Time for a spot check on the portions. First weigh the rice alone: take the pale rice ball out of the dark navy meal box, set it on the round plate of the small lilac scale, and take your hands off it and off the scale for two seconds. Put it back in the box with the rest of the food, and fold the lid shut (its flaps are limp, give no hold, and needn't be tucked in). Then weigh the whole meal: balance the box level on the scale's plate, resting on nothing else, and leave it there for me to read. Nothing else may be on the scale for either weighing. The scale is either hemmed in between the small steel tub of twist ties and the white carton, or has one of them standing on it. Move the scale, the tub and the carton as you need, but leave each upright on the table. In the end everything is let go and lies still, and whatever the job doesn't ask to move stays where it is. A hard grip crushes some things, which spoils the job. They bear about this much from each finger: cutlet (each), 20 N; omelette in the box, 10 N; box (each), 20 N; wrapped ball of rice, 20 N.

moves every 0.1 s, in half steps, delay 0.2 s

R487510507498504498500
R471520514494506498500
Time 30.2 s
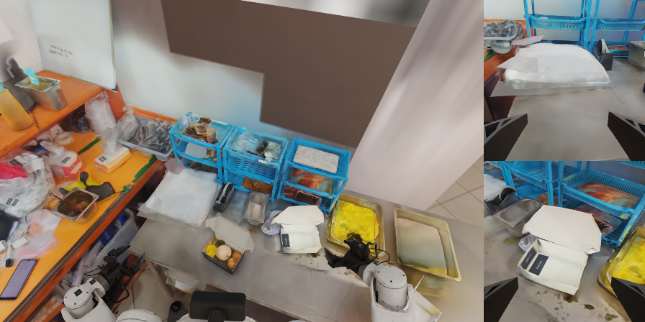C546 R596734364472557577594498535090e598722243 L392769373542529586590498457090e425760267

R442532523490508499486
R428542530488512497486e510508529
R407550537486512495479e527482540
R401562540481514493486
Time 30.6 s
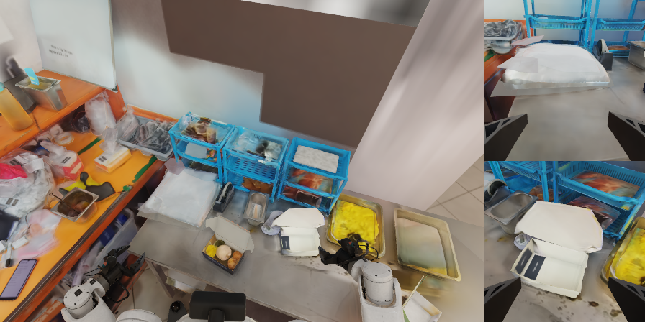C546 R590739368479562576596499527081e598725247 L392769373542529586590498457090e425760267

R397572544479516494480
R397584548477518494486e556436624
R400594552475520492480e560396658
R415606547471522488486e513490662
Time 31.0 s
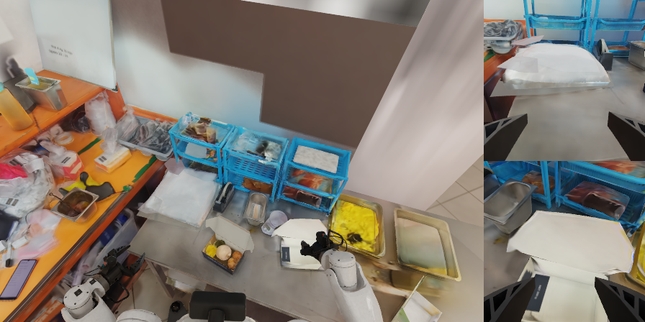C546 R574749377489569572599499516055e603722258 L392769373542529586590498457090e425760267

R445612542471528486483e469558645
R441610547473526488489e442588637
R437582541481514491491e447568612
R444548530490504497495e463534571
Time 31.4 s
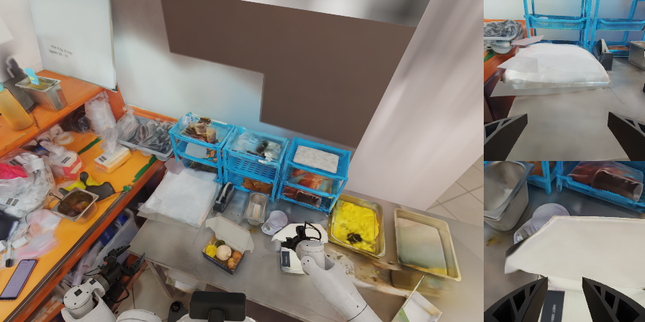C546 R564761384498576565600498505034e607720277 L392769373542529586590498457090e425760267

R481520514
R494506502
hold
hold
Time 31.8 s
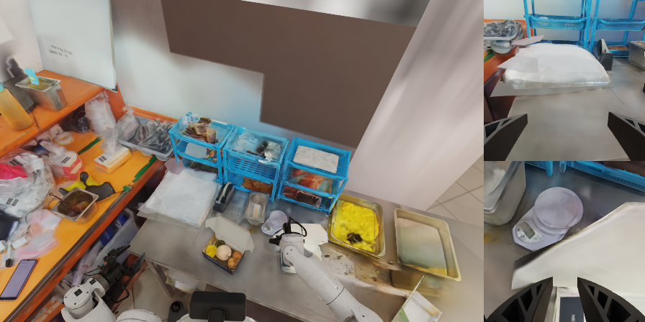C546 R555773390506582558600494498025e599729292 L392769373542529586590498457090e425760267

R494502480500502500500
R491506461500504500500
R487510439498506500500
R486510427498508500500e520478468
R488522447e514484477
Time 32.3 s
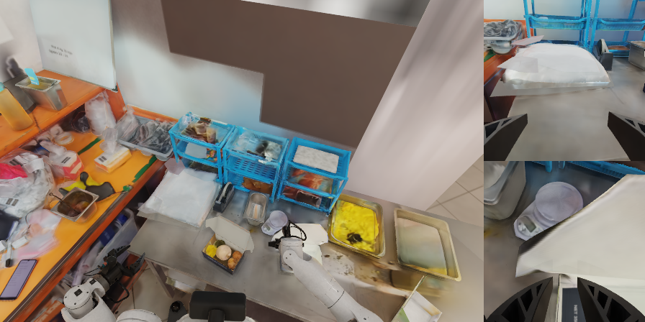C546 R554774385508581557600494495025e600728290 L392769373542529586590498457090e425760267

R494538470500502498500
R502546494
R500548506
R503542512
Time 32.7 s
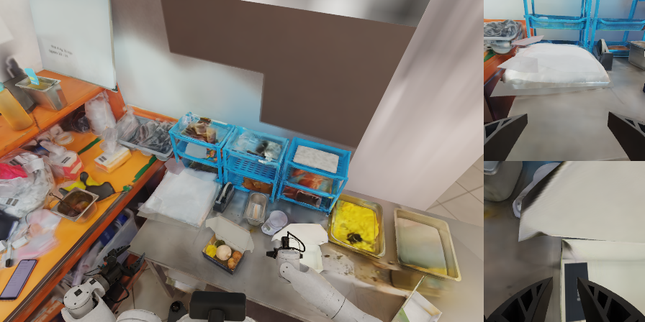C546 R552779377510581558599494492025e602727286 L392769373542529586590498457090e425760267

R501536508
R500522504498500500494
R500510500498500500494
R498504498500500500488
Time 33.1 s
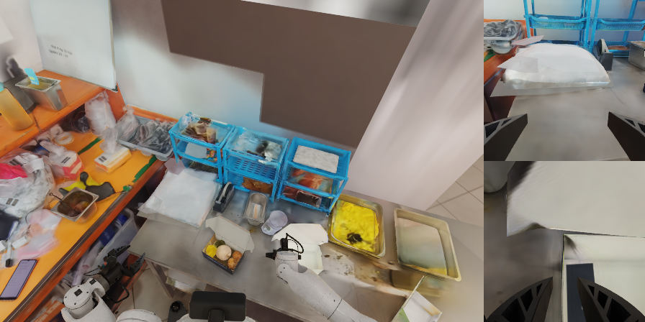C546 R553786379510581557599493492023e601730286 L392769373542529586590498457090e425760267

R498502498500500500490
R498502498500500502492
hold
hold
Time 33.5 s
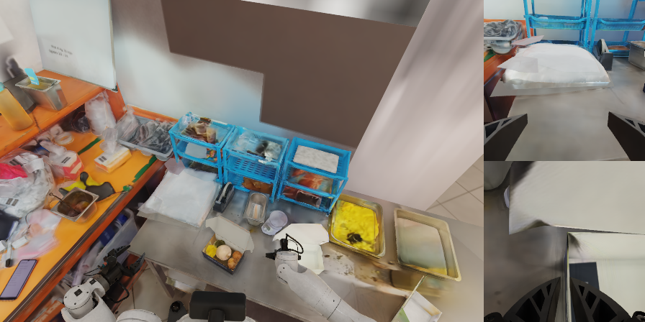C546 R553787379510581557599493492010e600730286 L392769373542529586590498457090e425760267

hold
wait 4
R506482498
R512466495
R551470480500504498500
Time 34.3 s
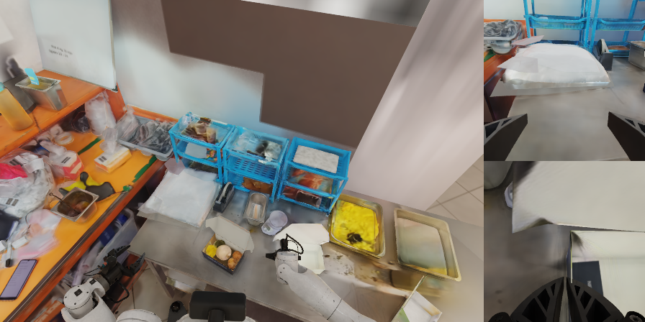C546 R553786378509582557599494491004e601729285 L392769373542529586590498457090e425760267

R583482463500508498500
R614492449500510496500
R622496442500508496500
R622498444498508494500
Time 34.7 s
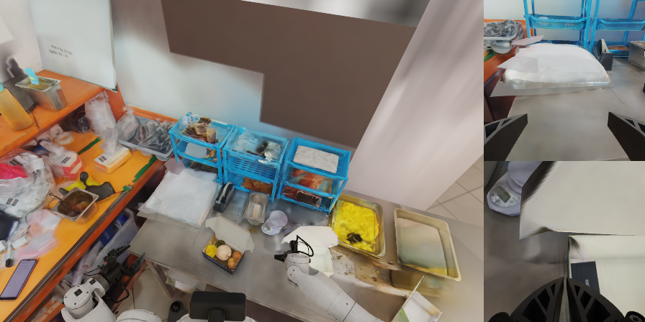C546 R564782373511582557599496487004e607715280 L392769373542529586590498457090e425760267

R612498447498508494500
R575512464498504494500e487394517
R544524477496502494500e493466515
R515528489
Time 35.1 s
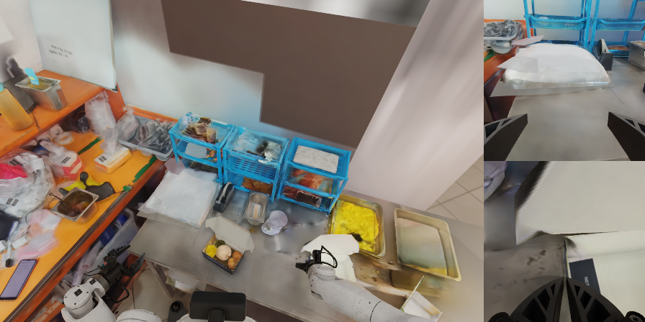C546 R585781364514581557598496482004e612682276 L392769373542529586590498457090e425760267

R508530493
R502522494
R502512494
R502506496
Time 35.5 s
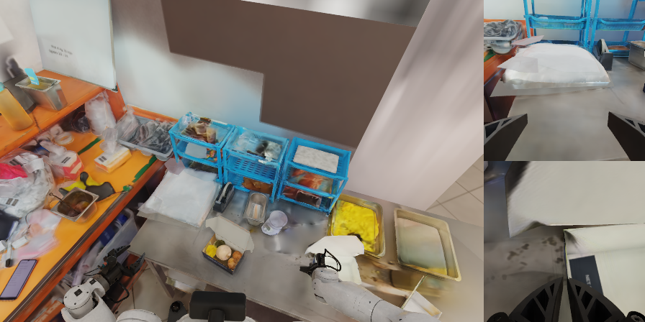C546 R588785363516581556598494482005e612679278 L392769373542529586590498457090e425760267

R502506496
R500506496
R500504496
R500504496
R500504496
R500504496
R500504496
R500502496
R500502496
hold
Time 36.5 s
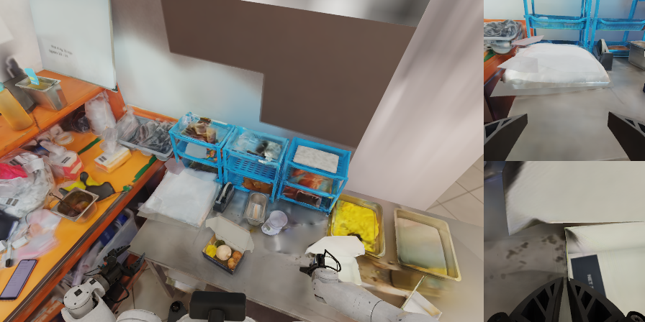C546 R588786362516581556598494482005e612680278 L392769373542529586590498457090e425760267

hold
R500498504
R500498504
R500498504502500500520
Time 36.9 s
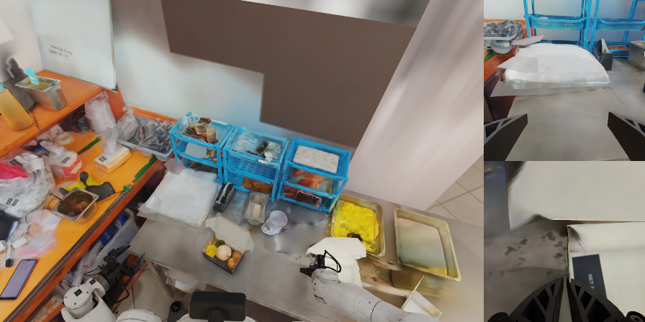C546 R588787362516582555598494481005e612680278 L392769373542529586590498457090e425760267

R500500502502500500520
R500500502502500500512
hold
R498476494
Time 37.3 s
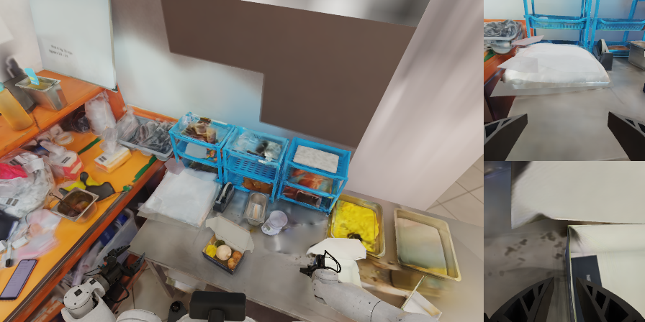C546 R588787362516582555598494481022e612680278 L392769373542529586590498457090e425760267

R495454486
R487432487
R479422486
R447438518500502500510
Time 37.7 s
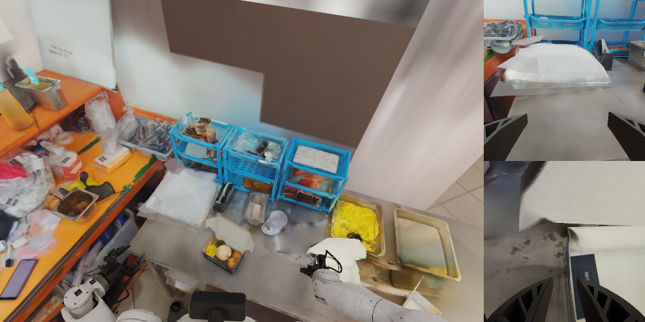C546 R587781360516582555598494481024e611674278 L392769373542529586590498457090e425760267

R419458548502504502510
R391480575505502508516
R390494583505504508511
R396510606507512510516e412838555
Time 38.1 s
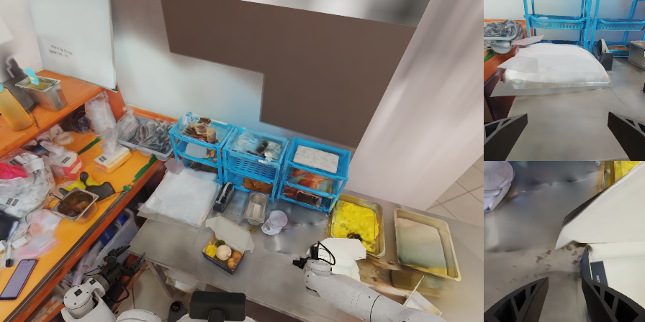C546 R576771364518582554598492480036e609681279 L392769373542529586590498457090e425760267

R378520628507508512511e380752608
R370538630505502512516e378660628
R392548613503502510511
R423548592500504504514
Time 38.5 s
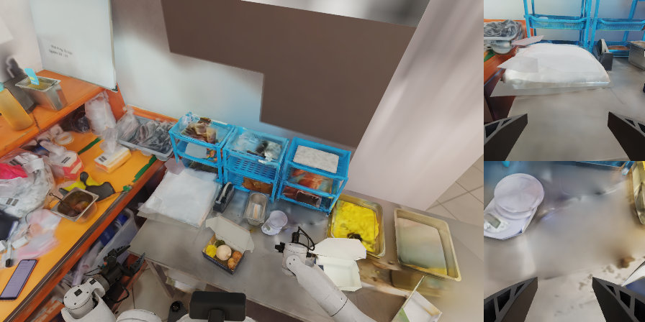C546 R559775382518582555597496474056e598731287 L392769373542529586590498457090e425760267

R424542582500504504510
R443530561500502502509
R459520539500502502505
R481508519
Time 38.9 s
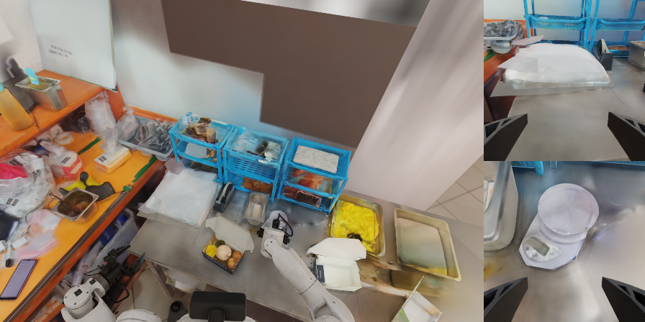C546 R543784401517582555596499472073e581743304 L392769373542529586590498457090e425760267

R492502507
R502498504
R500498504
R500498504
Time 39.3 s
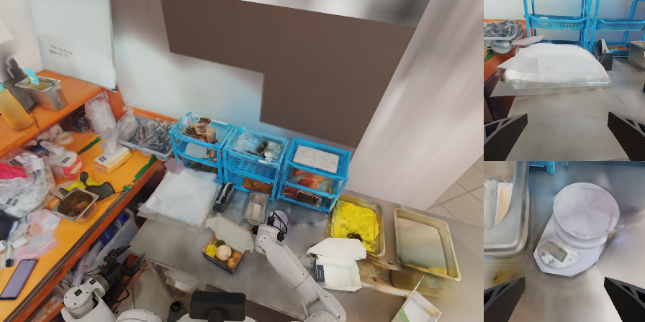C546 R539786404517582555596500471076e576744308 L392769373542529586590498457090e425760267

R500496502
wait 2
R507514512500498500511
R512528521500498500511
R516538525498500498508
R512540525
R506534520
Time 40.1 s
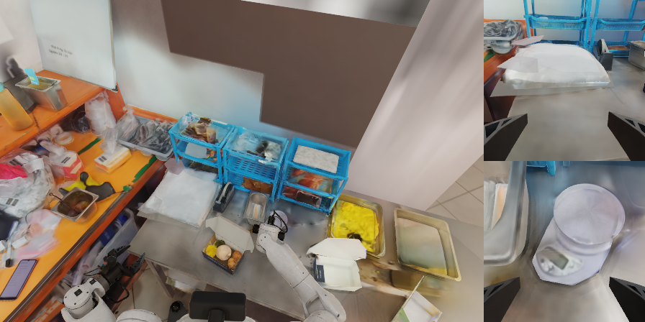C546 R541789407516582556596500472087e576744309 L392769373542529586590498457090e425760267

R505528516
R505522514
R505520514
R503512508500500500460
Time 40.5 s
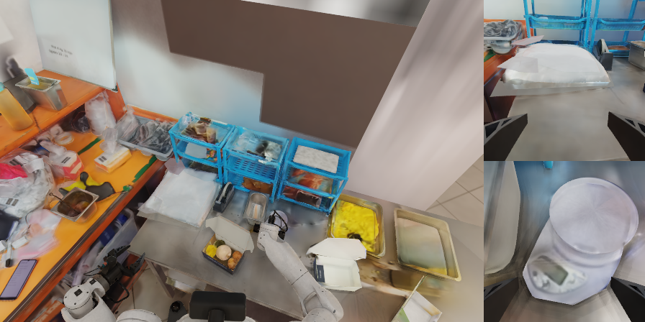C546 R542795412516582555596500472088e574743311 L392769373542529586590498457090e425760267

R500506502500500500460
R500502500500500500460
R500502498500500500460
R500502498500500500460
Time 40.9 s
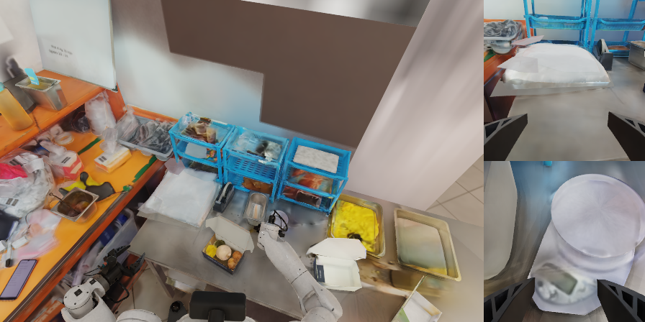C546 R542797413516582555596500472055e574743311 L392769373542529586590498457090e425760267

R500502498500500500460
R500496498500500500460
R500492498
R503492482
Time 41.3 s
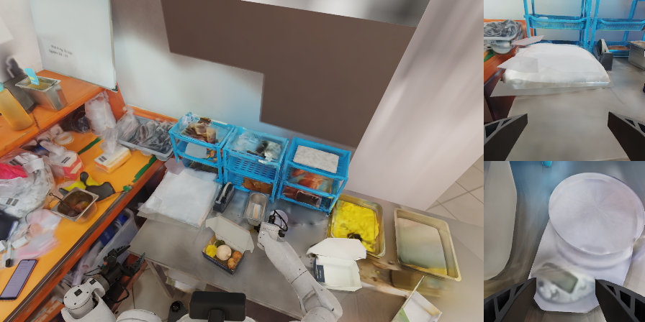C546 R542797413516582555596500472053e574743311 L392769373542529586590498457090e425760267

R509494465
R514498447500500500460
R515498435500500500460
R509498429500498500460
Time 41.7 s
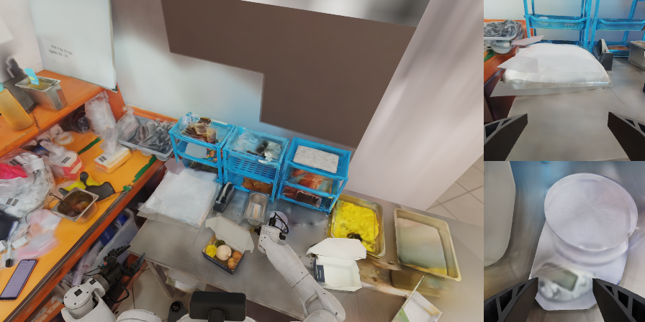C546 R543796408516582555596500472050e577744307 L392769373542529586590498457090e425760267

R505498429500496500490
R497498430500494500490
R491498431500492500490e522504446
R484498429500492500490e518504446
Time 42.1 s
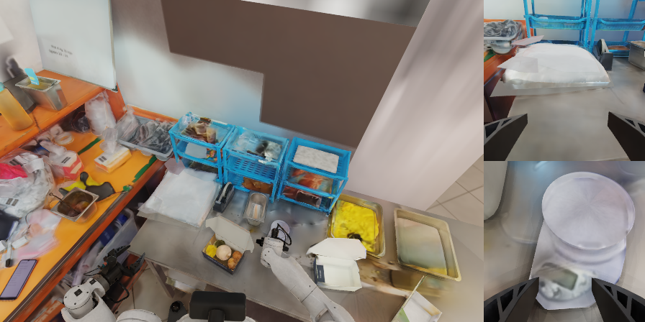C546 R544796394515582555597500474049e584744297 L392769373542529586590498457090e425760267

R482498429500492500490
R481498431500490500490
R481498431500490500490
R480498429500490500490
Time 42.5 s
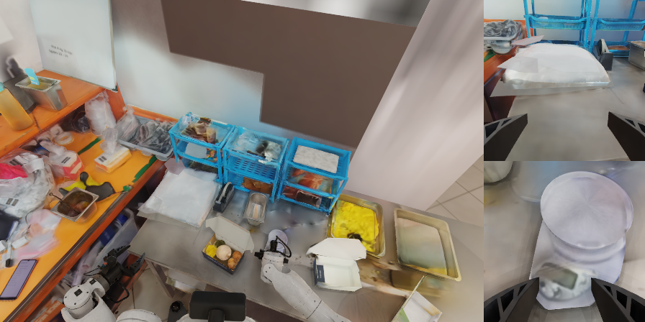C546 R541796379512582556598500480049e588744287 L392769373542529586590498457090e425760267

R480498429500490500490
R480500427500490500490e515490455
R478500427500490500490e512490453
R479500433500492500490
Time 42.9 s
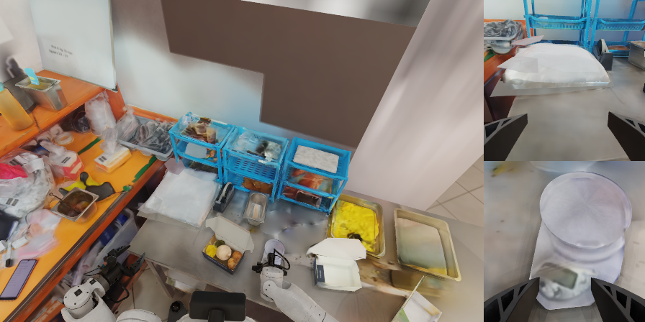C546 R538796367508582557599500485048e592741281 L392769373542529586590498457090e425760267

R481498439500492500490
R489502461
R494508480
R498506494
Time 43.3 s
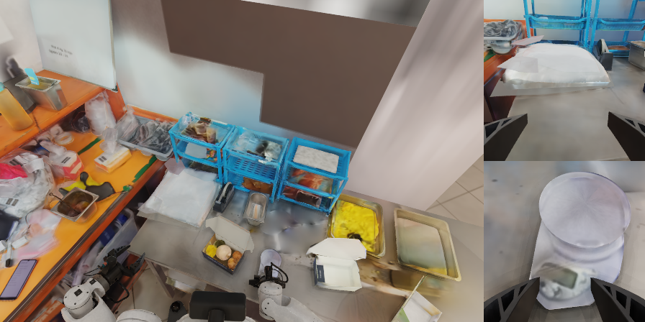C546 R533796353505582557600500492048e595739272 L392769373542529586590498457090e425760267

R500504496
R500502496
R500502496
R500502496
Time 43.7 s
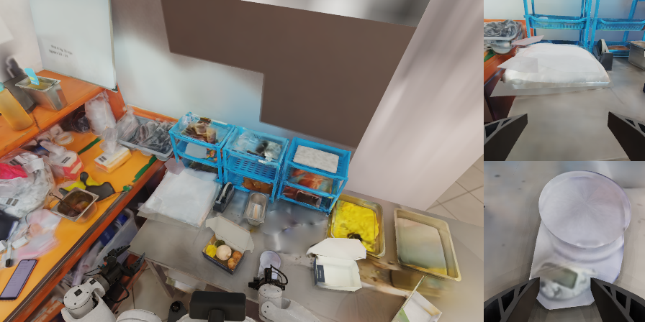C546 R533796352505581558600500492048e595738272 L392769373542529586590498457090e425760267

R500502496
R500502496
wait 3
R500502498498500500527
R500504498498500500527
R500502502502500500522
R500498504502500500505
R500476502498496498500
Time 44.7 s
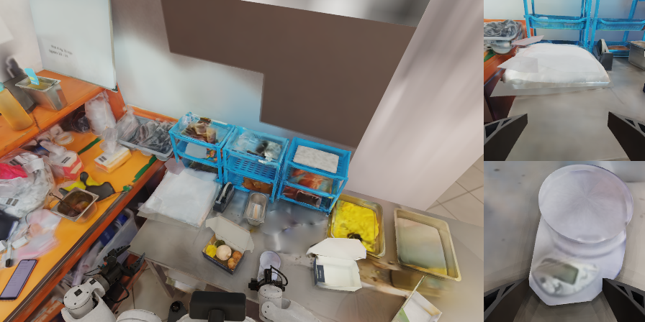C546 R533797351504582557600500492071e595738272 L392769373542529586590498457090e425760267

R500452504496492498500
R489424513498486498500
R479410516496482494500
R440410533492474495500e487494621
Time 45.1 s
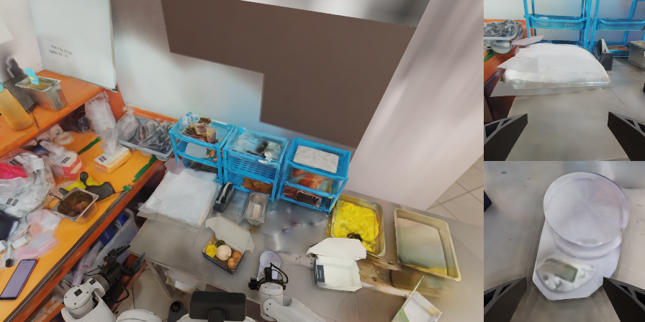C546 R532792350503584554600499497074e596737275 L392769373542529586590498457090e425760267

R403416548490470497500
R393430562489466493500e481368746
R391440573487464485500e443372725
R383454593485462483500e405404694
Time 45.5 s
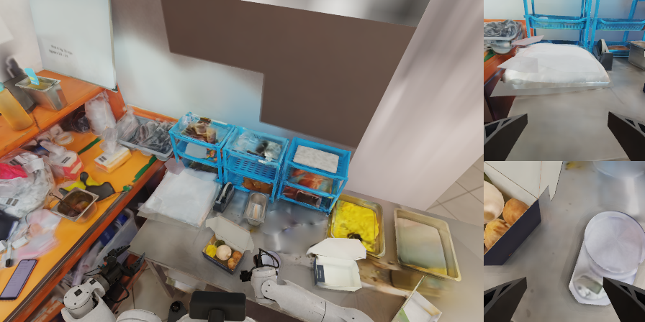C546 R522778354496588548599498511074e595735293 L392769373542529586590498457090e425760267

R380468608489464485500e383440649
R395484596493472490500
R409500573490478495500
R434498555492486497500
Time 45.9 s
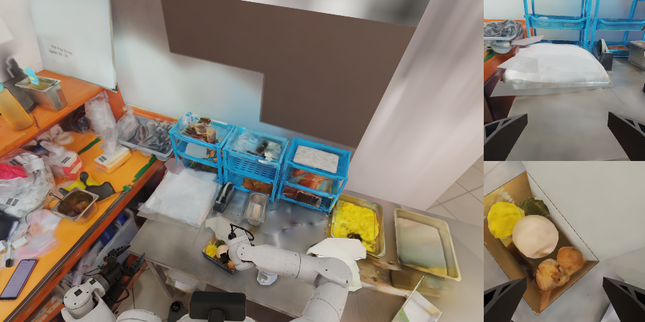C546 R500771369493593537593493536074e580718328 L392769373542529586590498457090e425760267

R455498540496490498500
R477500520
R492498507
R498498502
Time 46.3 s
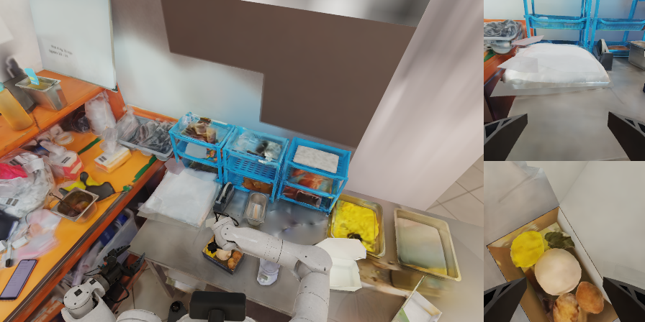C546 R486771380492595530587493548074e565716337 L392769373542529586590498457090e425760267

R498498502
R498498502
R498498502
R498498502
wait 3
R498522498
R498546498
R499568492
R502576494
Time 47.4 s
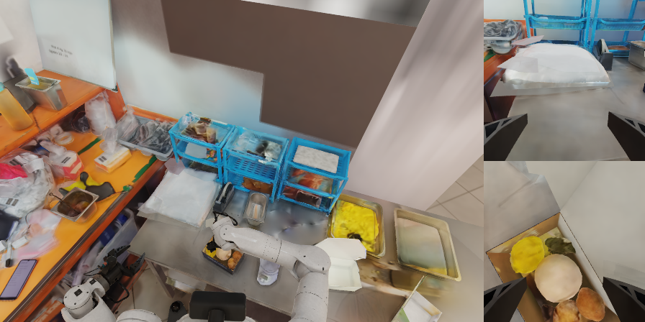C546 R485773382491595531587492548074e564717337 L392769373542529586590498457090e425760267

R501568492498500498496
R501554492
R500542496498500500493
R502538496498500500495
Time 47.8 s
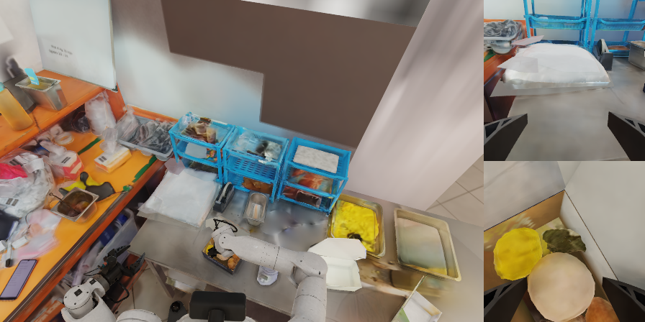C546 R485786381492595531587492548072e563724334 L392769373542529586590498457090e425760267

R502524496498500500488e495528484
R500510496498500500488e495526486
R498502498498500502488
R498502500500500500488
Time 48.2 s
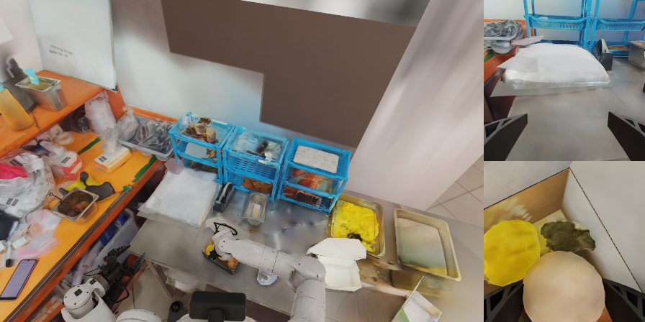C546 R486792381492595530587492549059e563728332 L392769373542529586590498457090e425760267

R500502500500500500491
R500502498500500500494
R500502498500500500495
R500502498500500500495
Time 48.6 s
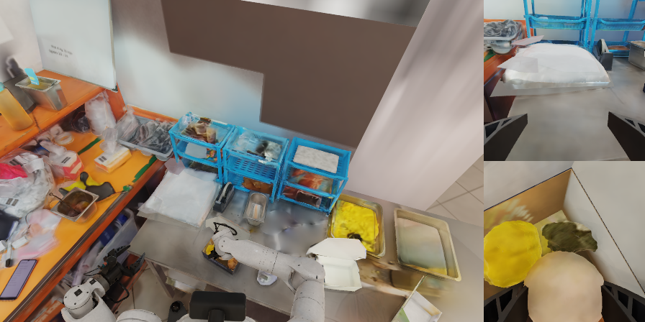C546 R485792381492595530587492549051e562729332 L392769373542529586590498457090e425760267

R502480498500500500495
R502458498500500500505
R500428506
R499412508
R508418499
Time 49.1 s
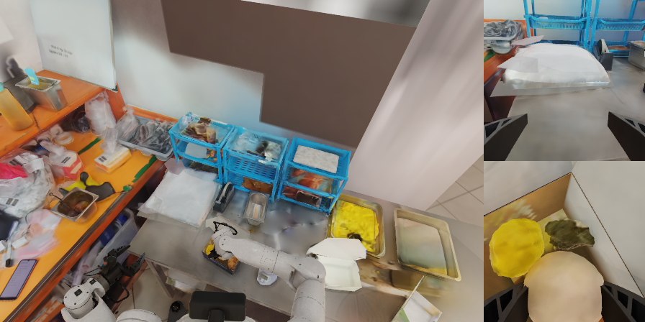C546 R485788380492595529587492549050e563727333 L392769373542529586590498457090e425760267

R519432488e531440516
R549460460e562452493
R576480442
R591500429
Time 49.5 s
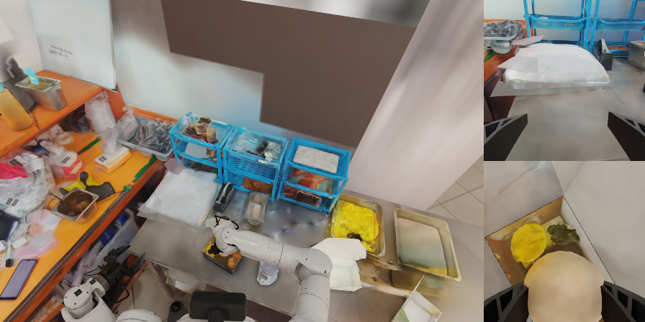C546 R488773377491595529587493549050e568718334 L392769373542529586590498457090e425760267

R595504426
R598504446
R600502468
R606502498
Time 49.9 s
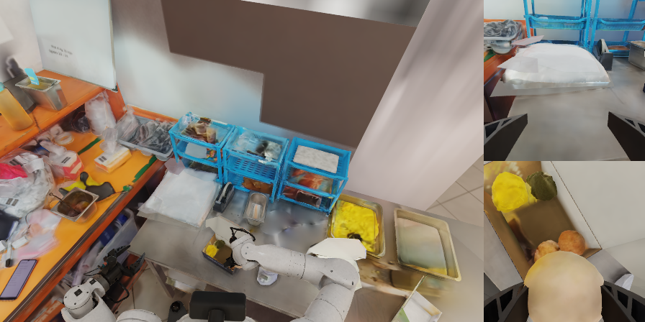C546 R506773363491595530587493549050e586715324 L392769373542529586590498457090e425760267

R608502516
R603500536
R596500545
R575500538
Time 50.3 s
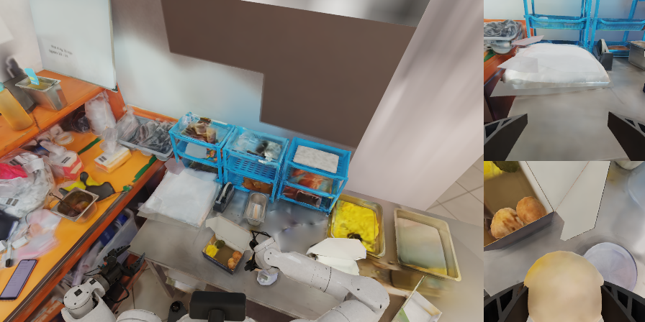C546 R526774363491595530586493550050e600711309 L392769373542529586590498457090e425760267

R552500528
R527498516
R513498507
hold
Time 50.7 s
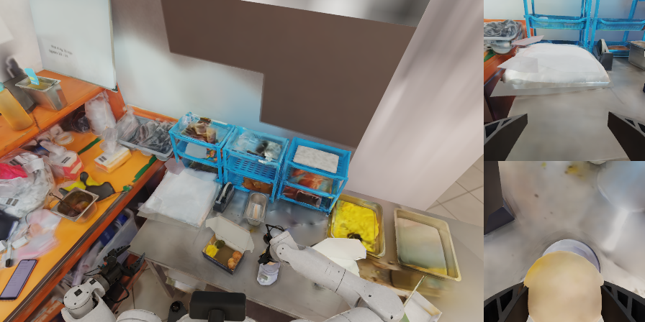C546 R538774369491595530587493549050e605706303 L392769373542529586590498457090e425760267

hold
R502498502
R502498502
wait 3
R500518504
R500538504
R498548500
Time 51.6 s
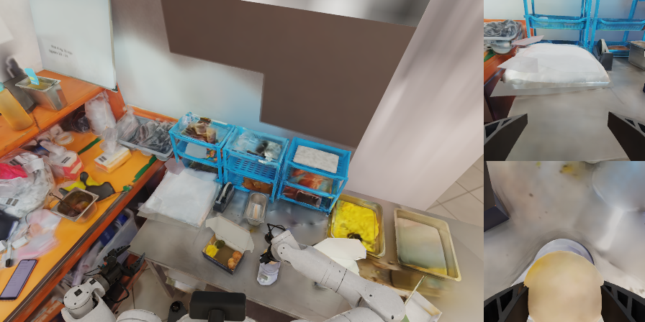C546 R539774370492595530587492549050e605705303 L392769373542529586590498457090e425760267

R496544498e492534499
R496534498e492534497
R496526496
R496514498498500500523
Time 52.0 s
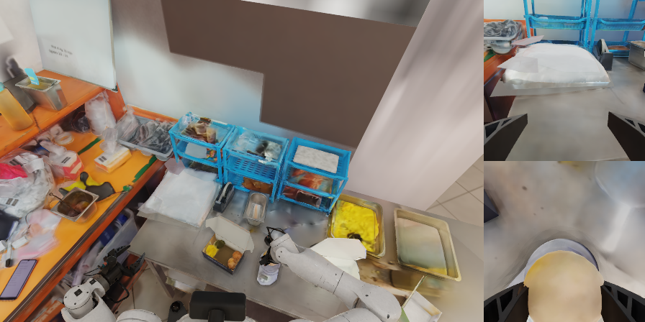C546 R540782371492595531587492549050e604710303 L392769373542529586590498457090e425760267

R496508498498500500523
R496504498500500502514
hold
R500484498
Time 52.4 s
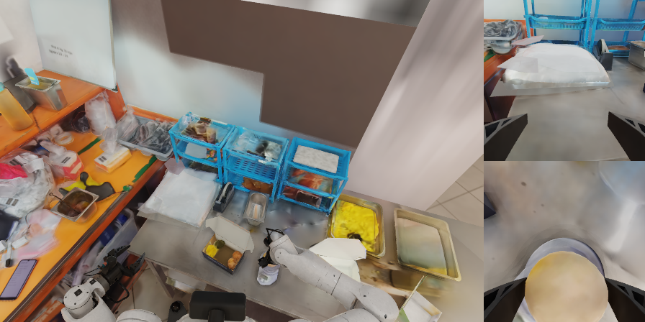C546 R539785371492595530587492549071e604712303 L392769373542529586590498457090e425760267

R500464498
R500436502
R500422502
R502434504
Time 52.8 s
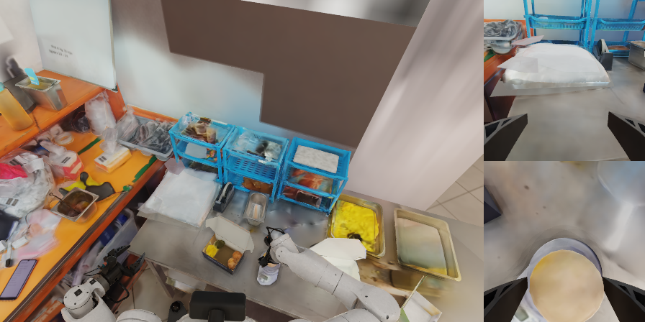C546 R539780370491595530587493549072e604709303 L392769373542529586590498457090e425760267

R502452502
R502478498
R500494500
hold
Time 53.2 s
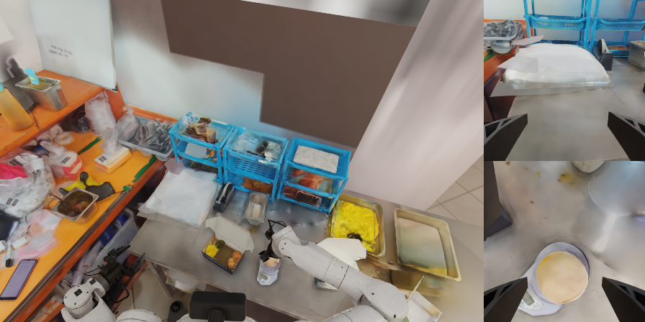C546 R539768371491595530587493548072e606701304 L392769373542529586590498457090e425760267

hold
hold
hold
hold
hold
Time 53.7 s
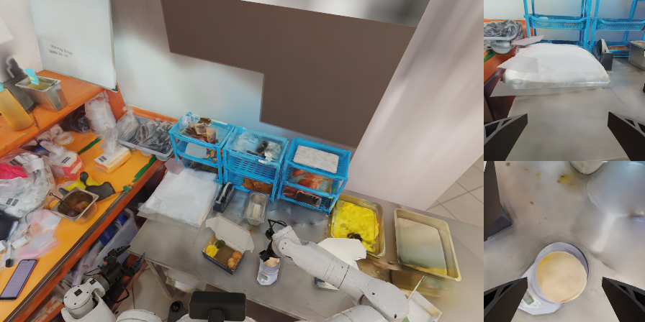C546 R539768371491595530587492549072e606701304 L392769373542529586590498457090e425760267

hold
hold
hold
hold
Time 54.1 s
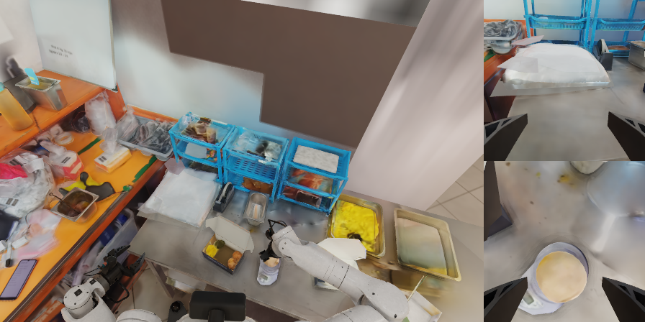C546 R539768371491595530587492549072e606701304 L392769373542529586590498457090e425760267

hold
hold
hold
hold
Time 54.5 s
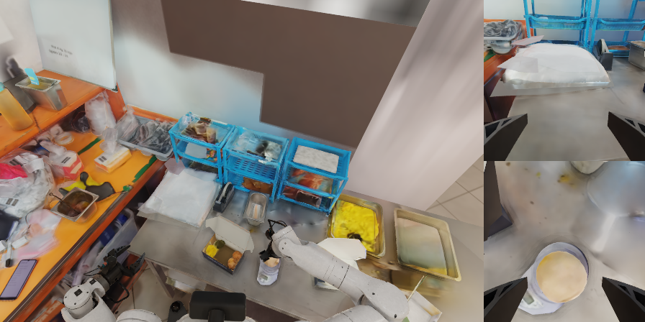C546 R539768371491595530587492549072e606701304 L392769373542529586590498457090e425760267

hold
hold
hold
hold
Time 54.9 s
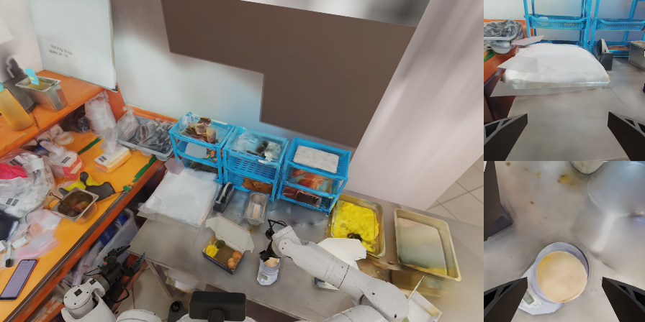C546 R539768371491595530587492549072e606701304 L392769373542529586590498457090e425760267

hold
hold
hold
hold
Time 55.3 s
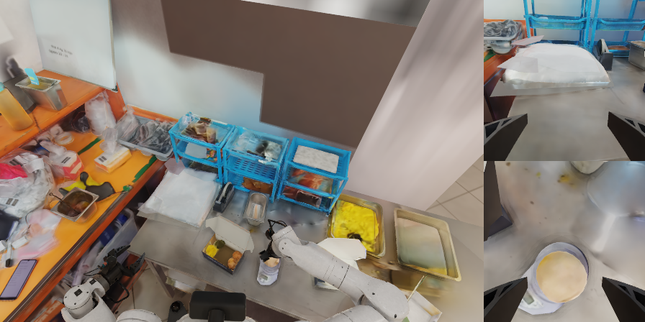C546 R539768371491595530587492549072e606701304 L392769373542529586590498457090e425760267

hold
R500524500
R502548500
R504566496
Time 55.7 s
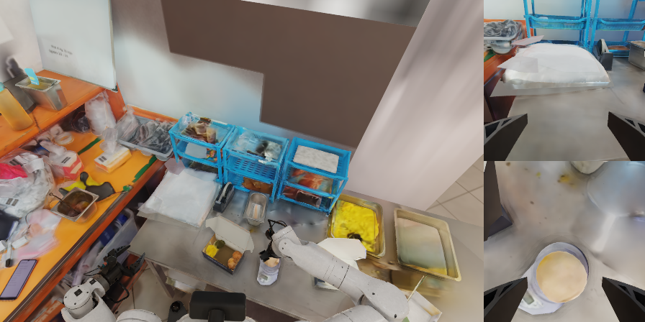C546 R539768371491595531587492549072e606701304 L392769373542529586590498457090e425760267

R504570498e492550495
R502560496496500498494e490552495
R498548496496502500494
R498524502500500500488
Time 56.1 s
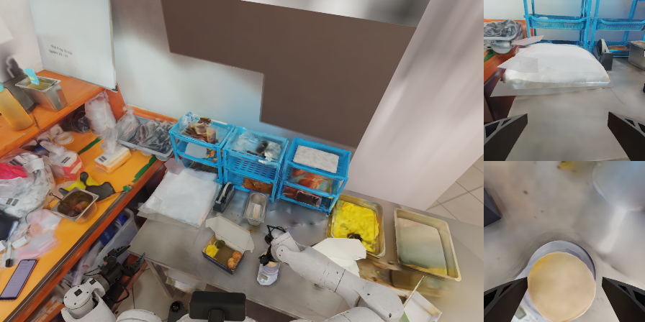C546 R540780371492595530587492549071e605707303 L392769373542529586590498457090e425760267

R500512498500500500488
R500504498500500500488
R502504498500500500488
R502504498500500500490e500510494
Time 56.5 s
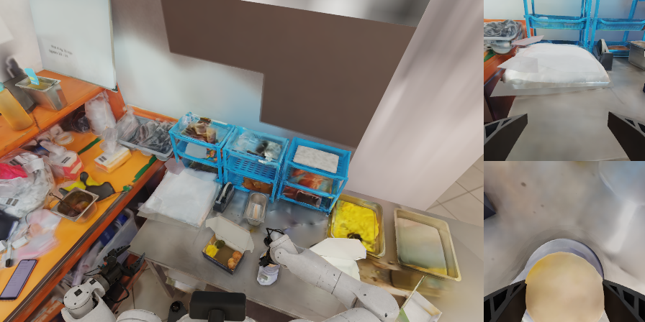C546 R539785371492595530587492549057e604711303 L392769373542529586590498457090e425760267

R502502498498502500493
R502478498498500500495
R500456498500500500495
R490436499504500500495
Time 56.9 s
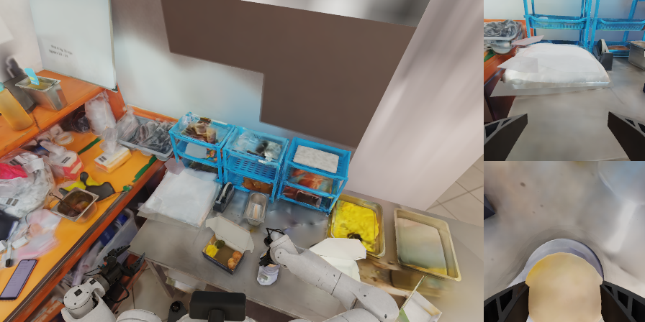C546 R540785371492595530587492549050e604712303 L392769373542529586590498457090e425760267

R479432490502500500505
R445452466
R414474449
R389490440
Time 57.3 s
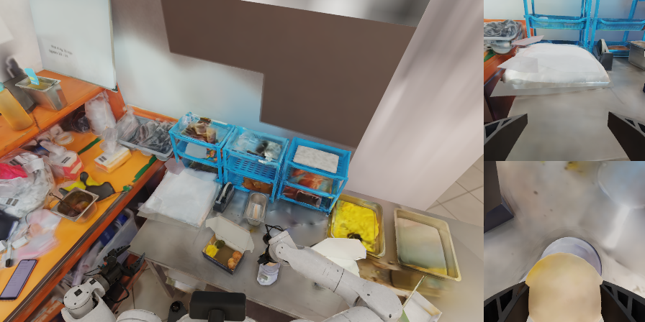C546 R536774368492595529588492548050e603708305 L392769373542529586590498457090e425760267

R388492451e443546565
R388494481e427548572
R388496507
R400496552
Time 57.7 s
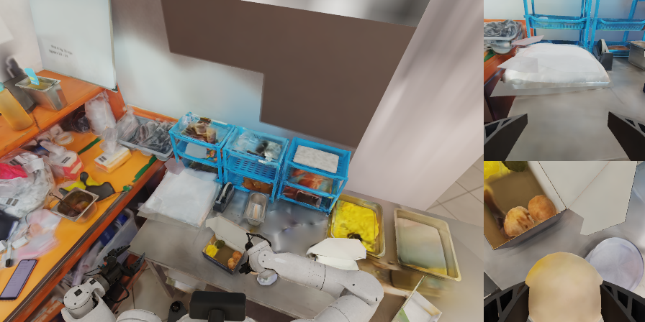C546 R516772358493595530587491548050e595711317 L392769373542529586590498457090e425760267

R404496580
R413494591
R419494589
R439494567
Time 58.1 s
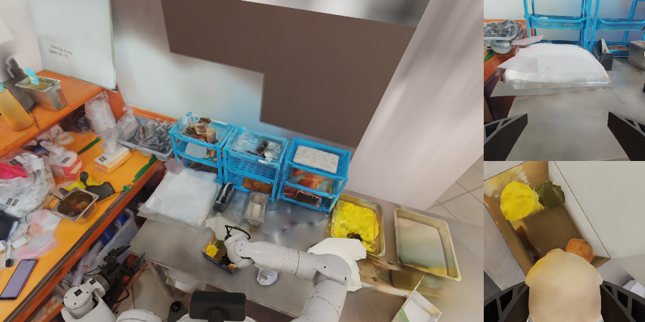C546 R499772366492595529587492549050e579716330 L392769373542529586590498457090e425760267

R456494548
R476494524
R491494509e494494504
R496494504
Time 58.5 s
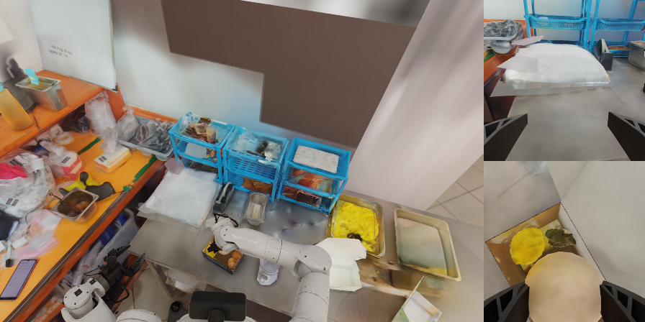C546 R486772380493595529587492549050e565715337 L392769373542529586590498457090e425760267

R498496504
R498496502
R498496502
hold
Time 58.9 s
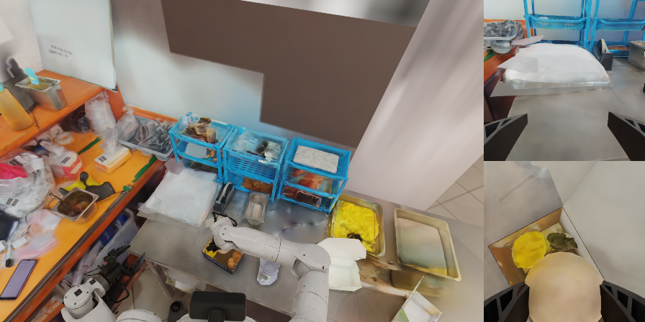C546 R485772380492595530587492549050e564714338 L392769373542529586590498457090e425760267

hold
hold
hold
R500522500
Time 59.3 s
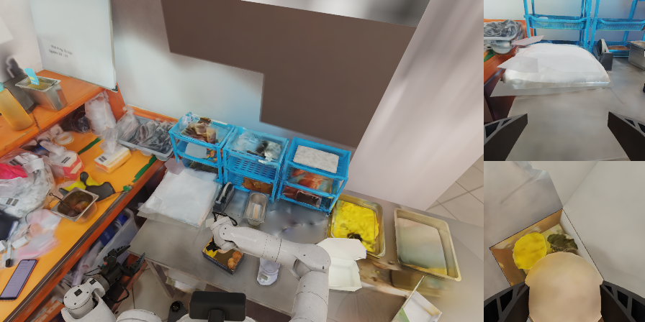C546 R485771381492595530587492549050e564715338 L392769373542529586590498457090e425760267

R502546500
R502566496 Le480490473
R502570496 Le473486464
R502564496 L502508496
R498554496
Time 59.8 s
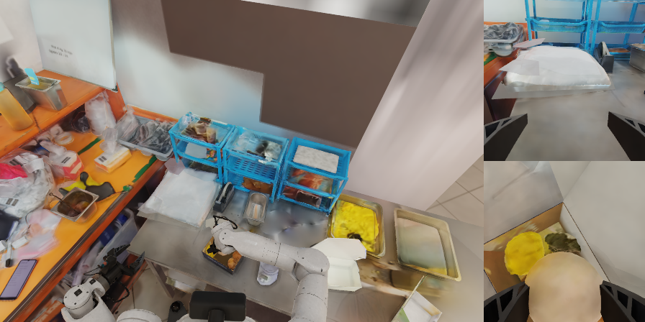C546 R485781381491595531587492548050e564720336 L392769374541529586590498457090e424759265

R498542496e491538483
R498534496e492538481 Le473484468
R496518496498500502519 Le469482464
R496506498500500502519 L502506494
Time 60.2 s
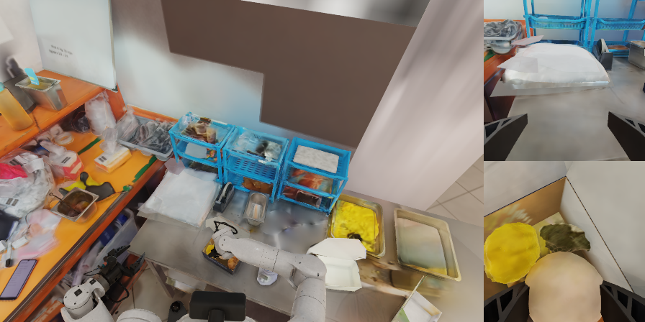C546 R486791381492595530587492549050e563726333 L392769374541529586590498457090e422758263

R498502498500500500511
R500502496
R498480496
R498456498
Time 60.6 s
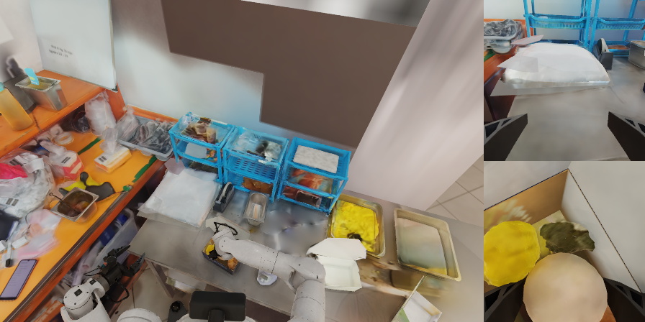C546 R486792381492595530587492548068e563728332 L392769373542530586590498457090e419757260

R500420504502502502500
R504400506502504502500 Le483490483
R511382511502514506479 Le483490483
R519374513503522508479e526416524 L500504498
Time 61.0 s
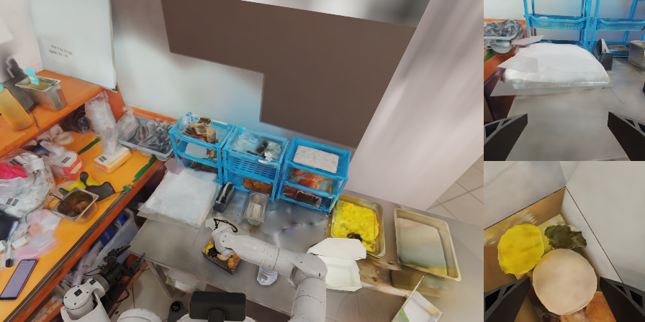C546 R486782380492595529588493548068e564723334 L392769373541529586590498457090e419756259

R525374516505526508468e532398522
R532376520505526508477
R545408539504518506474 L512498503500510504500
R557436562504514504484 L525496506501518510500
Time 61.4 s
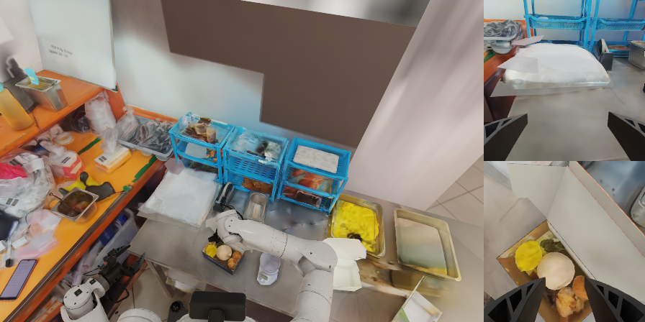C546 R489757382491595531594498533033e568708338 L392769373542530586590498457090e416755258

R564474577500510502486 L545492513501532518500e442478504
R567496589500504500493 L560490517502542524500e425470514
R551538560500504500493e507536491 L568490519502550526495
R528566530e503554490 L570488521502552528495
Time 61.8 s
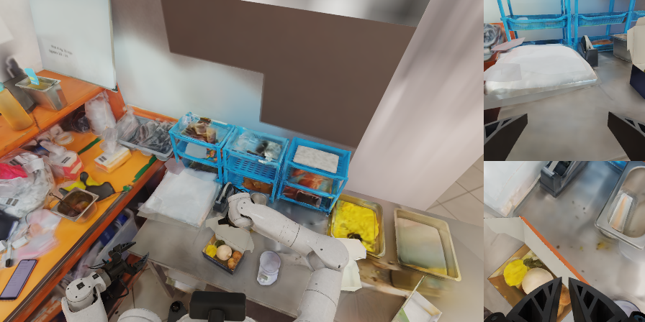C546 R498746392491594533597500526008e573699338 L397768375550532581584505446089e411754258

R497578488 L570484523504554530495
R486566469 L570482523504554530500e410442559
R467542442 L568486525504552528500e409430567
R458520425 L568492521502552530500
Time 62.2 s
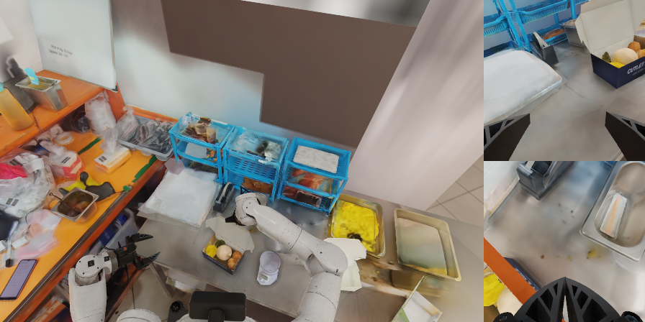C546 R505756400492594534597500524000e574707336 L412766378569543558555520419084e397748267

R451510418 L568492521502552530500
R449512418 L568488525504552530500e464442605
R452528421 L568492529506552528495e481444612
R456544427 L564494529506552530495
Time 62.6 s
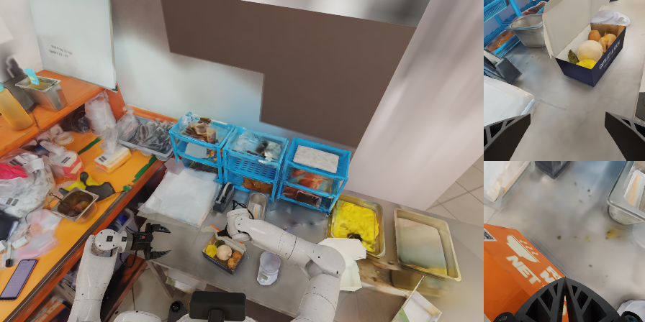C546 R496762385492594534597500523000e573712335 L429765382576559527510529405083e384736286

R465560439 L566496529506552528495
R472568450 L575492532506554526500
R481562465 L573500530506552528500e523416619
R488550475 L567500531506552528500
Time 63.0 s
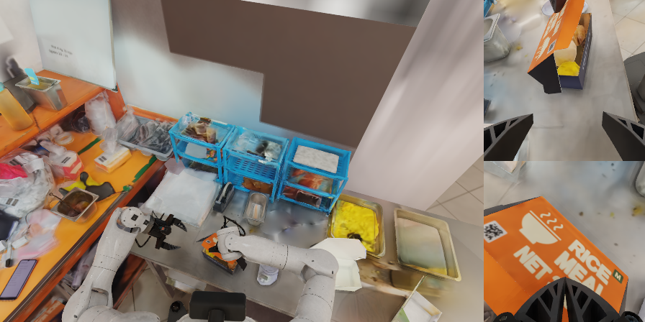C546 R489769374492594534597500524000e570716335 L441766385569572503472530409078e384729306

R504522476500498500517 L569502533506552528500
R520502468500498500517e518524479 L573506530506552528500
R529492466502500500531e528518476 L572508528506552528494
R527492462502500500521 L570510529504552528494
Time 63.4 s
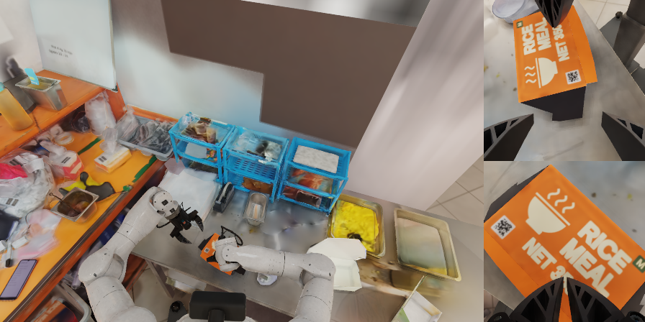C546 R488778367491594534597500525010e570721332 L457770390547586479431521431077e395712331

R529490464502500500530 L566510527504550528495
R531490465502500500521 L560508525506544526500
R530490468502500500526 L546506519504532520500
R528492470502500500517 L533506511503522514500
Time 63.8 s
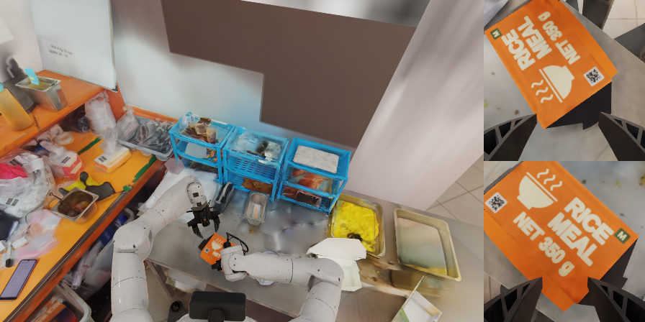C546 R493776360491593535597500525049e576722329 L470773394520593469408507462071e417698347

R517496483502500500509 L515504507503510508500
R506498496 L506502502
hold
hold
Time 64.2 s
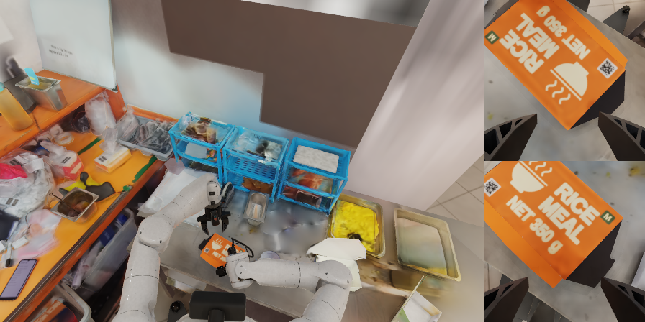C546 R497775356491593536597500525070e581720326 L476774397507595469403499475070e433693351

hold
hold
hold
hold
R498516504 L500518498
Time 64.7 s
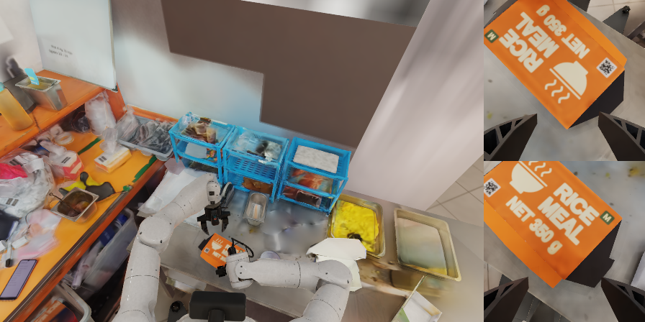C546 R497775356491593537597500524070e581720326 L476774397507595469403499475070e433693351

R495534510 L500534498
R495552514 L498552494
R493560517e486558473 L499560492
R495552514498500498491e483564467 L499554492498500500489e518514499
R494542506496502500491 L501542492498500500489e518508501
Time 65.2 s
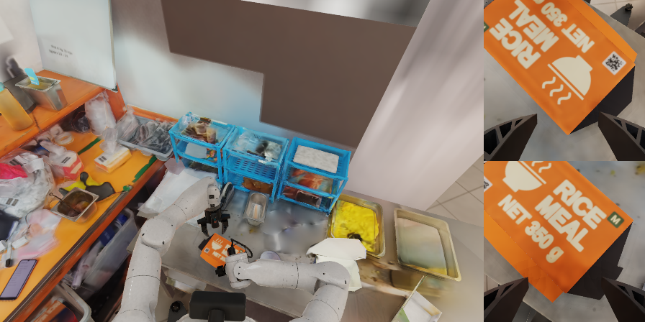C546 R496782359491592538597500525070e580723325 L475781397508595469403500475070e434696350

R495532510498502502483 L498530498500500502482
R497532510500500500487e490534479 L500528498500500500488
R500520504500500500493e492530481 L500520496500500500493
R498508496 L500508498
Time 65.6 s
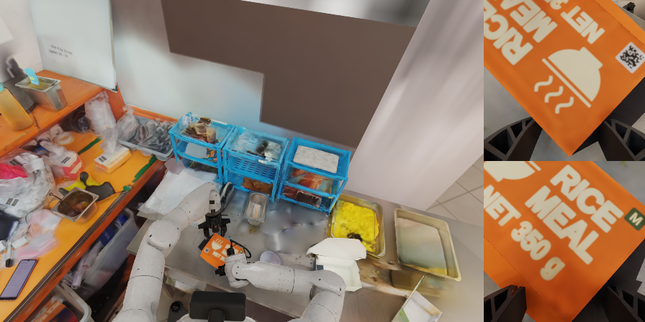C546 R495790361491592537597500524054e578731321 L476789395508594468403500475052e437699350

hold
hold
hold
hold
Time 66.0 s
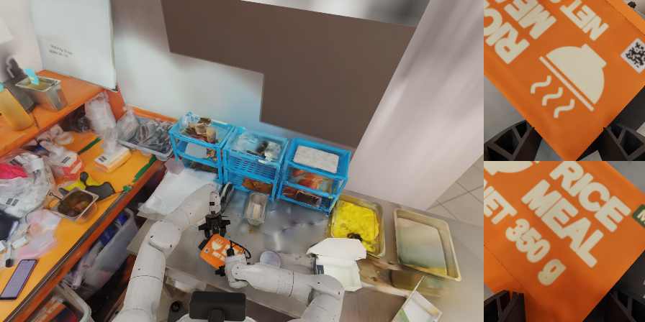C546 R495791361491593537597500524050e577734319 L476791395508594468403500475049e437700350

R500500502500500500495 L500500500500500500495
R500498502500500500495 L500500500500500500495
R500498500500500500491 L500500500500500500491
R500500500500500500491e496510494 L500500500500500500491
R500500502500500498491e493514492 L502500498500500500491
R496500502500500500491 L502498496500500500491
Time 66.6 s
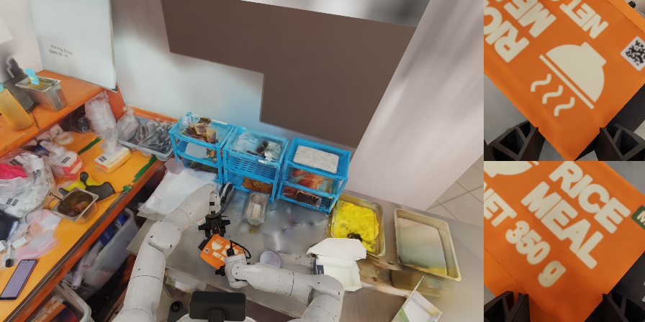C546 R495791361491593537597500524041e577734319 L476791395508595468403500475042e437700350

R494498504500500500491 L504500494500500500491
R496498504500500500491 L508500493500502500495
R496478504500500500495 L508478495500502498495e500474502
R498456506500500500495 L508456495498502498495e494460502
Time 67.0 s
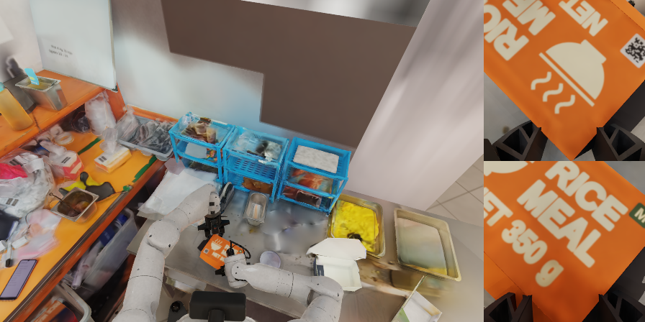C546 R495792361491593536597500524037e576735319 L475791395507595469403499474039e436699350

R501436512504498502495e508470521 L510440499500500498506
R505432510504498502506 L514438499
R527442508504494500500 L533448491500496496500
R545454509506492500500 L547458490500492498500
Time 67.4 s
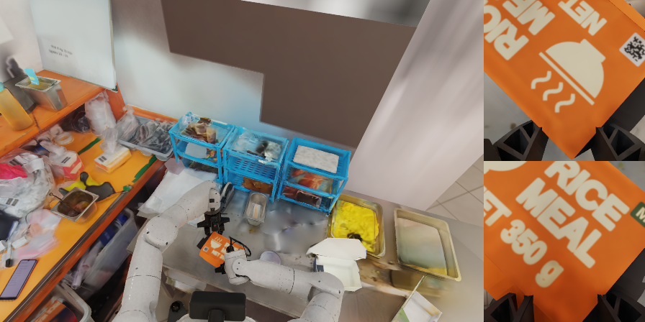C546 R496784360491594534597500524036e578731321 L475783395506595469403498475038e435693351

R577474504504488502500 L573474482500490496500
R600484502502484500500 L594488477500486496500
R619492503502486498506 L608494472498484496506e550490500
R615494503504486500500 L606496472498486496500e554492498
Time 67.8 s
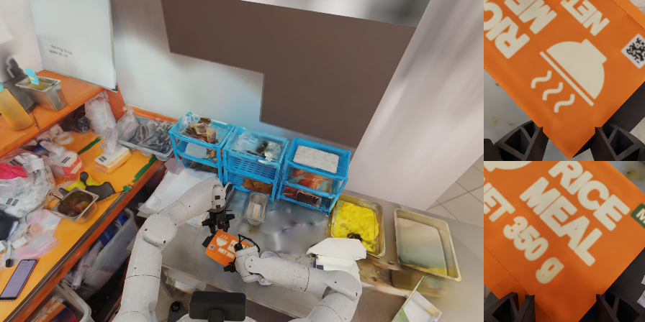C546 R507777360487593534594501533034e589722317 L484776393509595470406498466037e437688351

R617494503504486498500e570452396 L608496472500486496500
R616494501504484498500e556444397 L608496468500486496500
R614494501504484498500 L608496468500486496500
R618496499502486498500 L612498465498484496500
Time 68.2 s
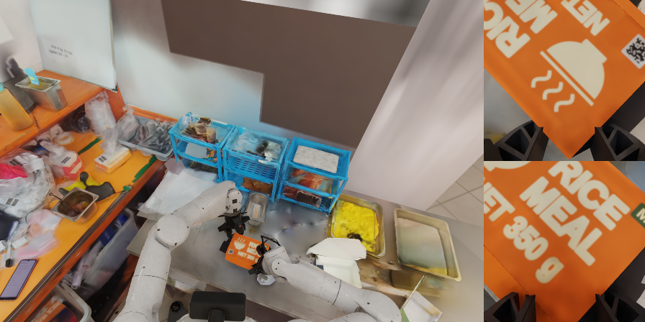C546 R526777359483593532590501543033e605713300 L500776390512595471410498456037e445688350

R600500500502490498506 L598502468498488496500
R584504501502492496500 L584506471498492494500
R548514504 L552516478498494496500
R522524504502498500500 L533524481
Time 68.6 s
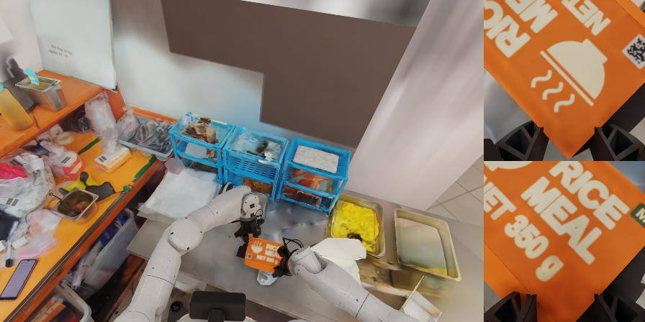C546 R548777358479593531584501554032e612699282 L518776386515595474416498445036e456689349

R502516504 L517516487
R500504504500500500506 L515504489
R496496506 L513498491
R496496506 L513498491498502496506
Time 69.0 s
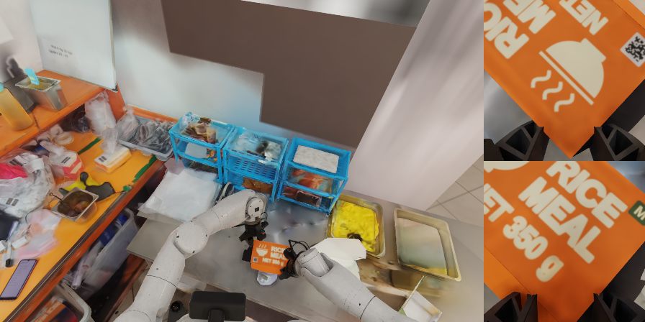C546 R555781358479593530583500556031e612697279 L523780384517595474418499443036e460693348

R496496506 L511498491
R496496506 L511498491
R496496506 L511498491
R496496506 L511498491
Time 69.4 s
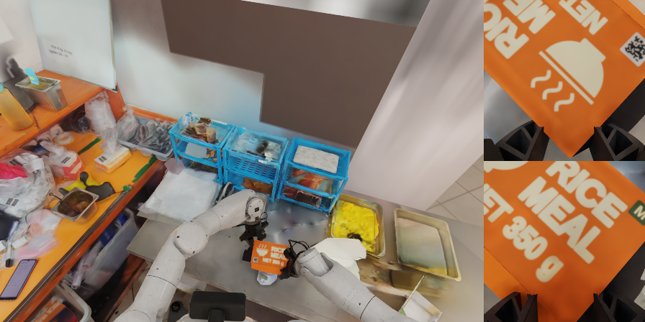C546 R555781358479593530583500556031e612697279 L524780384517595474418499443036e460693347

R496496506 L511498491
R496496506 L511498491
R496496506 L511498491
R496496504 L511498491
R496496504 L511498491
R496502504 L511504491
R496508504 L511510491
R494514504 L511514491
R494514504 L509514491
R498508500502500500534 L506508496500502498527
R504502498502500502534 L502502498500502498528
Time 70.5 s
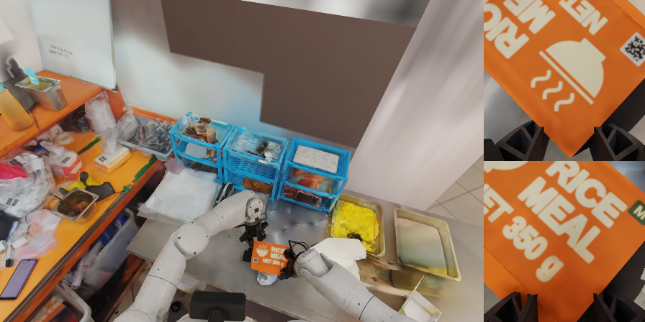C546 R555783358480593530583500556031e612697279 L524782384517595474418499443036e460694347

R505502492498500500521 L498502500500500500517
R512506493 L494500504
R509490491 L492474507
R513472487 L493450511
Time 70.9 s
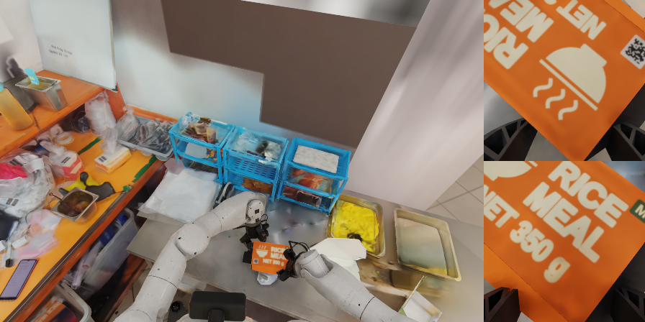C546 R555783358478592532583501556064e612697279 L525783383518595473417500444062e460694347

R519450481 L486420521502500500508
R524438476 L478406526502500500508
R530434474502500496511 L476418530502498500513
R534438471502500496511 L478438526502498500510
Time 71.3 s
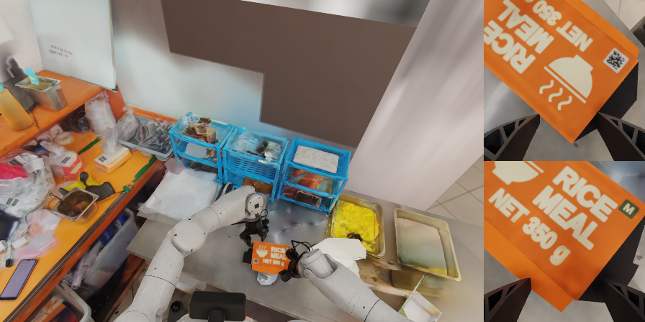C546 R556776355478592531583501556064e613692275 L523772384518594472417499444067e458689348

R530454474500500496512 L485470515502498502506
R527470480500502496507e490450471 L493488511
R517486489e493466488 L494498504
R512498493 L494500504
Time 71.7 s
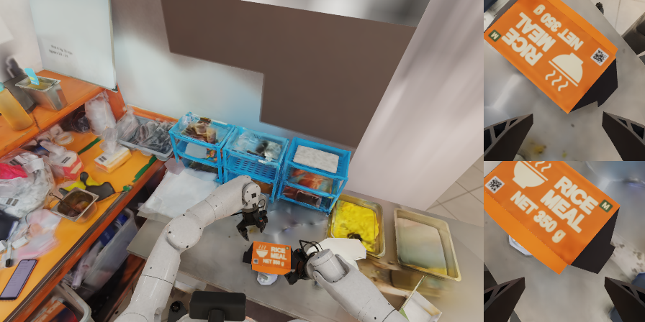C546 R561764350478592532583501556078e612683266 L521762388518594473418500443078e456683348

R506504496 L494500504
R506504496 L494500504
R506504496 L496500502
R506504496
R504502498
hold
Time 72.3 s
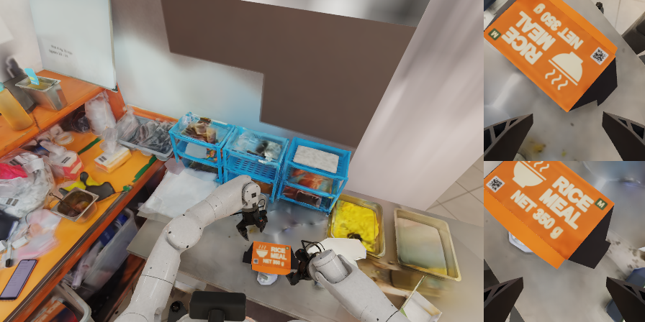C546 R562763350478592532583500556080e611680264 L520762388518595473418500443079e456683348

hold
hold
hold
hold
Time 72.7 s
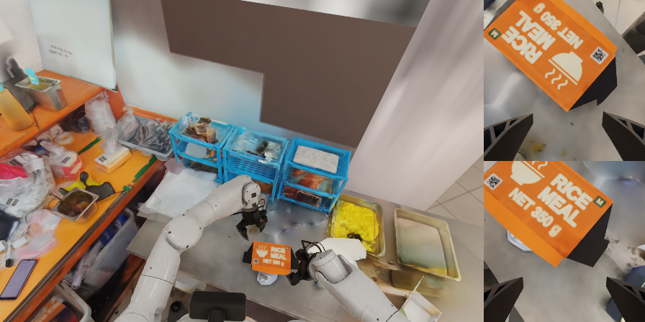C546 R562763349479593532583500556080e611680264 L520761388518595473418500443079e456683348

hold
hold
hold
hold
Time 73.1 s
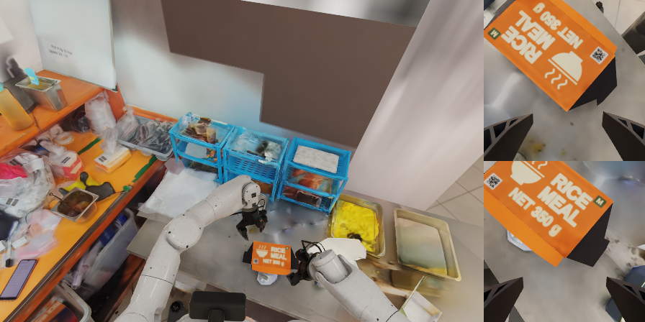C546 R562763349479593531583500556080e611680264 L520762388518595473418500443079e456683348

hold
hold
hold
hold
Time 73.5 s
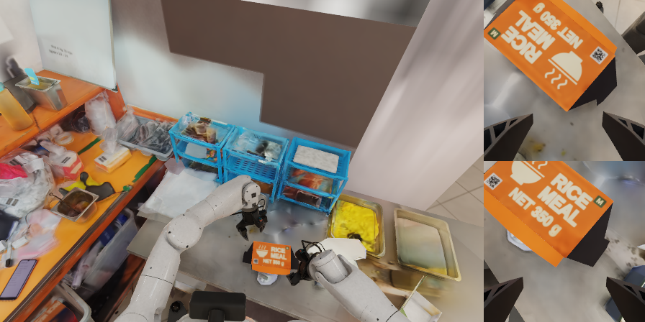C546 R562763349479593531583500556080e611680264 L520762388518595473418500443079e456683348

done
